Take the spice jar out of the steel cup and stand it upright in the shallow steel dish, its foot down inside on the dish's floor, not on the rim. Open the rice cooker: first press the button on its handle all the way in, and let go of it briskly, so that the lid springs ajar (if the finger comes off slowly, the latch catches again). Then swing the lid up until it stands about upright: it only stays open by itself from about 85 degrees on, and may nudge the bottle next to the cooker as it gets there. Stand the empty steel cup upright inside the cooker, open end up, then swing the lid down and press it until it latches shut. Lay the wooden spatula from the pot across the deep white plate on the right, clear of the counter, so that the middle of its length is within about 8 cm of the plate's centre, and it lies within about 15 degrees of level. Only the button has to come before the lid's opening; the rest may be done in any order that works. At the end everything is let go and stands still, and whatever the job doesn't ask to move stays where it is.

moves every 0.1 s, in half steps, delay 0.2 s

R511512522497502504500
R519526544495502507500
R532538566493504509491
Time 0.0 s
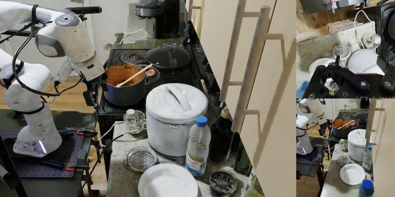C536 R458658459518597517521480596088e332590487

R542546580490506511491
R546550584490508511491
R535538562493506509500
R535536562495506507494
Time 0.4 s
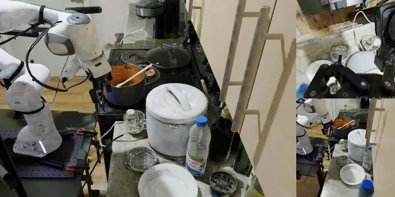C536 R462664469513599511523486596079e335588487

R534536564495508507494
R539540573494508509494
R533532560495506507500
R535538562497506508495
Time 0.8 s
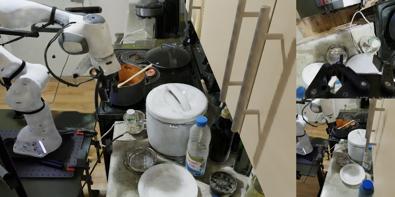C536 R466670479508600506526492596073e342584488

R539540563497506508495
R541544571495508507500
R537534559497506506500
R537540559497506506500
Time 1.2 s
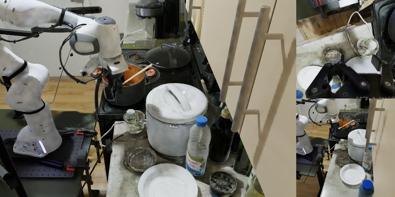C536 R469676486504600503528496596068e349581488

R539544559499504506500
R542554565499506506500
R536542554
R535548550
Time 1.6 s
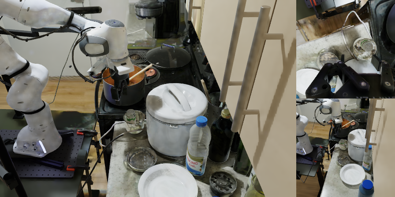C536 R473685495501600500530500596068e358578489

R532546543
R528546541
R524542538
R521536536
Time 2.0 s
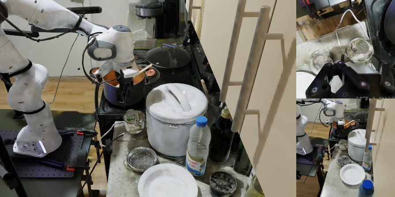C536 R476692500500600499530500595068e366577490

R516524527
R514518525
R515514523
R515512523
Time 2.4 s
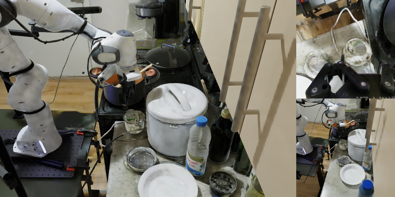C536 R478697503500600500530501595068e371576490

R515514523
R513514522
R513516520
R513512518
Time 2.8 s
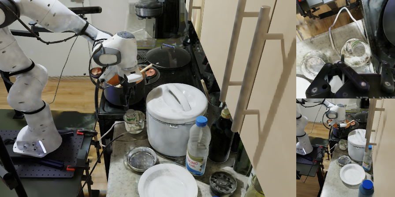C536 R478699504500600500530500595068e373576490

R512508516
R510502514
R510498514
R510496514
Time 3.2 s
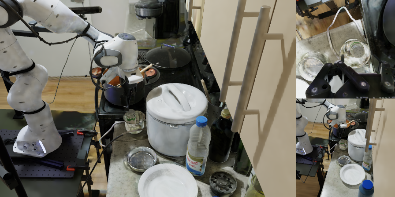C536 R479701505500600500530500595068e375576490

R510496514
R508498511
R505498507
R504500503
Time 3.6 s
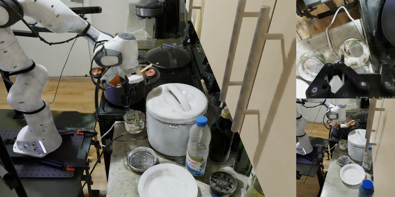C536 R479700506500600500531500595068e375576490

hold
hold
hold
hold
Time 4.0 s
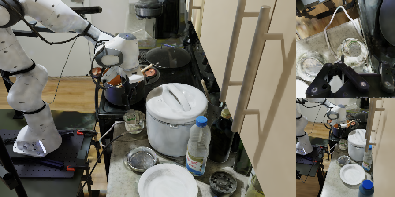C536 R480700507500600501531499595068e376576490

hold
R498524498500504500500
R496548497498508500500
R494566497498508500500
R490578496498506500500
R489574492
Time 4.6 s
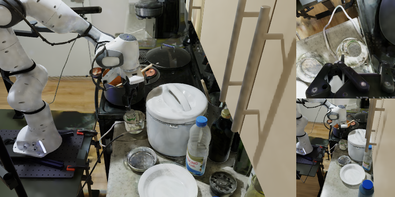C536 R481704507501600501534499594068e379576490

R489564490
R492542489
R492522487
R492508487494498499460
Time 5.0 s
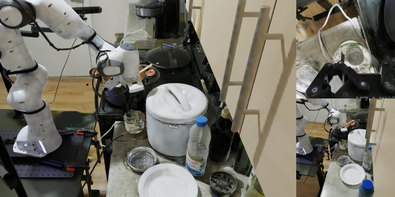C536 R480714508500600503536498593068e386577490

R492500485494498499460
R492498485494498499460
R492498485494498499460
R492498487496498499461
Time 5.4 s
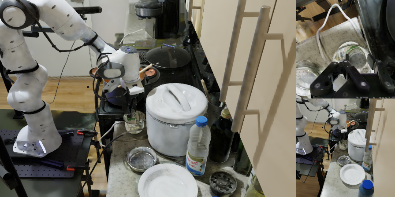C536 R480715508500600502536498593039e388577490

R492498489496500499461
R492498489498500500461
R491498493
R491500494
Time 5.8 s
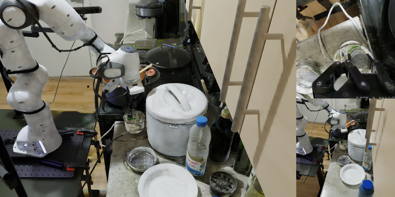C536 R481715507500600501536499593039e387577490

R492500499
R494500499
R500472498
R507444497
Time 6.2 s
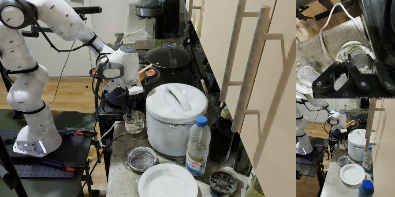C536 R480715506500600500536500593039e386577490

R509396497
R510354500
R516328490502494498490
R517318480505490497490
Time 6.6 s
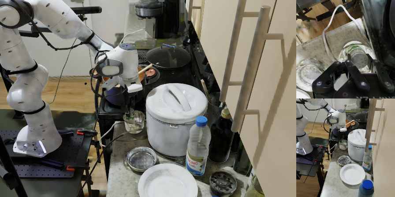C536 R479704505499600498537502593039e378577490

R519364456506484499490
R520412434508478499490
R523456419508474501490
R524480435506478503490
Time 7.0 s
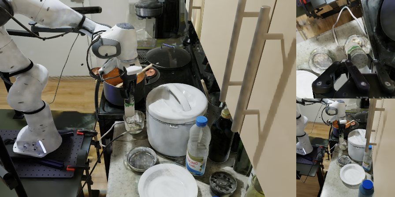C536 R479686499502600497532502595039e367577490

R527490433503476505490
R531492432503474505490
R537494421503470505490
R537494433506476503490
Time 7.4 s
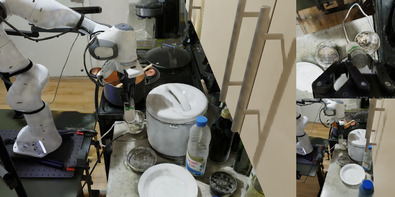C536 R480685487502600498521501598039e365577489

R546498428504476503490
R552500425504474503490
R558504416504472503490
R556504430504476503490
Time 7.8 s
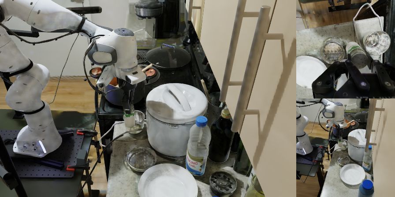C536 R481685476501600499510501599039e368577487

R560510424502476502490
R565514421502476500490
R568518414502474500490
R562516425502478500490
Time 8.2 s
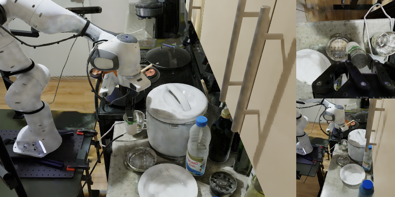C536 R485686464501600500497500600039e374576485

R559534436502482502490
R552546450500484502490
R549552459500486500490
R546550463500488500490
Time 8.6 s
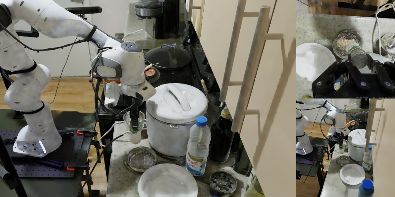C536 R488690457500600500490500600039e380576483

R542542466502490500490
R537534473502492500490
R536528479502494500490
R535522485
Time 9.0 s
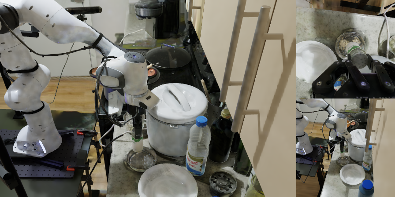C536 R490697453500600500486500599039e386577482

R534520489
R532520489
R532522491
R530522491
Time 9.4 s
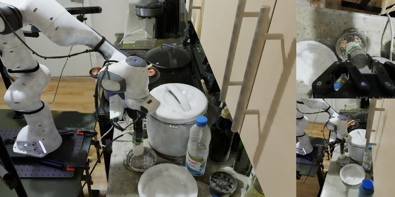C536 R490700453499600499486501599039e389577481

R530516491
R528512492
R528508492
R528504492
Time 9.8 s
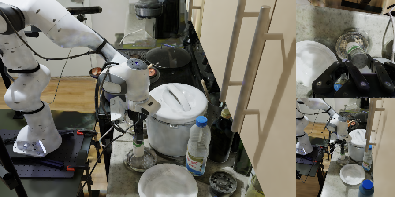C536 R491702452499600499485501599039e390578481

R528504492
R528504492
R525504494
R523504497
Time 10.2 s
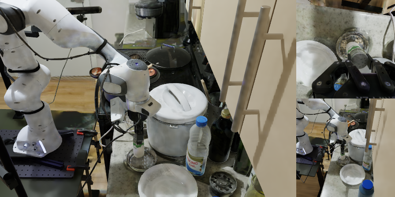C536 R492702452500600499485501599039e392578481

R516504501
R510502504
R501498504
R497496504
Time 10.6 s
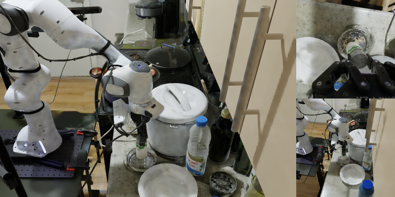C536 R495703451500600500484500599039e394578481

R493496503
R493496503
R493496503
R493496503
R493496503
R493496503
R493496503
R491514503
R490528502
R490534502
R494540501
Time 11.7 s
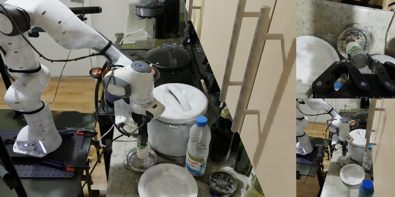C536 R494704451499600501484499599039e395578481

R498542498
R503542496
R505540497
R505534495
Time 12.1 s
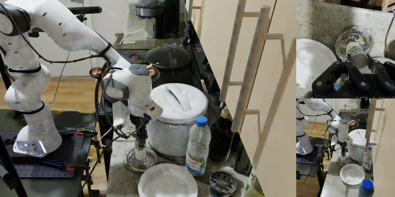C536 R493707452500600501485499599039e395579480

R507532495
R507532495
R507534495
R507532495
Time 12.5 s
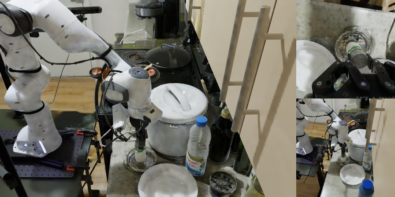C536 R493710452500600501485499599039e397579480

R505528495
R505524495
R505520495498500498525
R505518497498500498525
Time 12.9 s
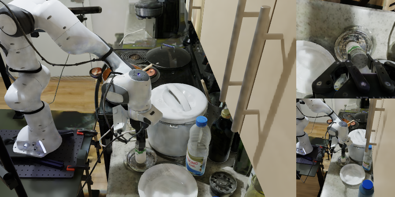C536 R493712452499600501485499599039e398579480

R505518497498500498525
R505516497500500500518
R502514498
R502510498
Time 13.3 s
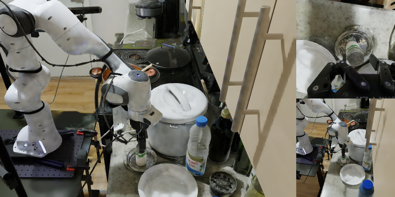C536 R493713452501600500485500599064e399579480

R502504498
hold
R502496498
R502496498
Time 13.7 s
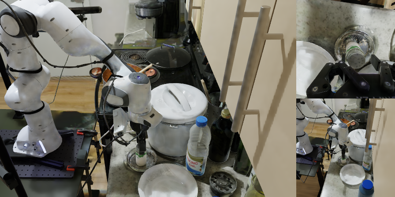C536 R493714452500600501485499599064e400580480

R502496498
R502496498
R502496498
hold
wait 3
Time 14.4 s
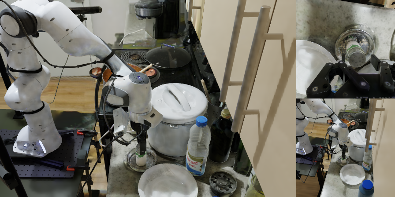C536 R494714451501600501485500599064e399580480

R498460502
R498420502
R496374499500500500486
R490340498498500500486
R486324500498498498475
R482322499496496497488
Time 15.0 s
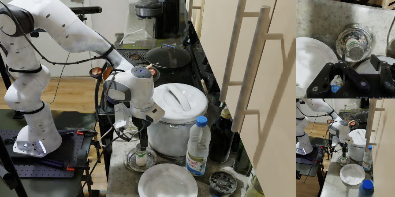C536 R495702452500600502485498599050e394579481

R493330505497488493482
R504338513495480491492
R523356534498468486493
R540368555499462484500
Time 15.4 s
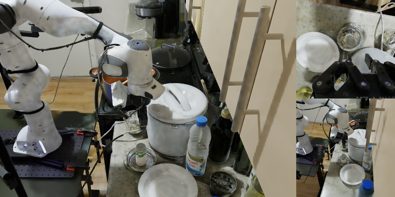C536 R496676452504600504480497598032e382577482

R543406574500466486500
R543438586502476490500
R539462589501482492500
R528480569501488496500
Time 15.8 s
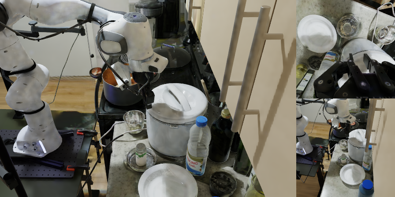C536 R502659461512599505464499593031e377576483

R528492567500494498500
R529500571500498498500
R538506583
R536506570
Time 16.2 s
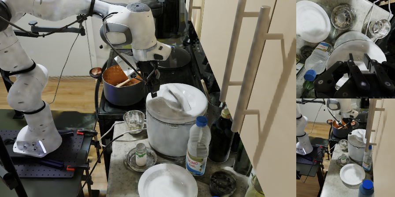C536 R506656472513599507457499590031e378576484

R541510573
R543512576498506498500
R547512584499506496500
R539510571499506496500
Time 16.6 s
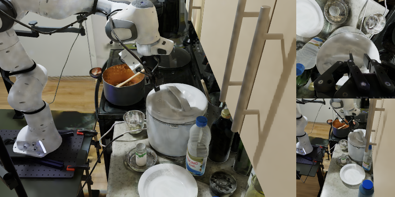C536 R510657485514599508456499590031e380576485

R539510571500506498500
R538510567500506498500
R538508565500506498500
R537508560500506498500
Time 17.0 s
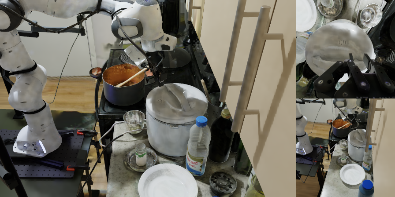C536 R513658494514599508456499590031e384577486

R532508552500506498500
R527506537498506498500
R524504530498506498500
R520504527498506498500
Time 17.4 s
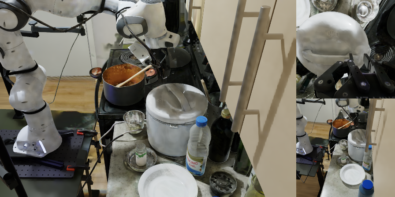C536 R517659501514599508456499590031e387577487

R520502525498506498500
R520504525498506498500
R520504525498506498500
R520504525498506498500
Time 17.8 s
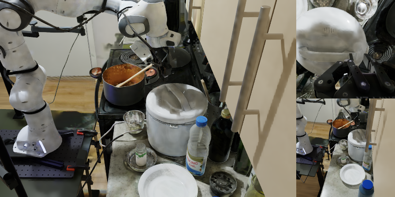C536 R518660504515599508456499590031e388577488

R519504523498506498500
R517504519498506498500
R514504512498506498500
R513502510498506498500
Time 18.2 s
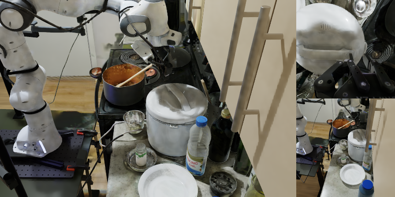C536 R519660507515599509456499590031e389577488

R513502508498508498500
R511502508498508498500
R511502508498506498500
R509502506
R508502501
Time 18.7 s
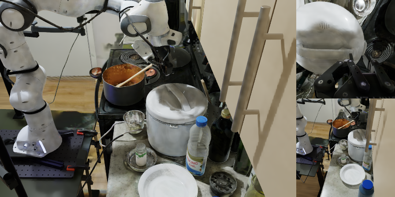C536 R519660508515598509457499590031e390577488

R505500497
R503500494
R501500494
hold
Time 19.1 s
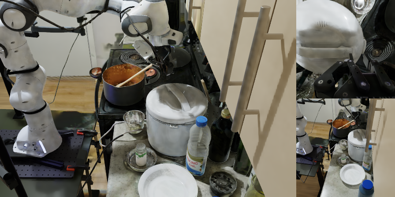C536 R520660508516598508458499591031e391577488

hold
hold
hold
hold
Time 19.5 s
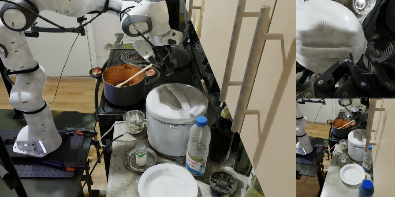C536 R521660508516598508458500591031e391577488

R502512500500504500500
R504524501500508500500
R504532501500506500500
R500538500
R496534499
R492528499
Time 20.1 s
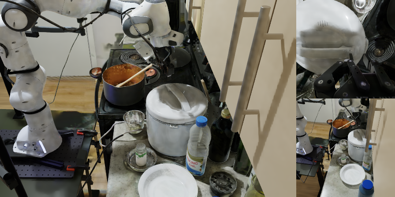C536 R522664508516598507461500592031e392578488

R490522498
R490518498
R490518498
R490518498
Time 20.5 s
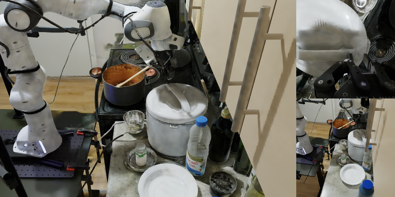C536 R522666508516598507461500592031e394578489

R490516498
R490514498
R490514498
R490514498
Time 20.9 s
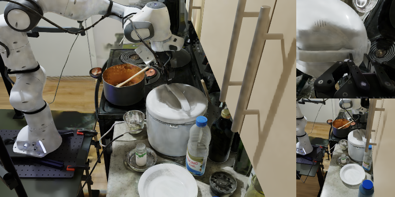C536 R522666508516598507461500592031e394578489

R461512490
R432508481
R403508471
R403506471
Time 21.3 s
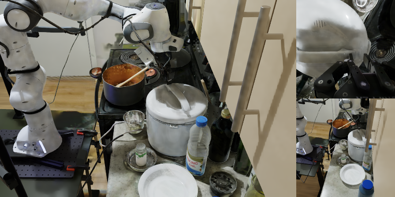C536 R520668508517598507461500592031e390577488

R390476465501504496500
R384444464502506490500
R399446474503516478492
R413460484505526468492
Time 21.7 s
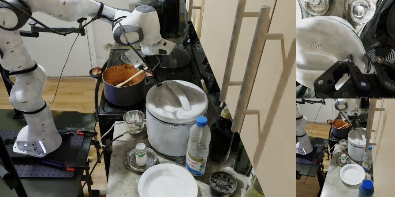C536 R509668505516598506462500593031e380577487

R430482495506532460487
R439498501505536458495
R445504502505536458490
R450502498505536458495
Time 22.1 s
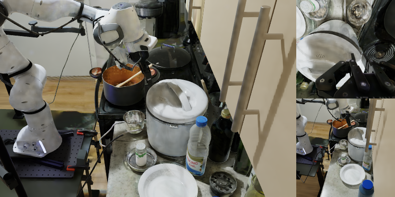C536 R500664504536593505479503598018e361578487

R452498495503538458489
R453496493503538458495
R455496491503538456490
R457498487503538456495
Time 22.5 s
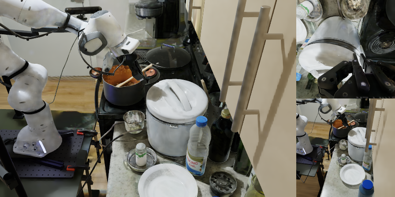C536 R496666506552585500495503600007e350581491

R477518478501530466493
R494530471499522478500
R511536469498514486500
R520532475500510490500
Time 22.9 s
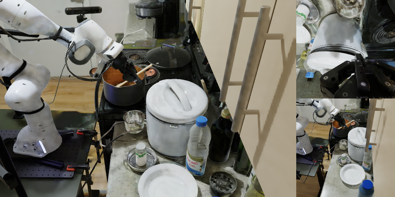C536 R492671506567574492512500599001e344585501

R525530484501506494500
R522520491
R521516493
R521512495
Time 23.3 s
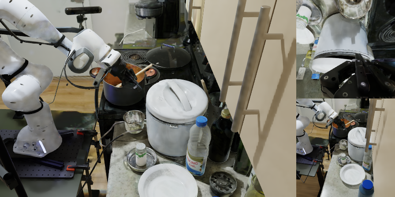C536 R493676503569572489515501599001e347584506

R521510495
R521508495
R523508496
R523508496
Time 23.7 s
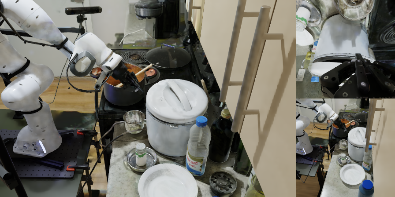C536 R494679503569572489515501599001e351583507

R523506497
R521500497
R518494499
R518490501
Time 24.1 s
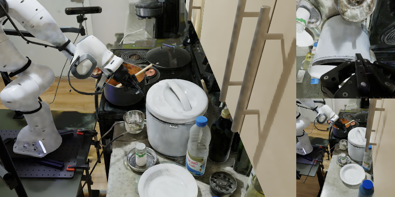C536 R495682502568572489515501599001e355582509

R518488501
R518486501
R516488501
R512494500
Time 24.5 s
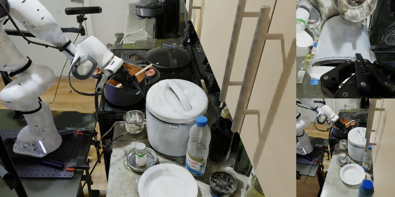C536 R496681502569572489515500599001e356582509

R506498499
hold
hold
hold
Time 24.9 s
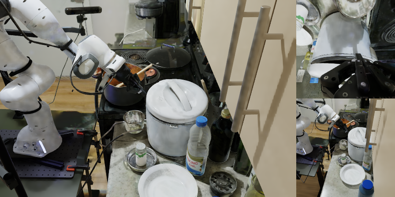C536 R498680502569572490515500599001e357582509

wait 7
R507500493
R516502490
R518502489
R524502490
R525504494
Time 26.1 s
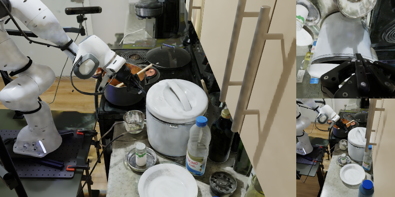C536 R498680500569572489516500599001e358581509

R529504496
R526504500
R526504500
R526502500
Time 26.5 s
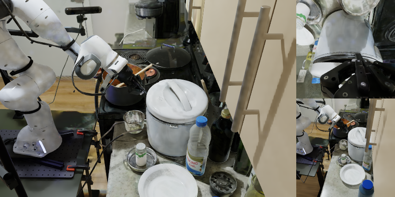C536 R501680499568572488517500599001e360581509

R524502500
R520502501
R515502504
R513502506
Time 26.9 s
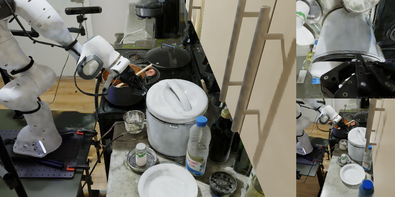C536 R503680498568572488517500598001e363580509

R511502508
R509502506
R506502503
R504500501
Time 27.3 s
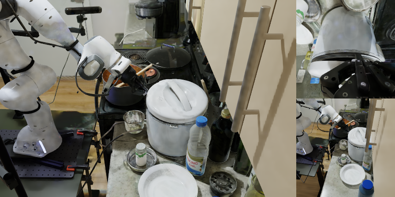C536 R504680499569572489516500599001e364580508

hold
hold
hold
hold
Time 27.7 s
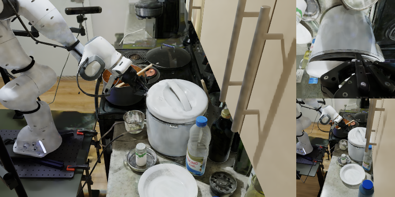C536 R504680499569572490515500599001e365580507

R501478494
R504456490
R504432486
R507412483
R513390472
R518372462497504493500
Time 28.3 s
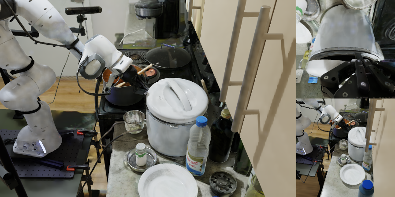C536 R505676498567574491514500599001e362579504

R520362449497504493500
R521360441499504494500
R520364434
R521372432
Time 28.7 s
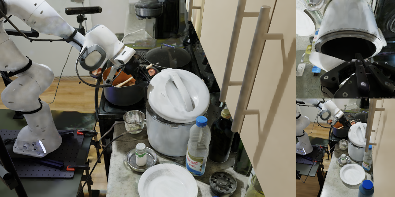C536 R509660491569572489514501599000e358580500

R523384429
R524394425
R526406423
R529418421
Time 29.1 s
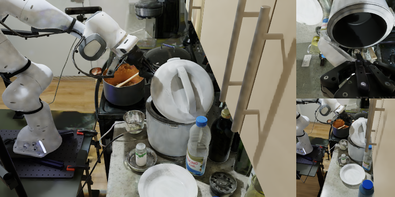C536 R513646481569571488515502599000e356580497

R534434422
R538448425
R532468450505498505500
R531478456505498505500
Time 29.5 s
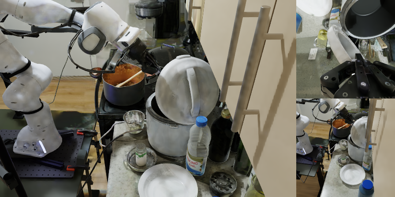C536 R517635468570570487516502599000e357579493

R528482462505498505500
R522486473506498503500
R520488475506498503500
R518490478506498503500
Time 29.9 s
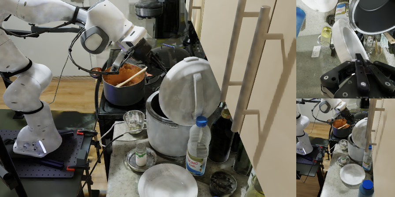C536 R521632459570571487516502599000e361578490

R515492482506498503500
R513492484
R510494487
R509494491
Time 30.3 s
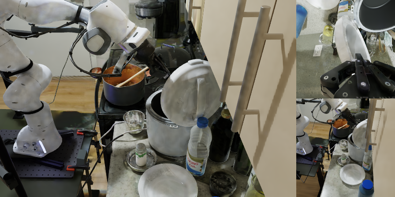C536 R523631455570571487516502599000e364577488

R507496497
R507496497506498503500
R507496497506498503500
R507496495506498503500
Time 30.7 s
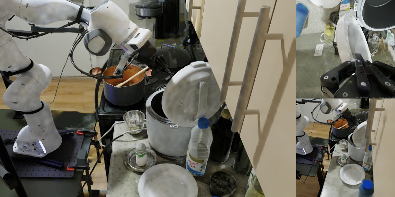C536 R525630452570571487516502599000e366577487

R506498499506498503500
R505498505506498503500
R503498509506498503500
R502498512506498503500
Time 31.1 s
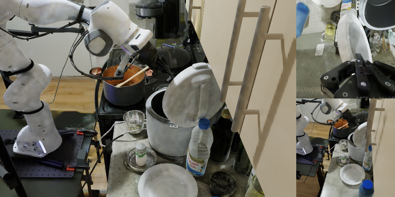C536 R525630450570570487517502599000e367577487

R500498512506498503500
R500500512506498503500
R500498510
R499500506
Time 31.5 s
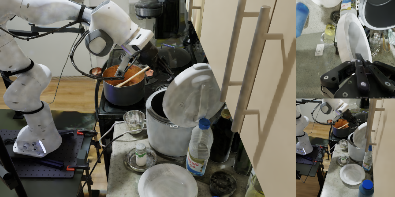C536 R526630450569571488516501599000e367577486

hold
hold
hold
hold
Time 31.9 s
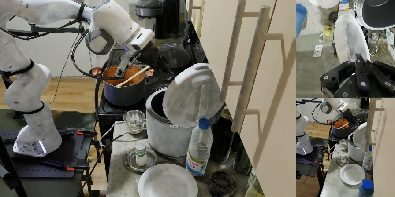C536 R526630451569572489516500599000e367577486

R477500519
R452502537498498500500
R440502545
R422512561495492503514
R410522571494486509500
R408528571492482511500
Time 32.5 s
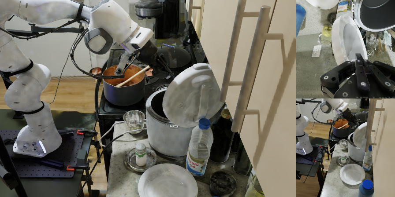C536 R522631457568573491512500599008e363577486

R410536571488474512495
R414544570485468516495
R427540553488472512495
R429544552488472514500
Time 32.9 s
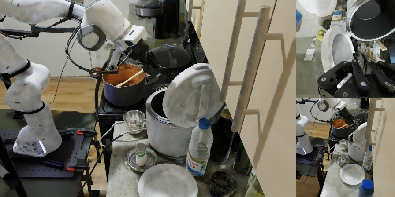C536 R514635467564577497501504600009e356579487

R429546552488470514500
R436540545488474512500
R433542550488470512509
R429544552488468514509
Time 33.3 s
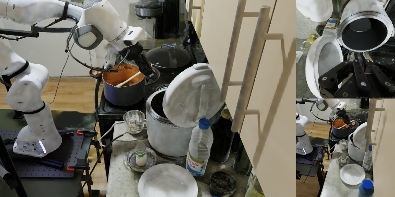C536 R507641475557582502485508598009e351580485

R437538543488472512508
R434540546488472512505
R431544550488470514505
R437540541488474512500
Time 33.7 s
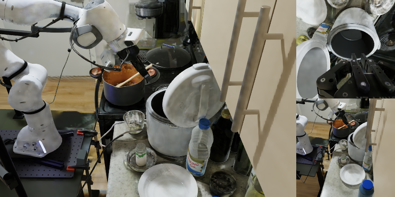C536 R500648485548587507467510594020e349581483

R435542542488472512500
R432544544486468514500
R438538537486472512500
R437540541486472512509
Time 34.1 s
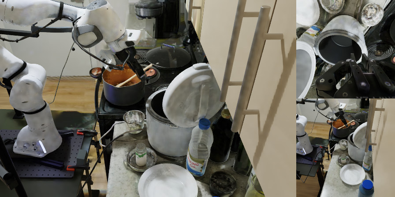C536 R494653492540591510453511588023e348582481

R435544542486470512509
R440538533486474510508
R440546535484472510505
R440552535484472512505
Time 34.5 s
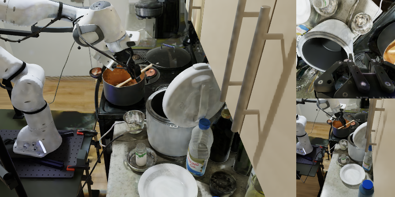C536 R487659501530594513439509578032e348582479

R442552531484474512505
R449566528484476510500
R456576523485478508500
R458590520485478508500
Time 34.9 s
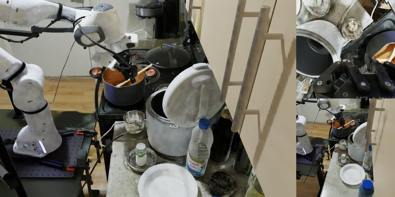C536 R479667509520597513426507567037e349582477

R472572510487486504500
R486580502488490500500
R494586497490494498500
R495600495490496498500
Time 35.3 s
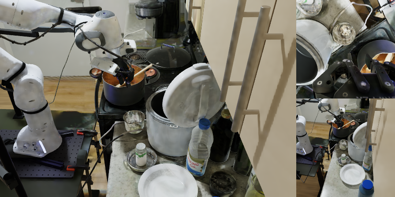C536 R474676513515598512421505561037e351581477

R495582493490496498500
R497582491490498496500
R500574490493498495500
R500572490493500495500
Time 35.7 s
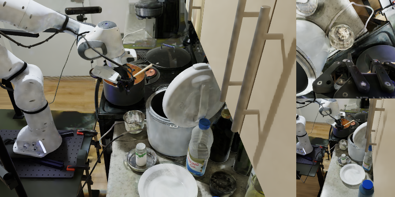C536 R474689513513599511420504559037e357579479

R498568490493500495500
R498558490495500495500
R497544491495500495500
R497536491495500495500
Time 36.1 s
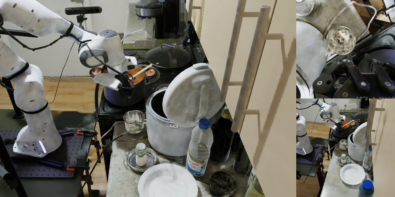C536 R474697513514599510420505559037e362578480

R495530491495498495500
R495530491497498495500
R495530491497500495500
R495530493497500495500
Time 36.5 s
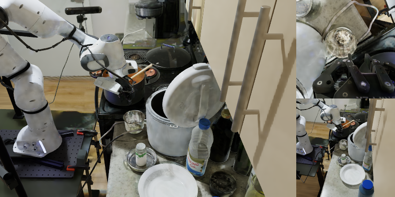C536 R474700513514599510419505559037e365577481

R495530493
R493526493
R493520493
R493514493
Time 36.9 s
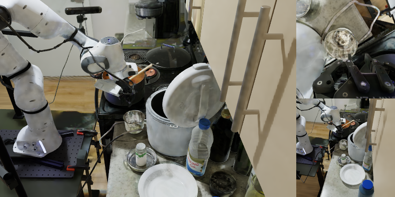C536 R474703513514599509419506559037e367577482

R495510493
R495510493
R493508493
R493506493
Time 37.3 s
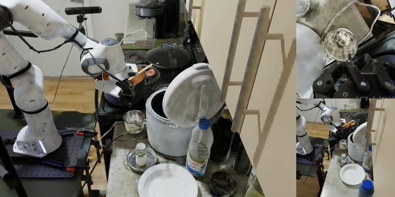C536 R474705513515599509419506559037e368577482

R497502495
R499498496
R500494498
R500494498
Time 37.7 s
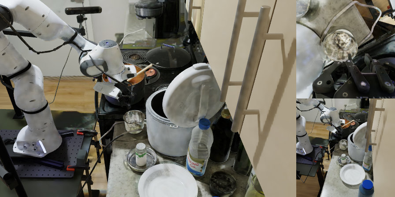C536 R474706512515598508419508558037e368577482

R500494498
R500494498
R500494498
R500494498
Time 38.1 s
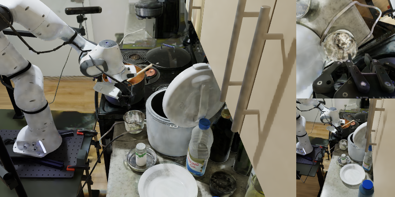C536 R474706512515598508419508559037e368577482

R500496498
hold
hold
hold
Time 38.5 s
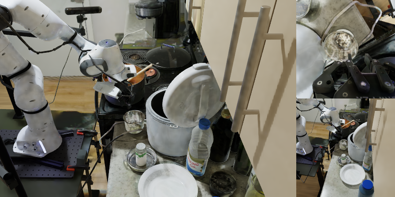C536 R474705512516598508420508559037e368577482

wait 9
R498524500
R498548500
R500568500
R506582503
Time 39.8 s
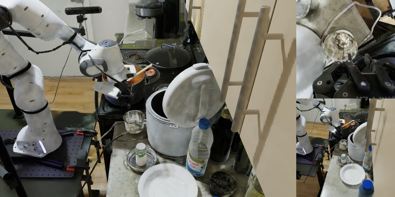C536 R473706512515599508420508559037e369577482

R510584504
R513578506
R515558506
R515538508
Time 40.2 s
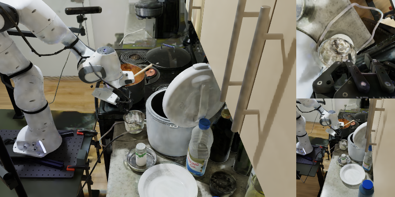C536 R472716511516599507420509559037e375576484

R515522508502498500464
R517512509502498498464
R517508511502498498465
R517508511502498498483
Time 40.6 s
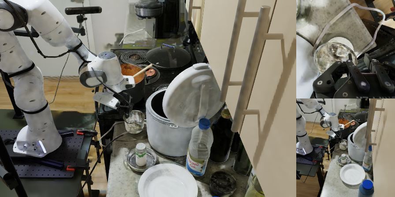C536 R471719511515599507420508559011e380576486

R513510508
R512510504
R508510501
R504510499
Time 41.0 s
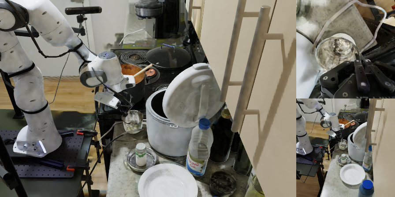C536 R473719512516598508419509558004e380576486

R498510498
R495510495
R493510495
R490480496
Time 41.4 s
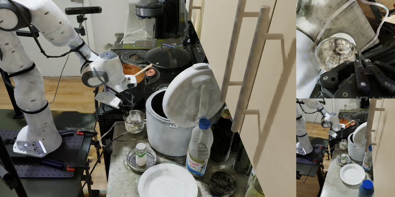C536 R474719513517598508419509558004e382576486

R488450498
R486402498
R486354500
R488314498
R487342494499502494496
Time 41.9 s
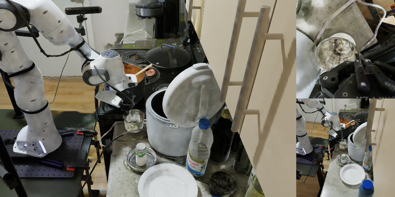C536 R474711514512599509419505558004e374577484

R482342487497504491497
R480344483495504493497
R483332481493504495497
R489316480493506495496
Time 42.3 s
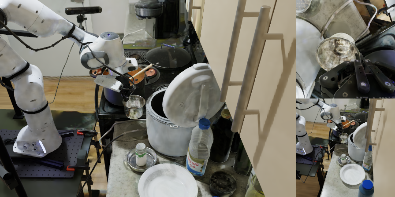C536 R474693515513598512418504557004e361578479

R489358478493506495497
R490358476491508494496
R499360469490512496497
R512344465488514496497
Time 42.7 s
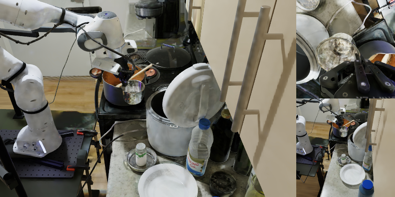C536 R474672516513598513417504556004e352581476

R537364455488520496497
R559396448488526496497
R573430445488530498497
R560462453488526500497
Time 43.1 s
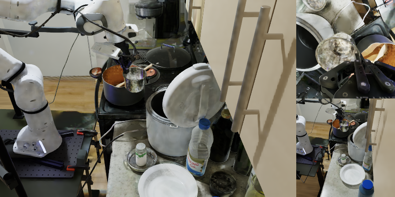C536 R480653513516598512421505561004e353580477

R566480454490526502496
R572486453490528502497
R583484448490530500497
R572480453490526498497
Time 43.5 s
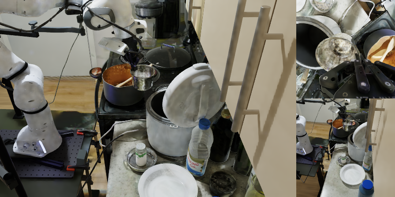C536 R488653510515598510426504568004e359578480

R576480451490528496497
R581480450490528496497
R587478447492532497497
R572478453492526497497
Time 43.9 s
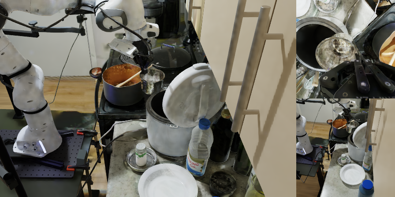C536 R501654505516598508435504576004e372577483

R576478453492526497497
R580478454492528497497
R587476451492530497497
R572474455492526497497
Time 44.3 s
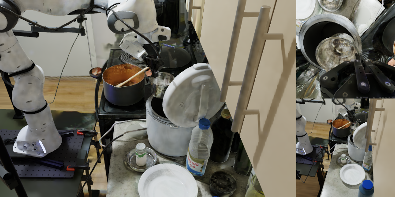C536 R513656501516599506443504582004e382577485

R574478455492526497497
R570478456492526497497
R565478458492524497497
R557476460492522497497
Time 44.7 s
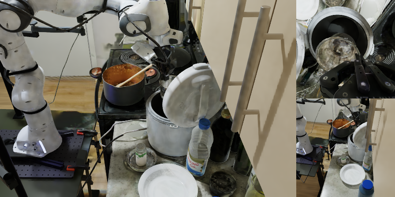C536 R522657497516599504451504587004e391578486

R548474463492520497497
R533472469492516497497
R520474473492514497497
R510478475492512497497
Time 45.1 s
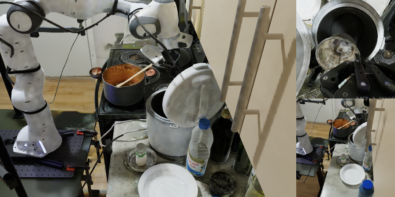C536 R530659494516599503456505590004e398579487

R504480476492510497497
R504482476492510497497
R504482476493510495497
R504484476493510495497
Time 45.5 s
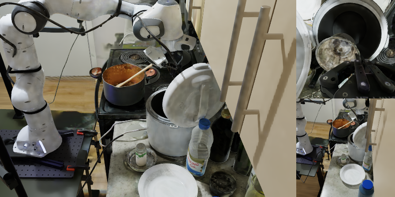C536 R532662494516599502458505591004e402580488

R501482478495508495497
R497478477495508495497
R495472479495508495497
R493468481495508495497
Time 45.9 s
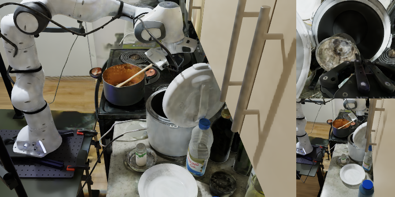C536 R533664493516599502459505591004e403580488

R491468480494508497497
R491468480494508497497
R490468484494506497497
R489470490
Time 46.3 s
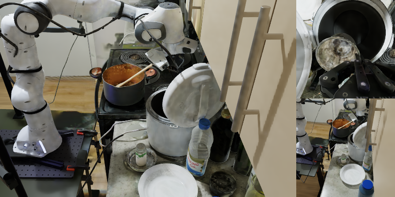C536 R534663492516599500460506592004e402580488

R488480498
R488490502
R490502502
R494508501
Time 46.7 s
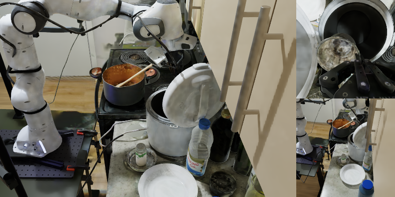C536 R533659491518598499462508592004e401580488

R498510500
R500508500
R500506500
R502504500
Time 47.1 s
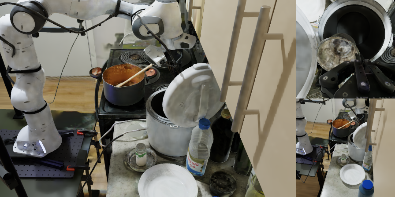C536 R532659491517598498462508592004e400580487

hold
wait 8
R504532501
R504560501
R504570501
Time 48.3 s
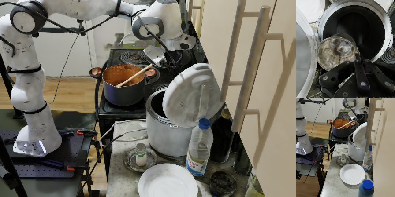C536 R532661491517599498462508592004e401580488

R500584500
R500590500
R498592500
R498566500
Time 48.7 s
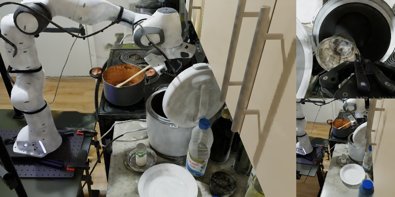C536 R533672491517599498461508592004e403581488

R498568500
R498570500
R498582500
R498590500
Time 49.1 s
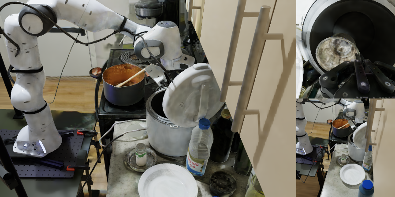C536 R533683491517599498461509592004e407582489

R498586500
R500574500
R500554500
R500540500
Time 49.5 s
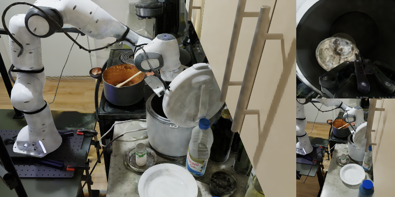C536 R532697491517599497461509592004e411584489

R498530502
R498524502
R498520502
R498518502
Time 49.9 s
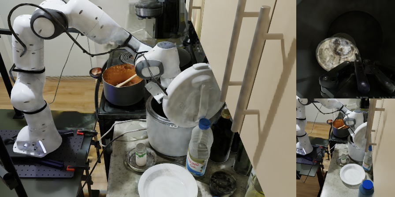C536 R533703491517599497461509592004e415586489

R498518502
R498518502
R498520502
R498516502
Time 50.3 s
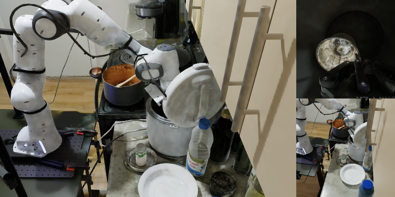C536 R533706491517599497461509591004e416586490

R498510502
R498508500
R498508500504502499519
R498508500504502499519
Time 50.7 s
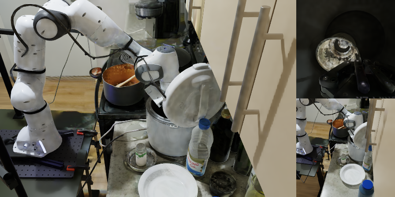C536 R533707491517599497461509591004e416587490

R498508500504502499519
R498506502504500499505
R497502504
hold
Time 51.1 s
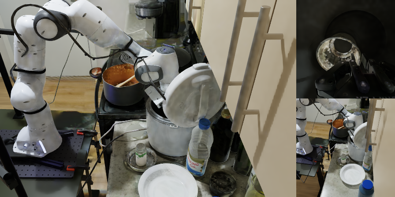C536 R533708491517598498462509592023e417587490

hold
hold
hold
hold
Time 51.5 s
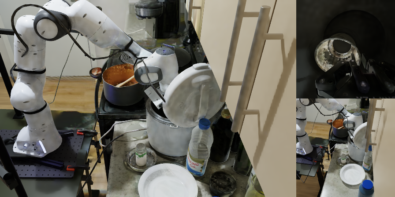C536 R533708491517598499461508592022e417587490

hold
hold
hold
hold
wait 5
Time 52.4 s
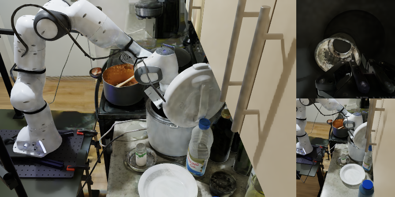C536 R533708491518598499461508592022e417587490

hold
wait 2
R498464500
R498426500
R496382499
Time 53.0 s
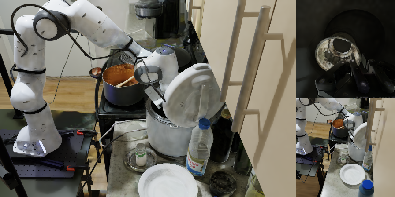C536 R533707491518598499461508592022e415586489

R498352500
R500338498
R502336498
R497344493498500500500
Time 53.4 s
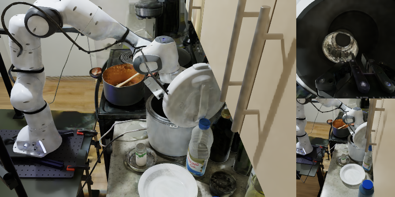C536 R532689492518598500461507592022e408583488

R492352489501500496500
R470366475506500487512
R445376463514500478512
R417390450521500471523
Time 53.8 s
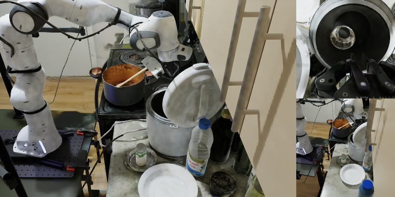C536 R530663491523597503461507592029e393578486

R394402441524500465512
R394410425525500459520
R400416413525500459509
R429432410522500465512
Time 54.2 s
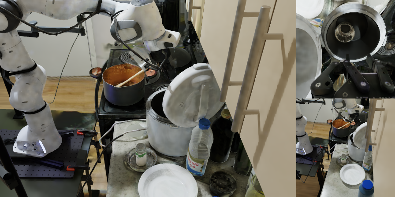C536 R520647483537592513461503592046e377577483

R457446412517500472500
R483456414514500476500
R501474441508502485500
R516478440506502487500
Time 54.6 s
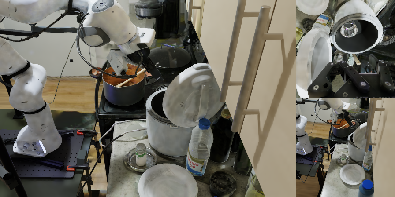C536 R510637469551583522460500592058e359578479

R524476437506502489500
R530468424506500487500
R528470436506500491500
R533468434504500490500
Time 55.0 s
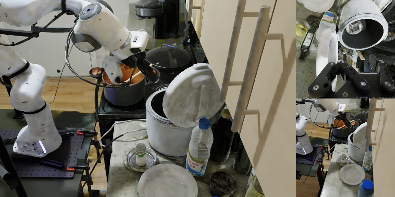C536 R510633458557578524461500592058e357579476

R536470439503500492500
R538474441503500492500
R538478441
R536482449502500498500
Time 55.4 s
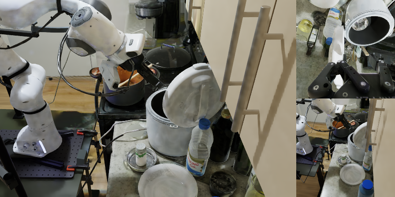C536 R510629451561575526461501592058e357579475

R534488463
R533490469502500500500
R531492472
R529492472
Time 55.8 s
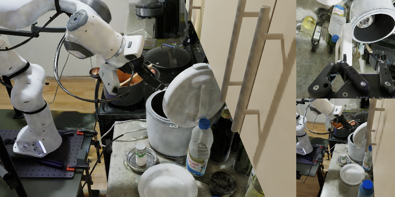C536 R512627445564573526461501592058e359579473

R529492472502500500500
R529490472
R529492470
R526492476
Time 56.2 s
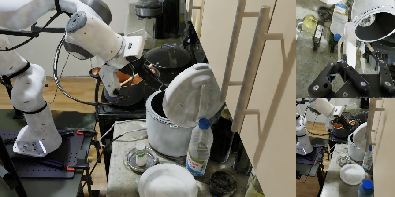C536 R513626442565571527461500592058e360579473

R525494480
R525496486
R524498490
R524500490
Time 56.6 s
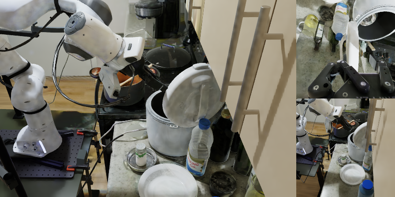C536 R513625441565571527461500592058e361579472

R524500490
R522500489
R518498491
R511498496
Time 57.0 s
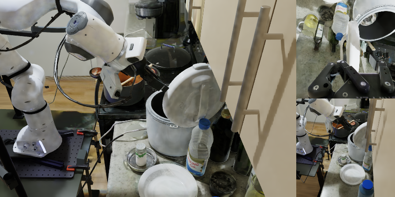C536 R515625440564572528461500592058e363579472

R502498498
R496498499
R492498501
R491498503
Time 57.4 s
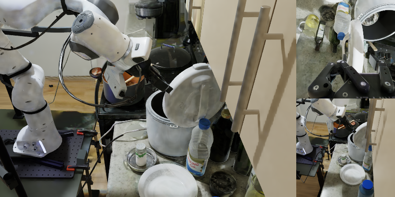C536 R517626439563572527461500592058e366578472

R493498503
R493498505
R493498505
R493498505
R493498505
R493498505
R493500503
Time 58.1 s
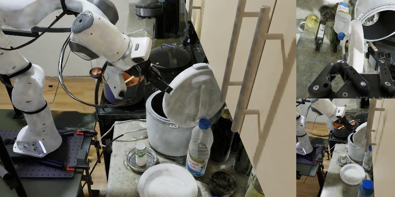C536 R517625439564572527461500592058e366578472

R495504503
R497506504
R498506502
hold
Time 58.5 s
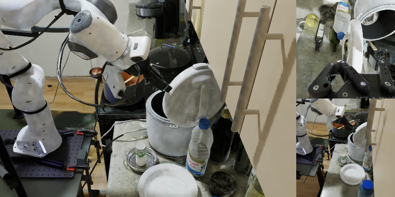C536 R516625440564572527461500592058e365578472

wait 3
R521514505
R539528512
R561544522
R579558525
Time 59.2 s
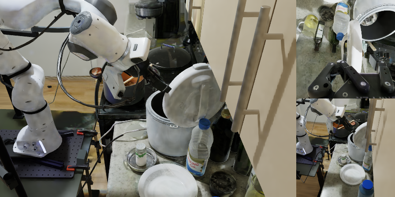C536 R517626441564571528461499592058e366578472

R562560530496506501500
R541556533494510501500
R510546540496516501500
R486534548498520500500
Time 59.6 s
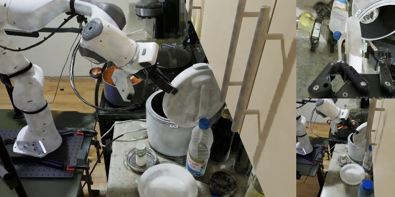C536 R524633446564572527462500592058e369578473

R466534549500526500500
R451536551498530502500
R444544548498532502505
R442548546498534502505
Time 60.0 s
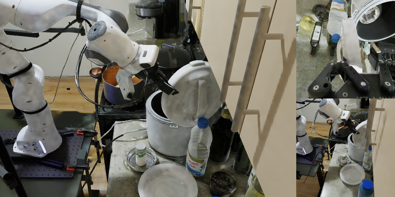C536 R523639454567571519473499596058e367578475

R443558540498536500513
R446566534498536500508
R449574528498538502519
R450580524498538502511
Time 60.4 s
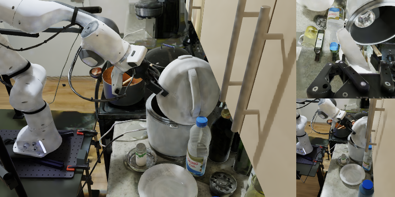C536 R516646462570571507490499600072e360578481

R462560508498530502510
R468560509498524500505
R472560510498522500505
R477552506498518500505
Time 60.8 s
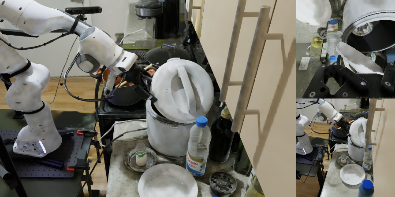C536 R509658468569572497505499600083e358578489

R478560513498514500500
R481564517498512498500
R490554513498510498500
R494558515498508498500
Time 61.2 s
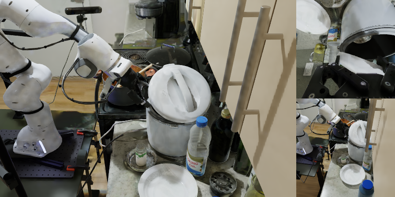C536 R504669472568572491512500599088e359578493

R501560516500506498500
R503556519
R503552521
R491532521
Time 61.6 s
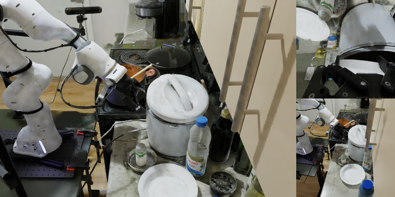C536 R500678475568572489514501599088e361578495

R475520520
R466478521504500503495
R462436524503498505495
R471388532503496507488
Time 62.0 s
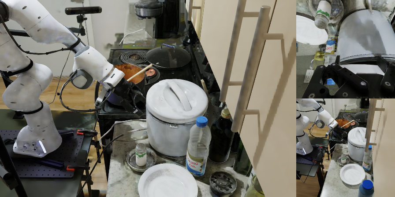C536 R497682478568573489514501599085e359579497

R478354537503496507493
R513374545503494507483
R547410550503492505490
R554456541503494507491
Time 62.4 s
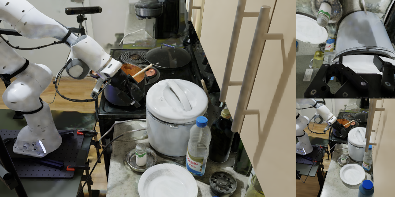C536 R494665482566574491511501599070e347583500

R576486542505494509489e583466499
R592496545504492513489e608460497
R597498542504492513489
R605504543506492513491
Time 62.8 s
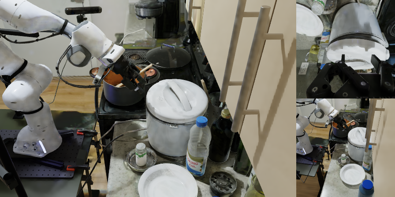C536 R499661488566575493508502600054e346584501

R607510543506492511491
R586512532505494509492
R566528520505496507500
R545540509503498507500
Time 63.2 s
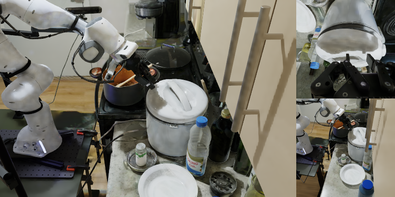C536 R510661494564577497504501600046e357580501

R534536503
R528536500
R526532500
R522530499
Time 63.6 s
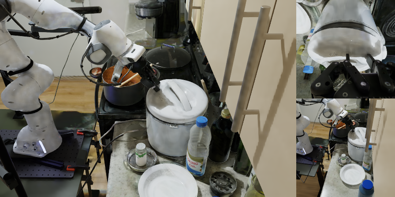C536 R513666495562579498503500600046e364578500

R520530499
R518532499
R514534498
R512538500
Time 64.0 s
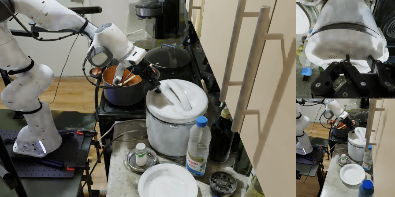C536 R514668495562578498503500600046e367578499

R512542500
R510544500
R510542500
R510538500
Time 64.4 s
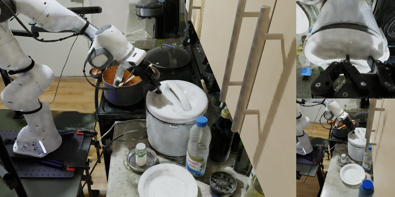C536 R514669495563577498503501600046e368578499

R510534500
R508532499
R509530497
R509530497
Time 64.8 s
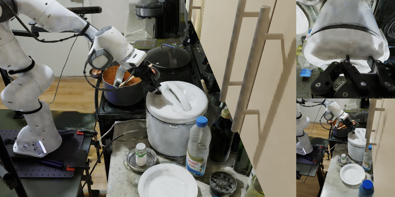C536 R514670495563577498503501600046e369577499

R510528498
R509520497
R508508499
R504504503
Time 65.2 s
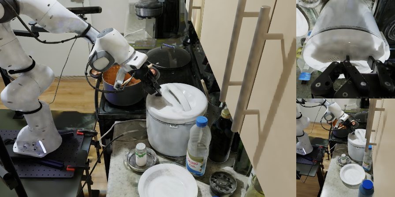C536 R515673495562578498503500600046e371577498

R502504502
R499504504
R499504504
R499504504
R499504504
R499504504
R499504504
R499504504
R499504504
R492472513
R484440524
R472432550507492507500
R462426575511486508500
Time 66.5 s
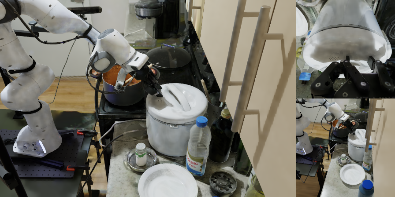C536 R515673495561580498503500600046e371577498

R455424592515482506500
R452430600517478507500
R450440601519476507500
R452446600521476507500
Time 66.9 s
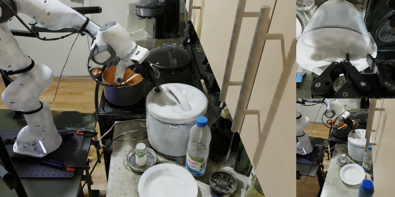C536 R511670505556583506498495600046e367577497

R452454602521476507506
R454458602521476505506
R451460604521476505505
R449464603519478505500
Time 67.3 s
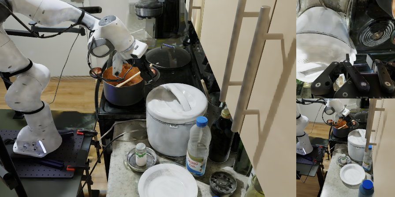C536 R506669519550585517489487598052e364578495

R449468605519478505500
R449470603519478505500
R449474603520480503500
R450480601520480503500
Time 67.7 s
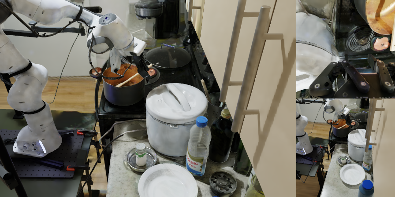C536 R499671534543586528481478596052e363578493

R450486599518480503500
R448498599517482505500
R448506597517482505500
R451510595515482504500
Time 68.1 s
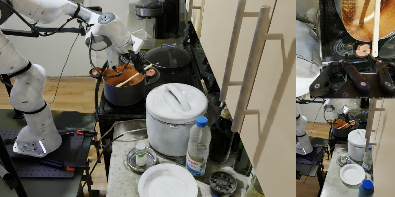C536 R493673547538585536476472593052e364577491

R457518582514486500500
R467522568512488498500
R472524552510492498500
R477518541509492497500
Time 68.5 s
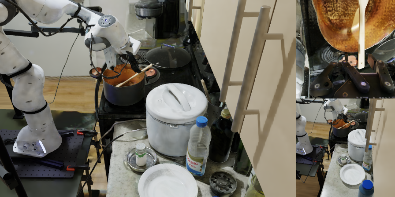C536 R487678557533585541473467590052e367577491

R482510536507494495500
R487496530507494493500
R488490524507494493500
R489488520507496493500
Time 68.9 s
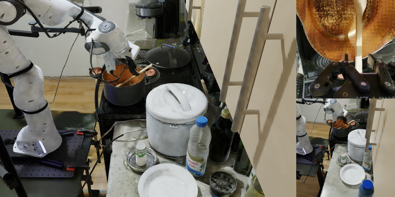C536 R485685560531585542472466590052e371577492

R489490519507496493500
R487492516507496495500
R487492516505496495500
R489492517505496495500
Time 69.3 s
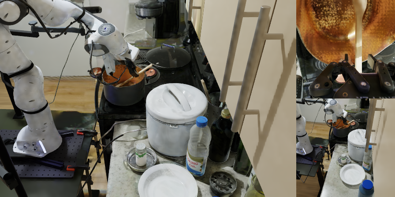C536 R484687561531585543471465589052e373576492

R491486517507496493500
R493480517507496493500
R494476515507496493500
R494474513505496493500
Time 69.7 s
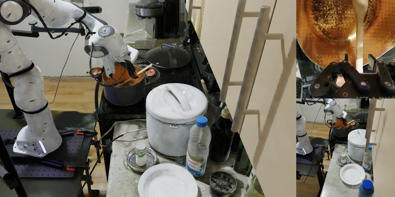C536 R484689562531585543471465589052e374576493

R494472513505496493500
R494472513505496495500
R494474511505498495500
R497476506505498497500
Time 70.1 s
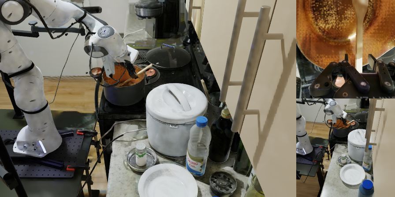C536 R483689563531584543470465589052e374576493

R498478502
R498484498
R496492497
R494500499
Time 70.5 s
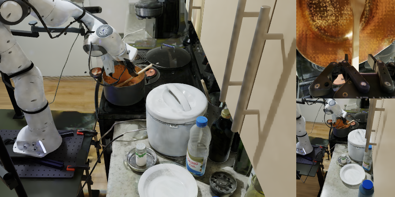C536 R484686564533583545469465588052e373576492

R492504499
R494506497
R496506497
R499504496
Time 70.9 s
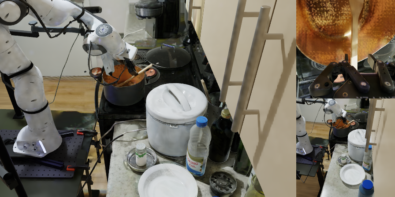C536 R483686564532583546469464588052e372576492

hold
hold
hold
hold
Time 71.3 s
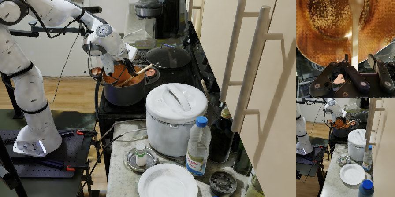C536 R483686563532583546469464588052e372576492

R507518507500502500500
R512540516
R515558523500504500500
R522574530
R526578530
R530572531
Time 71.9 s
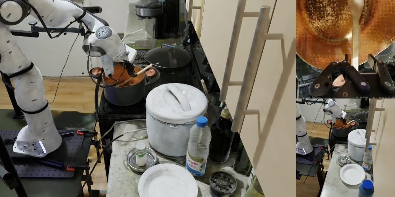C536 R482691564532583546470463588052e376577493

R532550527
R531532521
R527518518498504498460
R522512516498504498460
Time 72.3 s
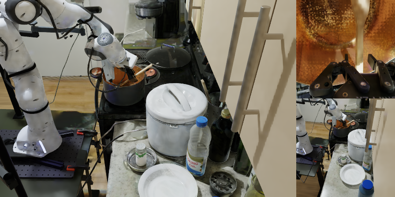C536 R483698566532583546470463588052e382577496

R520510513498504498460
R518510513498502498468
R516512513498502498479
R513512510500502500479
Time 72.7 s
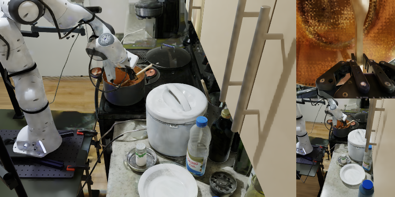C536 R484697567533583545470464588021e384577497

R509514506500502500479
R506514501
R502514498
R501514496
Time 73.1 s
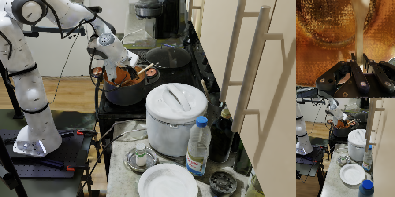C536 R486697568534582545471463588021e386577497

R499514496
R505488495
R511462492498498500490
R520420491497500504490
R522382489499500508490
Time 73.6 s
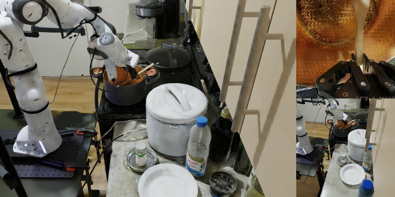C536 R488696569535583544470465589021e385577497

R525384486500502524490
R524400477500502536490
R524422475499500546490
R526440476500500553490
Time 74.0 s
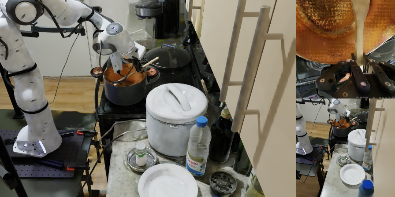C536 R493684570527585546473461588021e384577495

R522444477502500555490
R520444477501500557490
R507452455499504546490
R495456430495506534490
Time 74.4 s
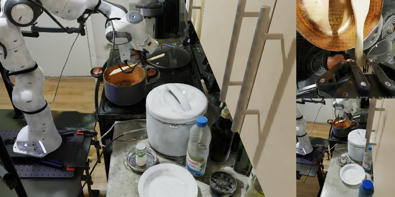C536 R496675567504587549483452586021e388577494

R482460410492508525490
R472466423491506517490
R462464417490508513490
R453460410490508511490
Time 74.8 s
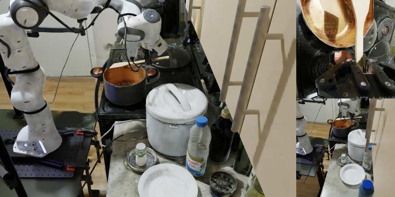C536 R499671559492586550492449586021e393578493

R445456396488510510490
R448460409489508508490
R444464404489510508490
R441468402489510508490
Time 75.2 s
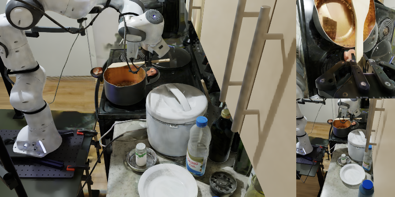C536 R498667547491586550497450586021e390577491

R436472391489510508490
R440476408489510508490
R440476404489508506490
R441476402489508506490
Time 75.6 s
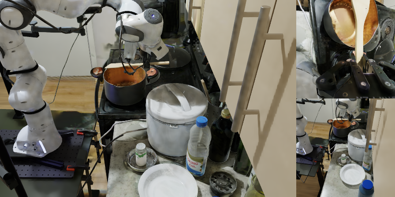C536 R496664536491586549501451587021e386577489

R440478391489508508490
R444480408491506507490
R446482406491506507490
R446484404491506507490
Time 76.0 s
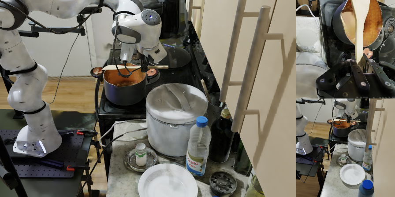C536 R495661524491587548506452588021e383576487

R446484394489506506490
R449484413491504505490
R451484411491504505490
R452484407491504505490
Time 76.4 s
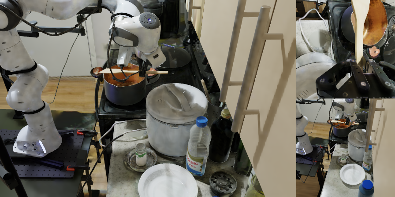C536 R494661510491588547511453588021e381576486

R453484398491504507490
R456484416491504507490
R461482415491504507490
R463484411491504507490
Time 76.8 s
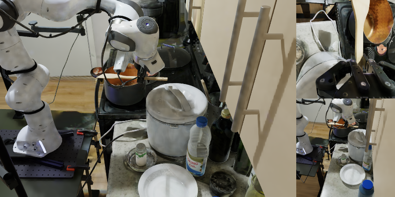C536 R493661499492588547513455588021e381576485

R467484402491504507490
R469486416493502507490
R473490415493502507490
R475494411493502509490
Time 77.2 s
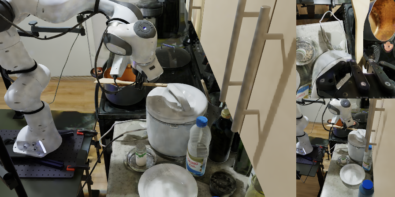C536 R492660487493589545516456588021e381576484

R479496402493504509490
R479494418494502509490
R483498416494502509490
R485502413494502509490
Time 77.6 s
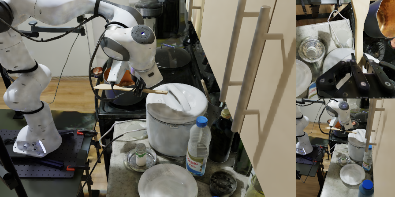C536 R492661475494589544519457588021e383577482

R489504405493502509490
R484502421494502509490
R488506421494500509490
R492510420494500511490
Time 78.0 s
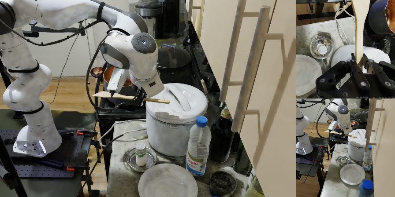C536 R494663463495590543521459588021e388577480

R496514412494500509490
R491510426496500510490
R495514426496500510490
R500518425496500510490
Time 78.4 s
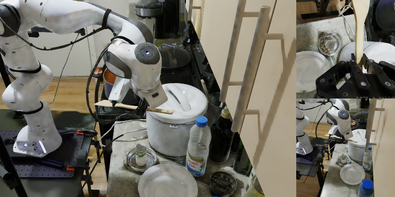C536 R497667451495591542523460589021e396579477

R506522420496500510490
R500516435499500508490
R506520434499500508490
R510524435499500508490
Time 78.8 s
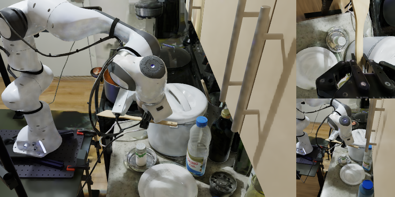C536 R501672442495591541524461589021e403582473

R517528432499500506490
R511520445
R515522442
R519524440501502504490e554536476
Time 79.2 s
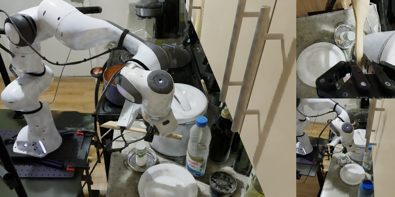C536 R504679433493591540525463589021e411586469

R526528435e559542471
R521518447
R522522449
R524522449505502505490
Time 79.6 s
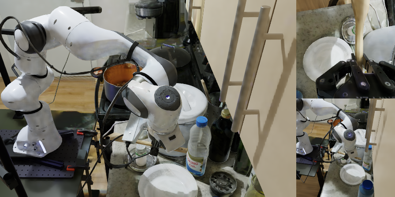C536 R509686423493592539525463590021e419592466

R527526442506502503490
R518516450506502503490
R520524450506502503490
R523528455506502503490
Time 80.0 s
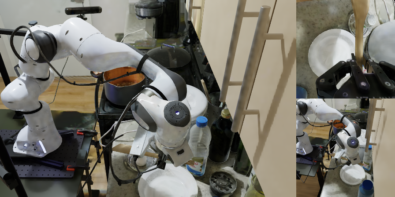C536 R515694416493592539526464590021e427599461

R529536454506502503490
R522524465506502503490
R522530475506502503490
R523530485506502503490
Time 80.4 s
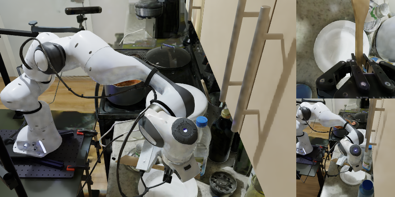C536 R520702410493592539526464590021e433608457

R521526493506502503490
R519520495506502501490
R515512494506504501490
R509498493506504501490
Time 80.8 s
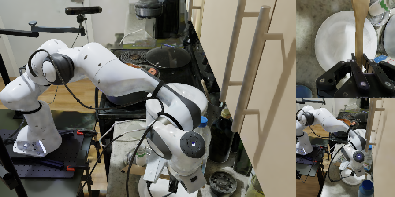C536 R525712408492592539525464590021e439616454

R505492493506506501490
R505488495506506501490
R503486496506506501490
R503486496506506501490
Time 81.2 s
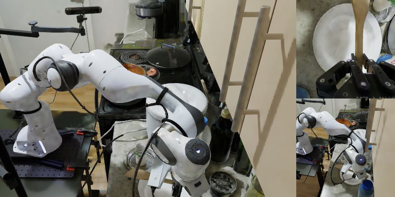C536 R527716408492592539525464590021e441620453

R502488498506506501490
R502488498506506501490
R500486498504506501490
R499480496504508501490
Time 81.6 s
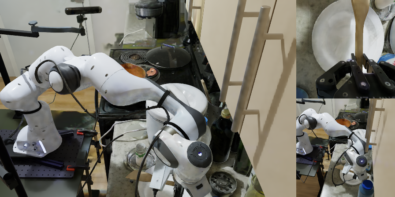C536 R528719408491592539524464590021e442622452

R497476495504508501490
R497472495504508501490
R497470495504508501490
R497472495504508501490
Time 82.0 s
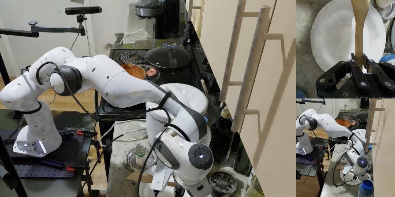C536 R528719408491592539524464590021e442623452

R495472495504508501490
R492474497504506501490
R490478500504504501490
R491482505
R493486507
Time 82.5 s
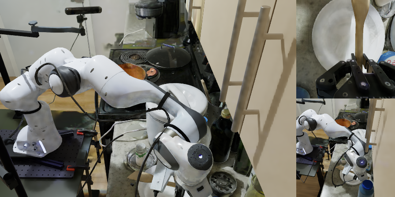C536 R529717407493591540527463589021e441623451

R495492507
R495498507
R493504503
R492506501
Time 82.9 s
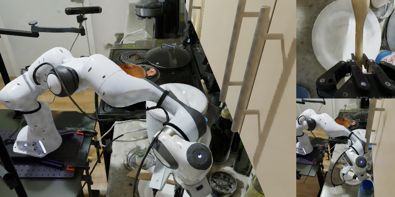C536 R529715407493591542527462588021e441622450

R492506501
R494504501
R496502499
hold
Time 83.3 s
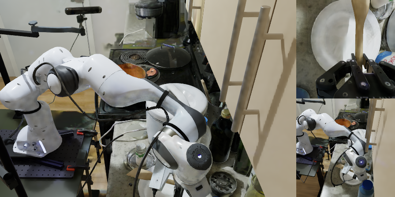C536 R528716408493590542528461588021e441622451

hold
R501500496
R501502496
R501502496
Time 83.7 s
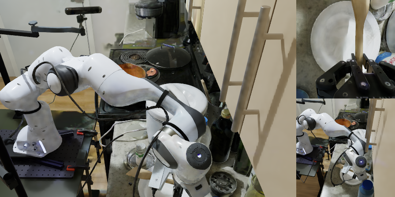C536 R527715408492591542527462588021e440622451

R501504496
hold
hold
hold
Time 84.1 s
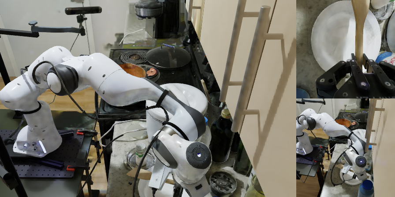C536 R528716408493591541527462588021e440621451

R501514504502500502490
R502526510
R504532515
R506538513
R509538509
R509534507
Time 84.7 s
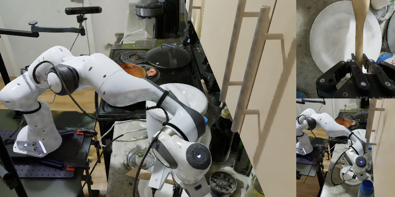C536 R527719410492591541528462588021e441622452

R509532506502502502490
R510530504
R510528502
R510528500
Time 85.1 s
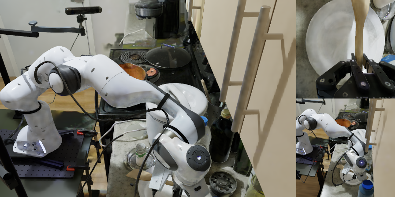C536 R527722411491591541528462588021e441622452

R512522498
R512516498
R512512500502502498535
R514510500502502498535
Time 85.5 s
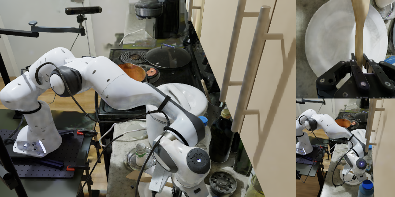C536 R526724411490591541528463588021e442623452

R514510500502502498535
R514508500502502498524
R514506500502502498510
R514504500
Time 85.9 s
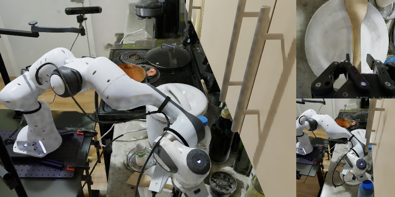C536 R527725411490591541528463588056e442624452

R510500500
R506498499
hold
R498496500
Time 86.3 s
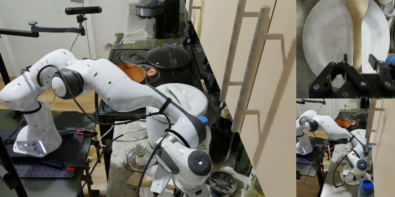C536 R528726411491591541528462588056e443626451

R496496501
R495496505
R495498505
R497498504
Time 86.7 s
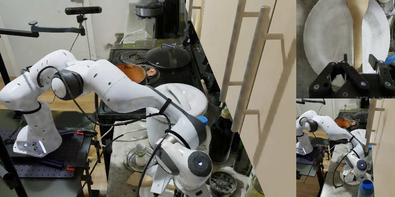C536 R529726410491590542529462588056e443626451

R497498504
hold
hold
hold
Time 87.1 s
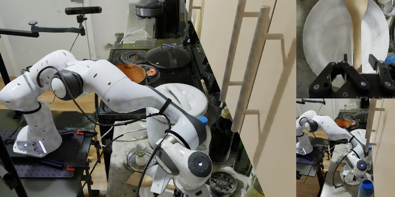C536 R528725411491590542529462588056e442625451

R498462500
R496426501498500500500
R481392503484500498509
R463370502471502493509
R438368506459502493518
R418376518450504494510
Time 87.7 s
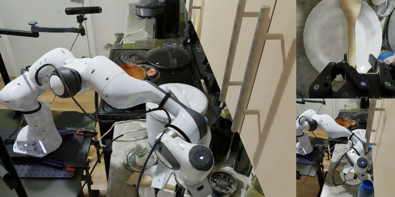C536 R530715410494592539529464589065e440619454

R405388526448504494519
R398398531448504494510
R407424528459502493514
R419444524467500493500
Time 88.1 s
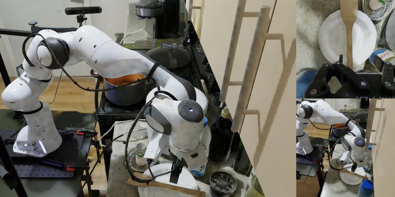C536 R524695409497599515530487594084e429600465

R439474515479498495500
R457494505486498498500
R470506499492498499500
R479508493492498501500
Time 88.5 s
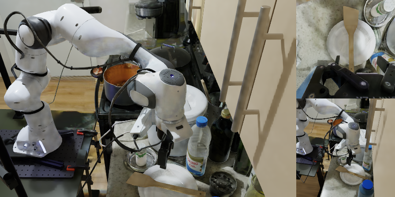C536 R516687413500600504531496595088e417589473

R485508492492498499500
R487504494492498499500
R488502498
R490498502
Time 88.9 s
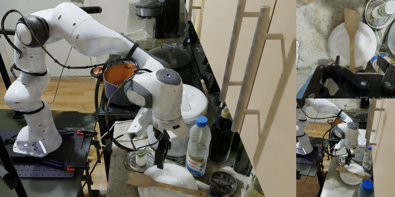C536 R515688412500600501531499595088e416587473

R491494503
R496494501
R498496500
hold
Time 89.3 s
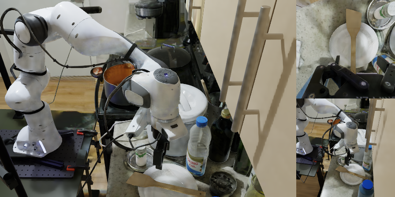C536 R513688412501600500531500595088e415587474

hold
R502504498
R502504498
R504502499
R504502499
R504502499
R504502499
R504502499
R504502499
R504502499
R504502499
R504502499
R504502499
R504500499
R504500499
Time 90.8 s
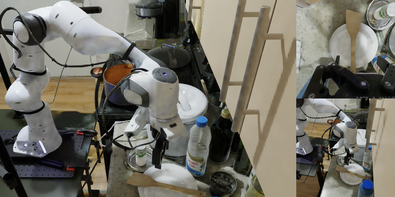C536 R513688412501600500531500595088e414586474

R502498498
R502498498
hold
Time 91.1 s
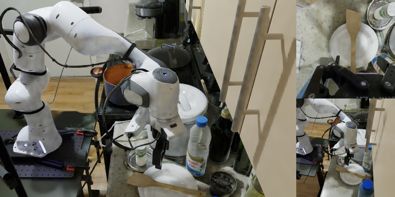C536 R513688412501600500531500595088e414587474

done
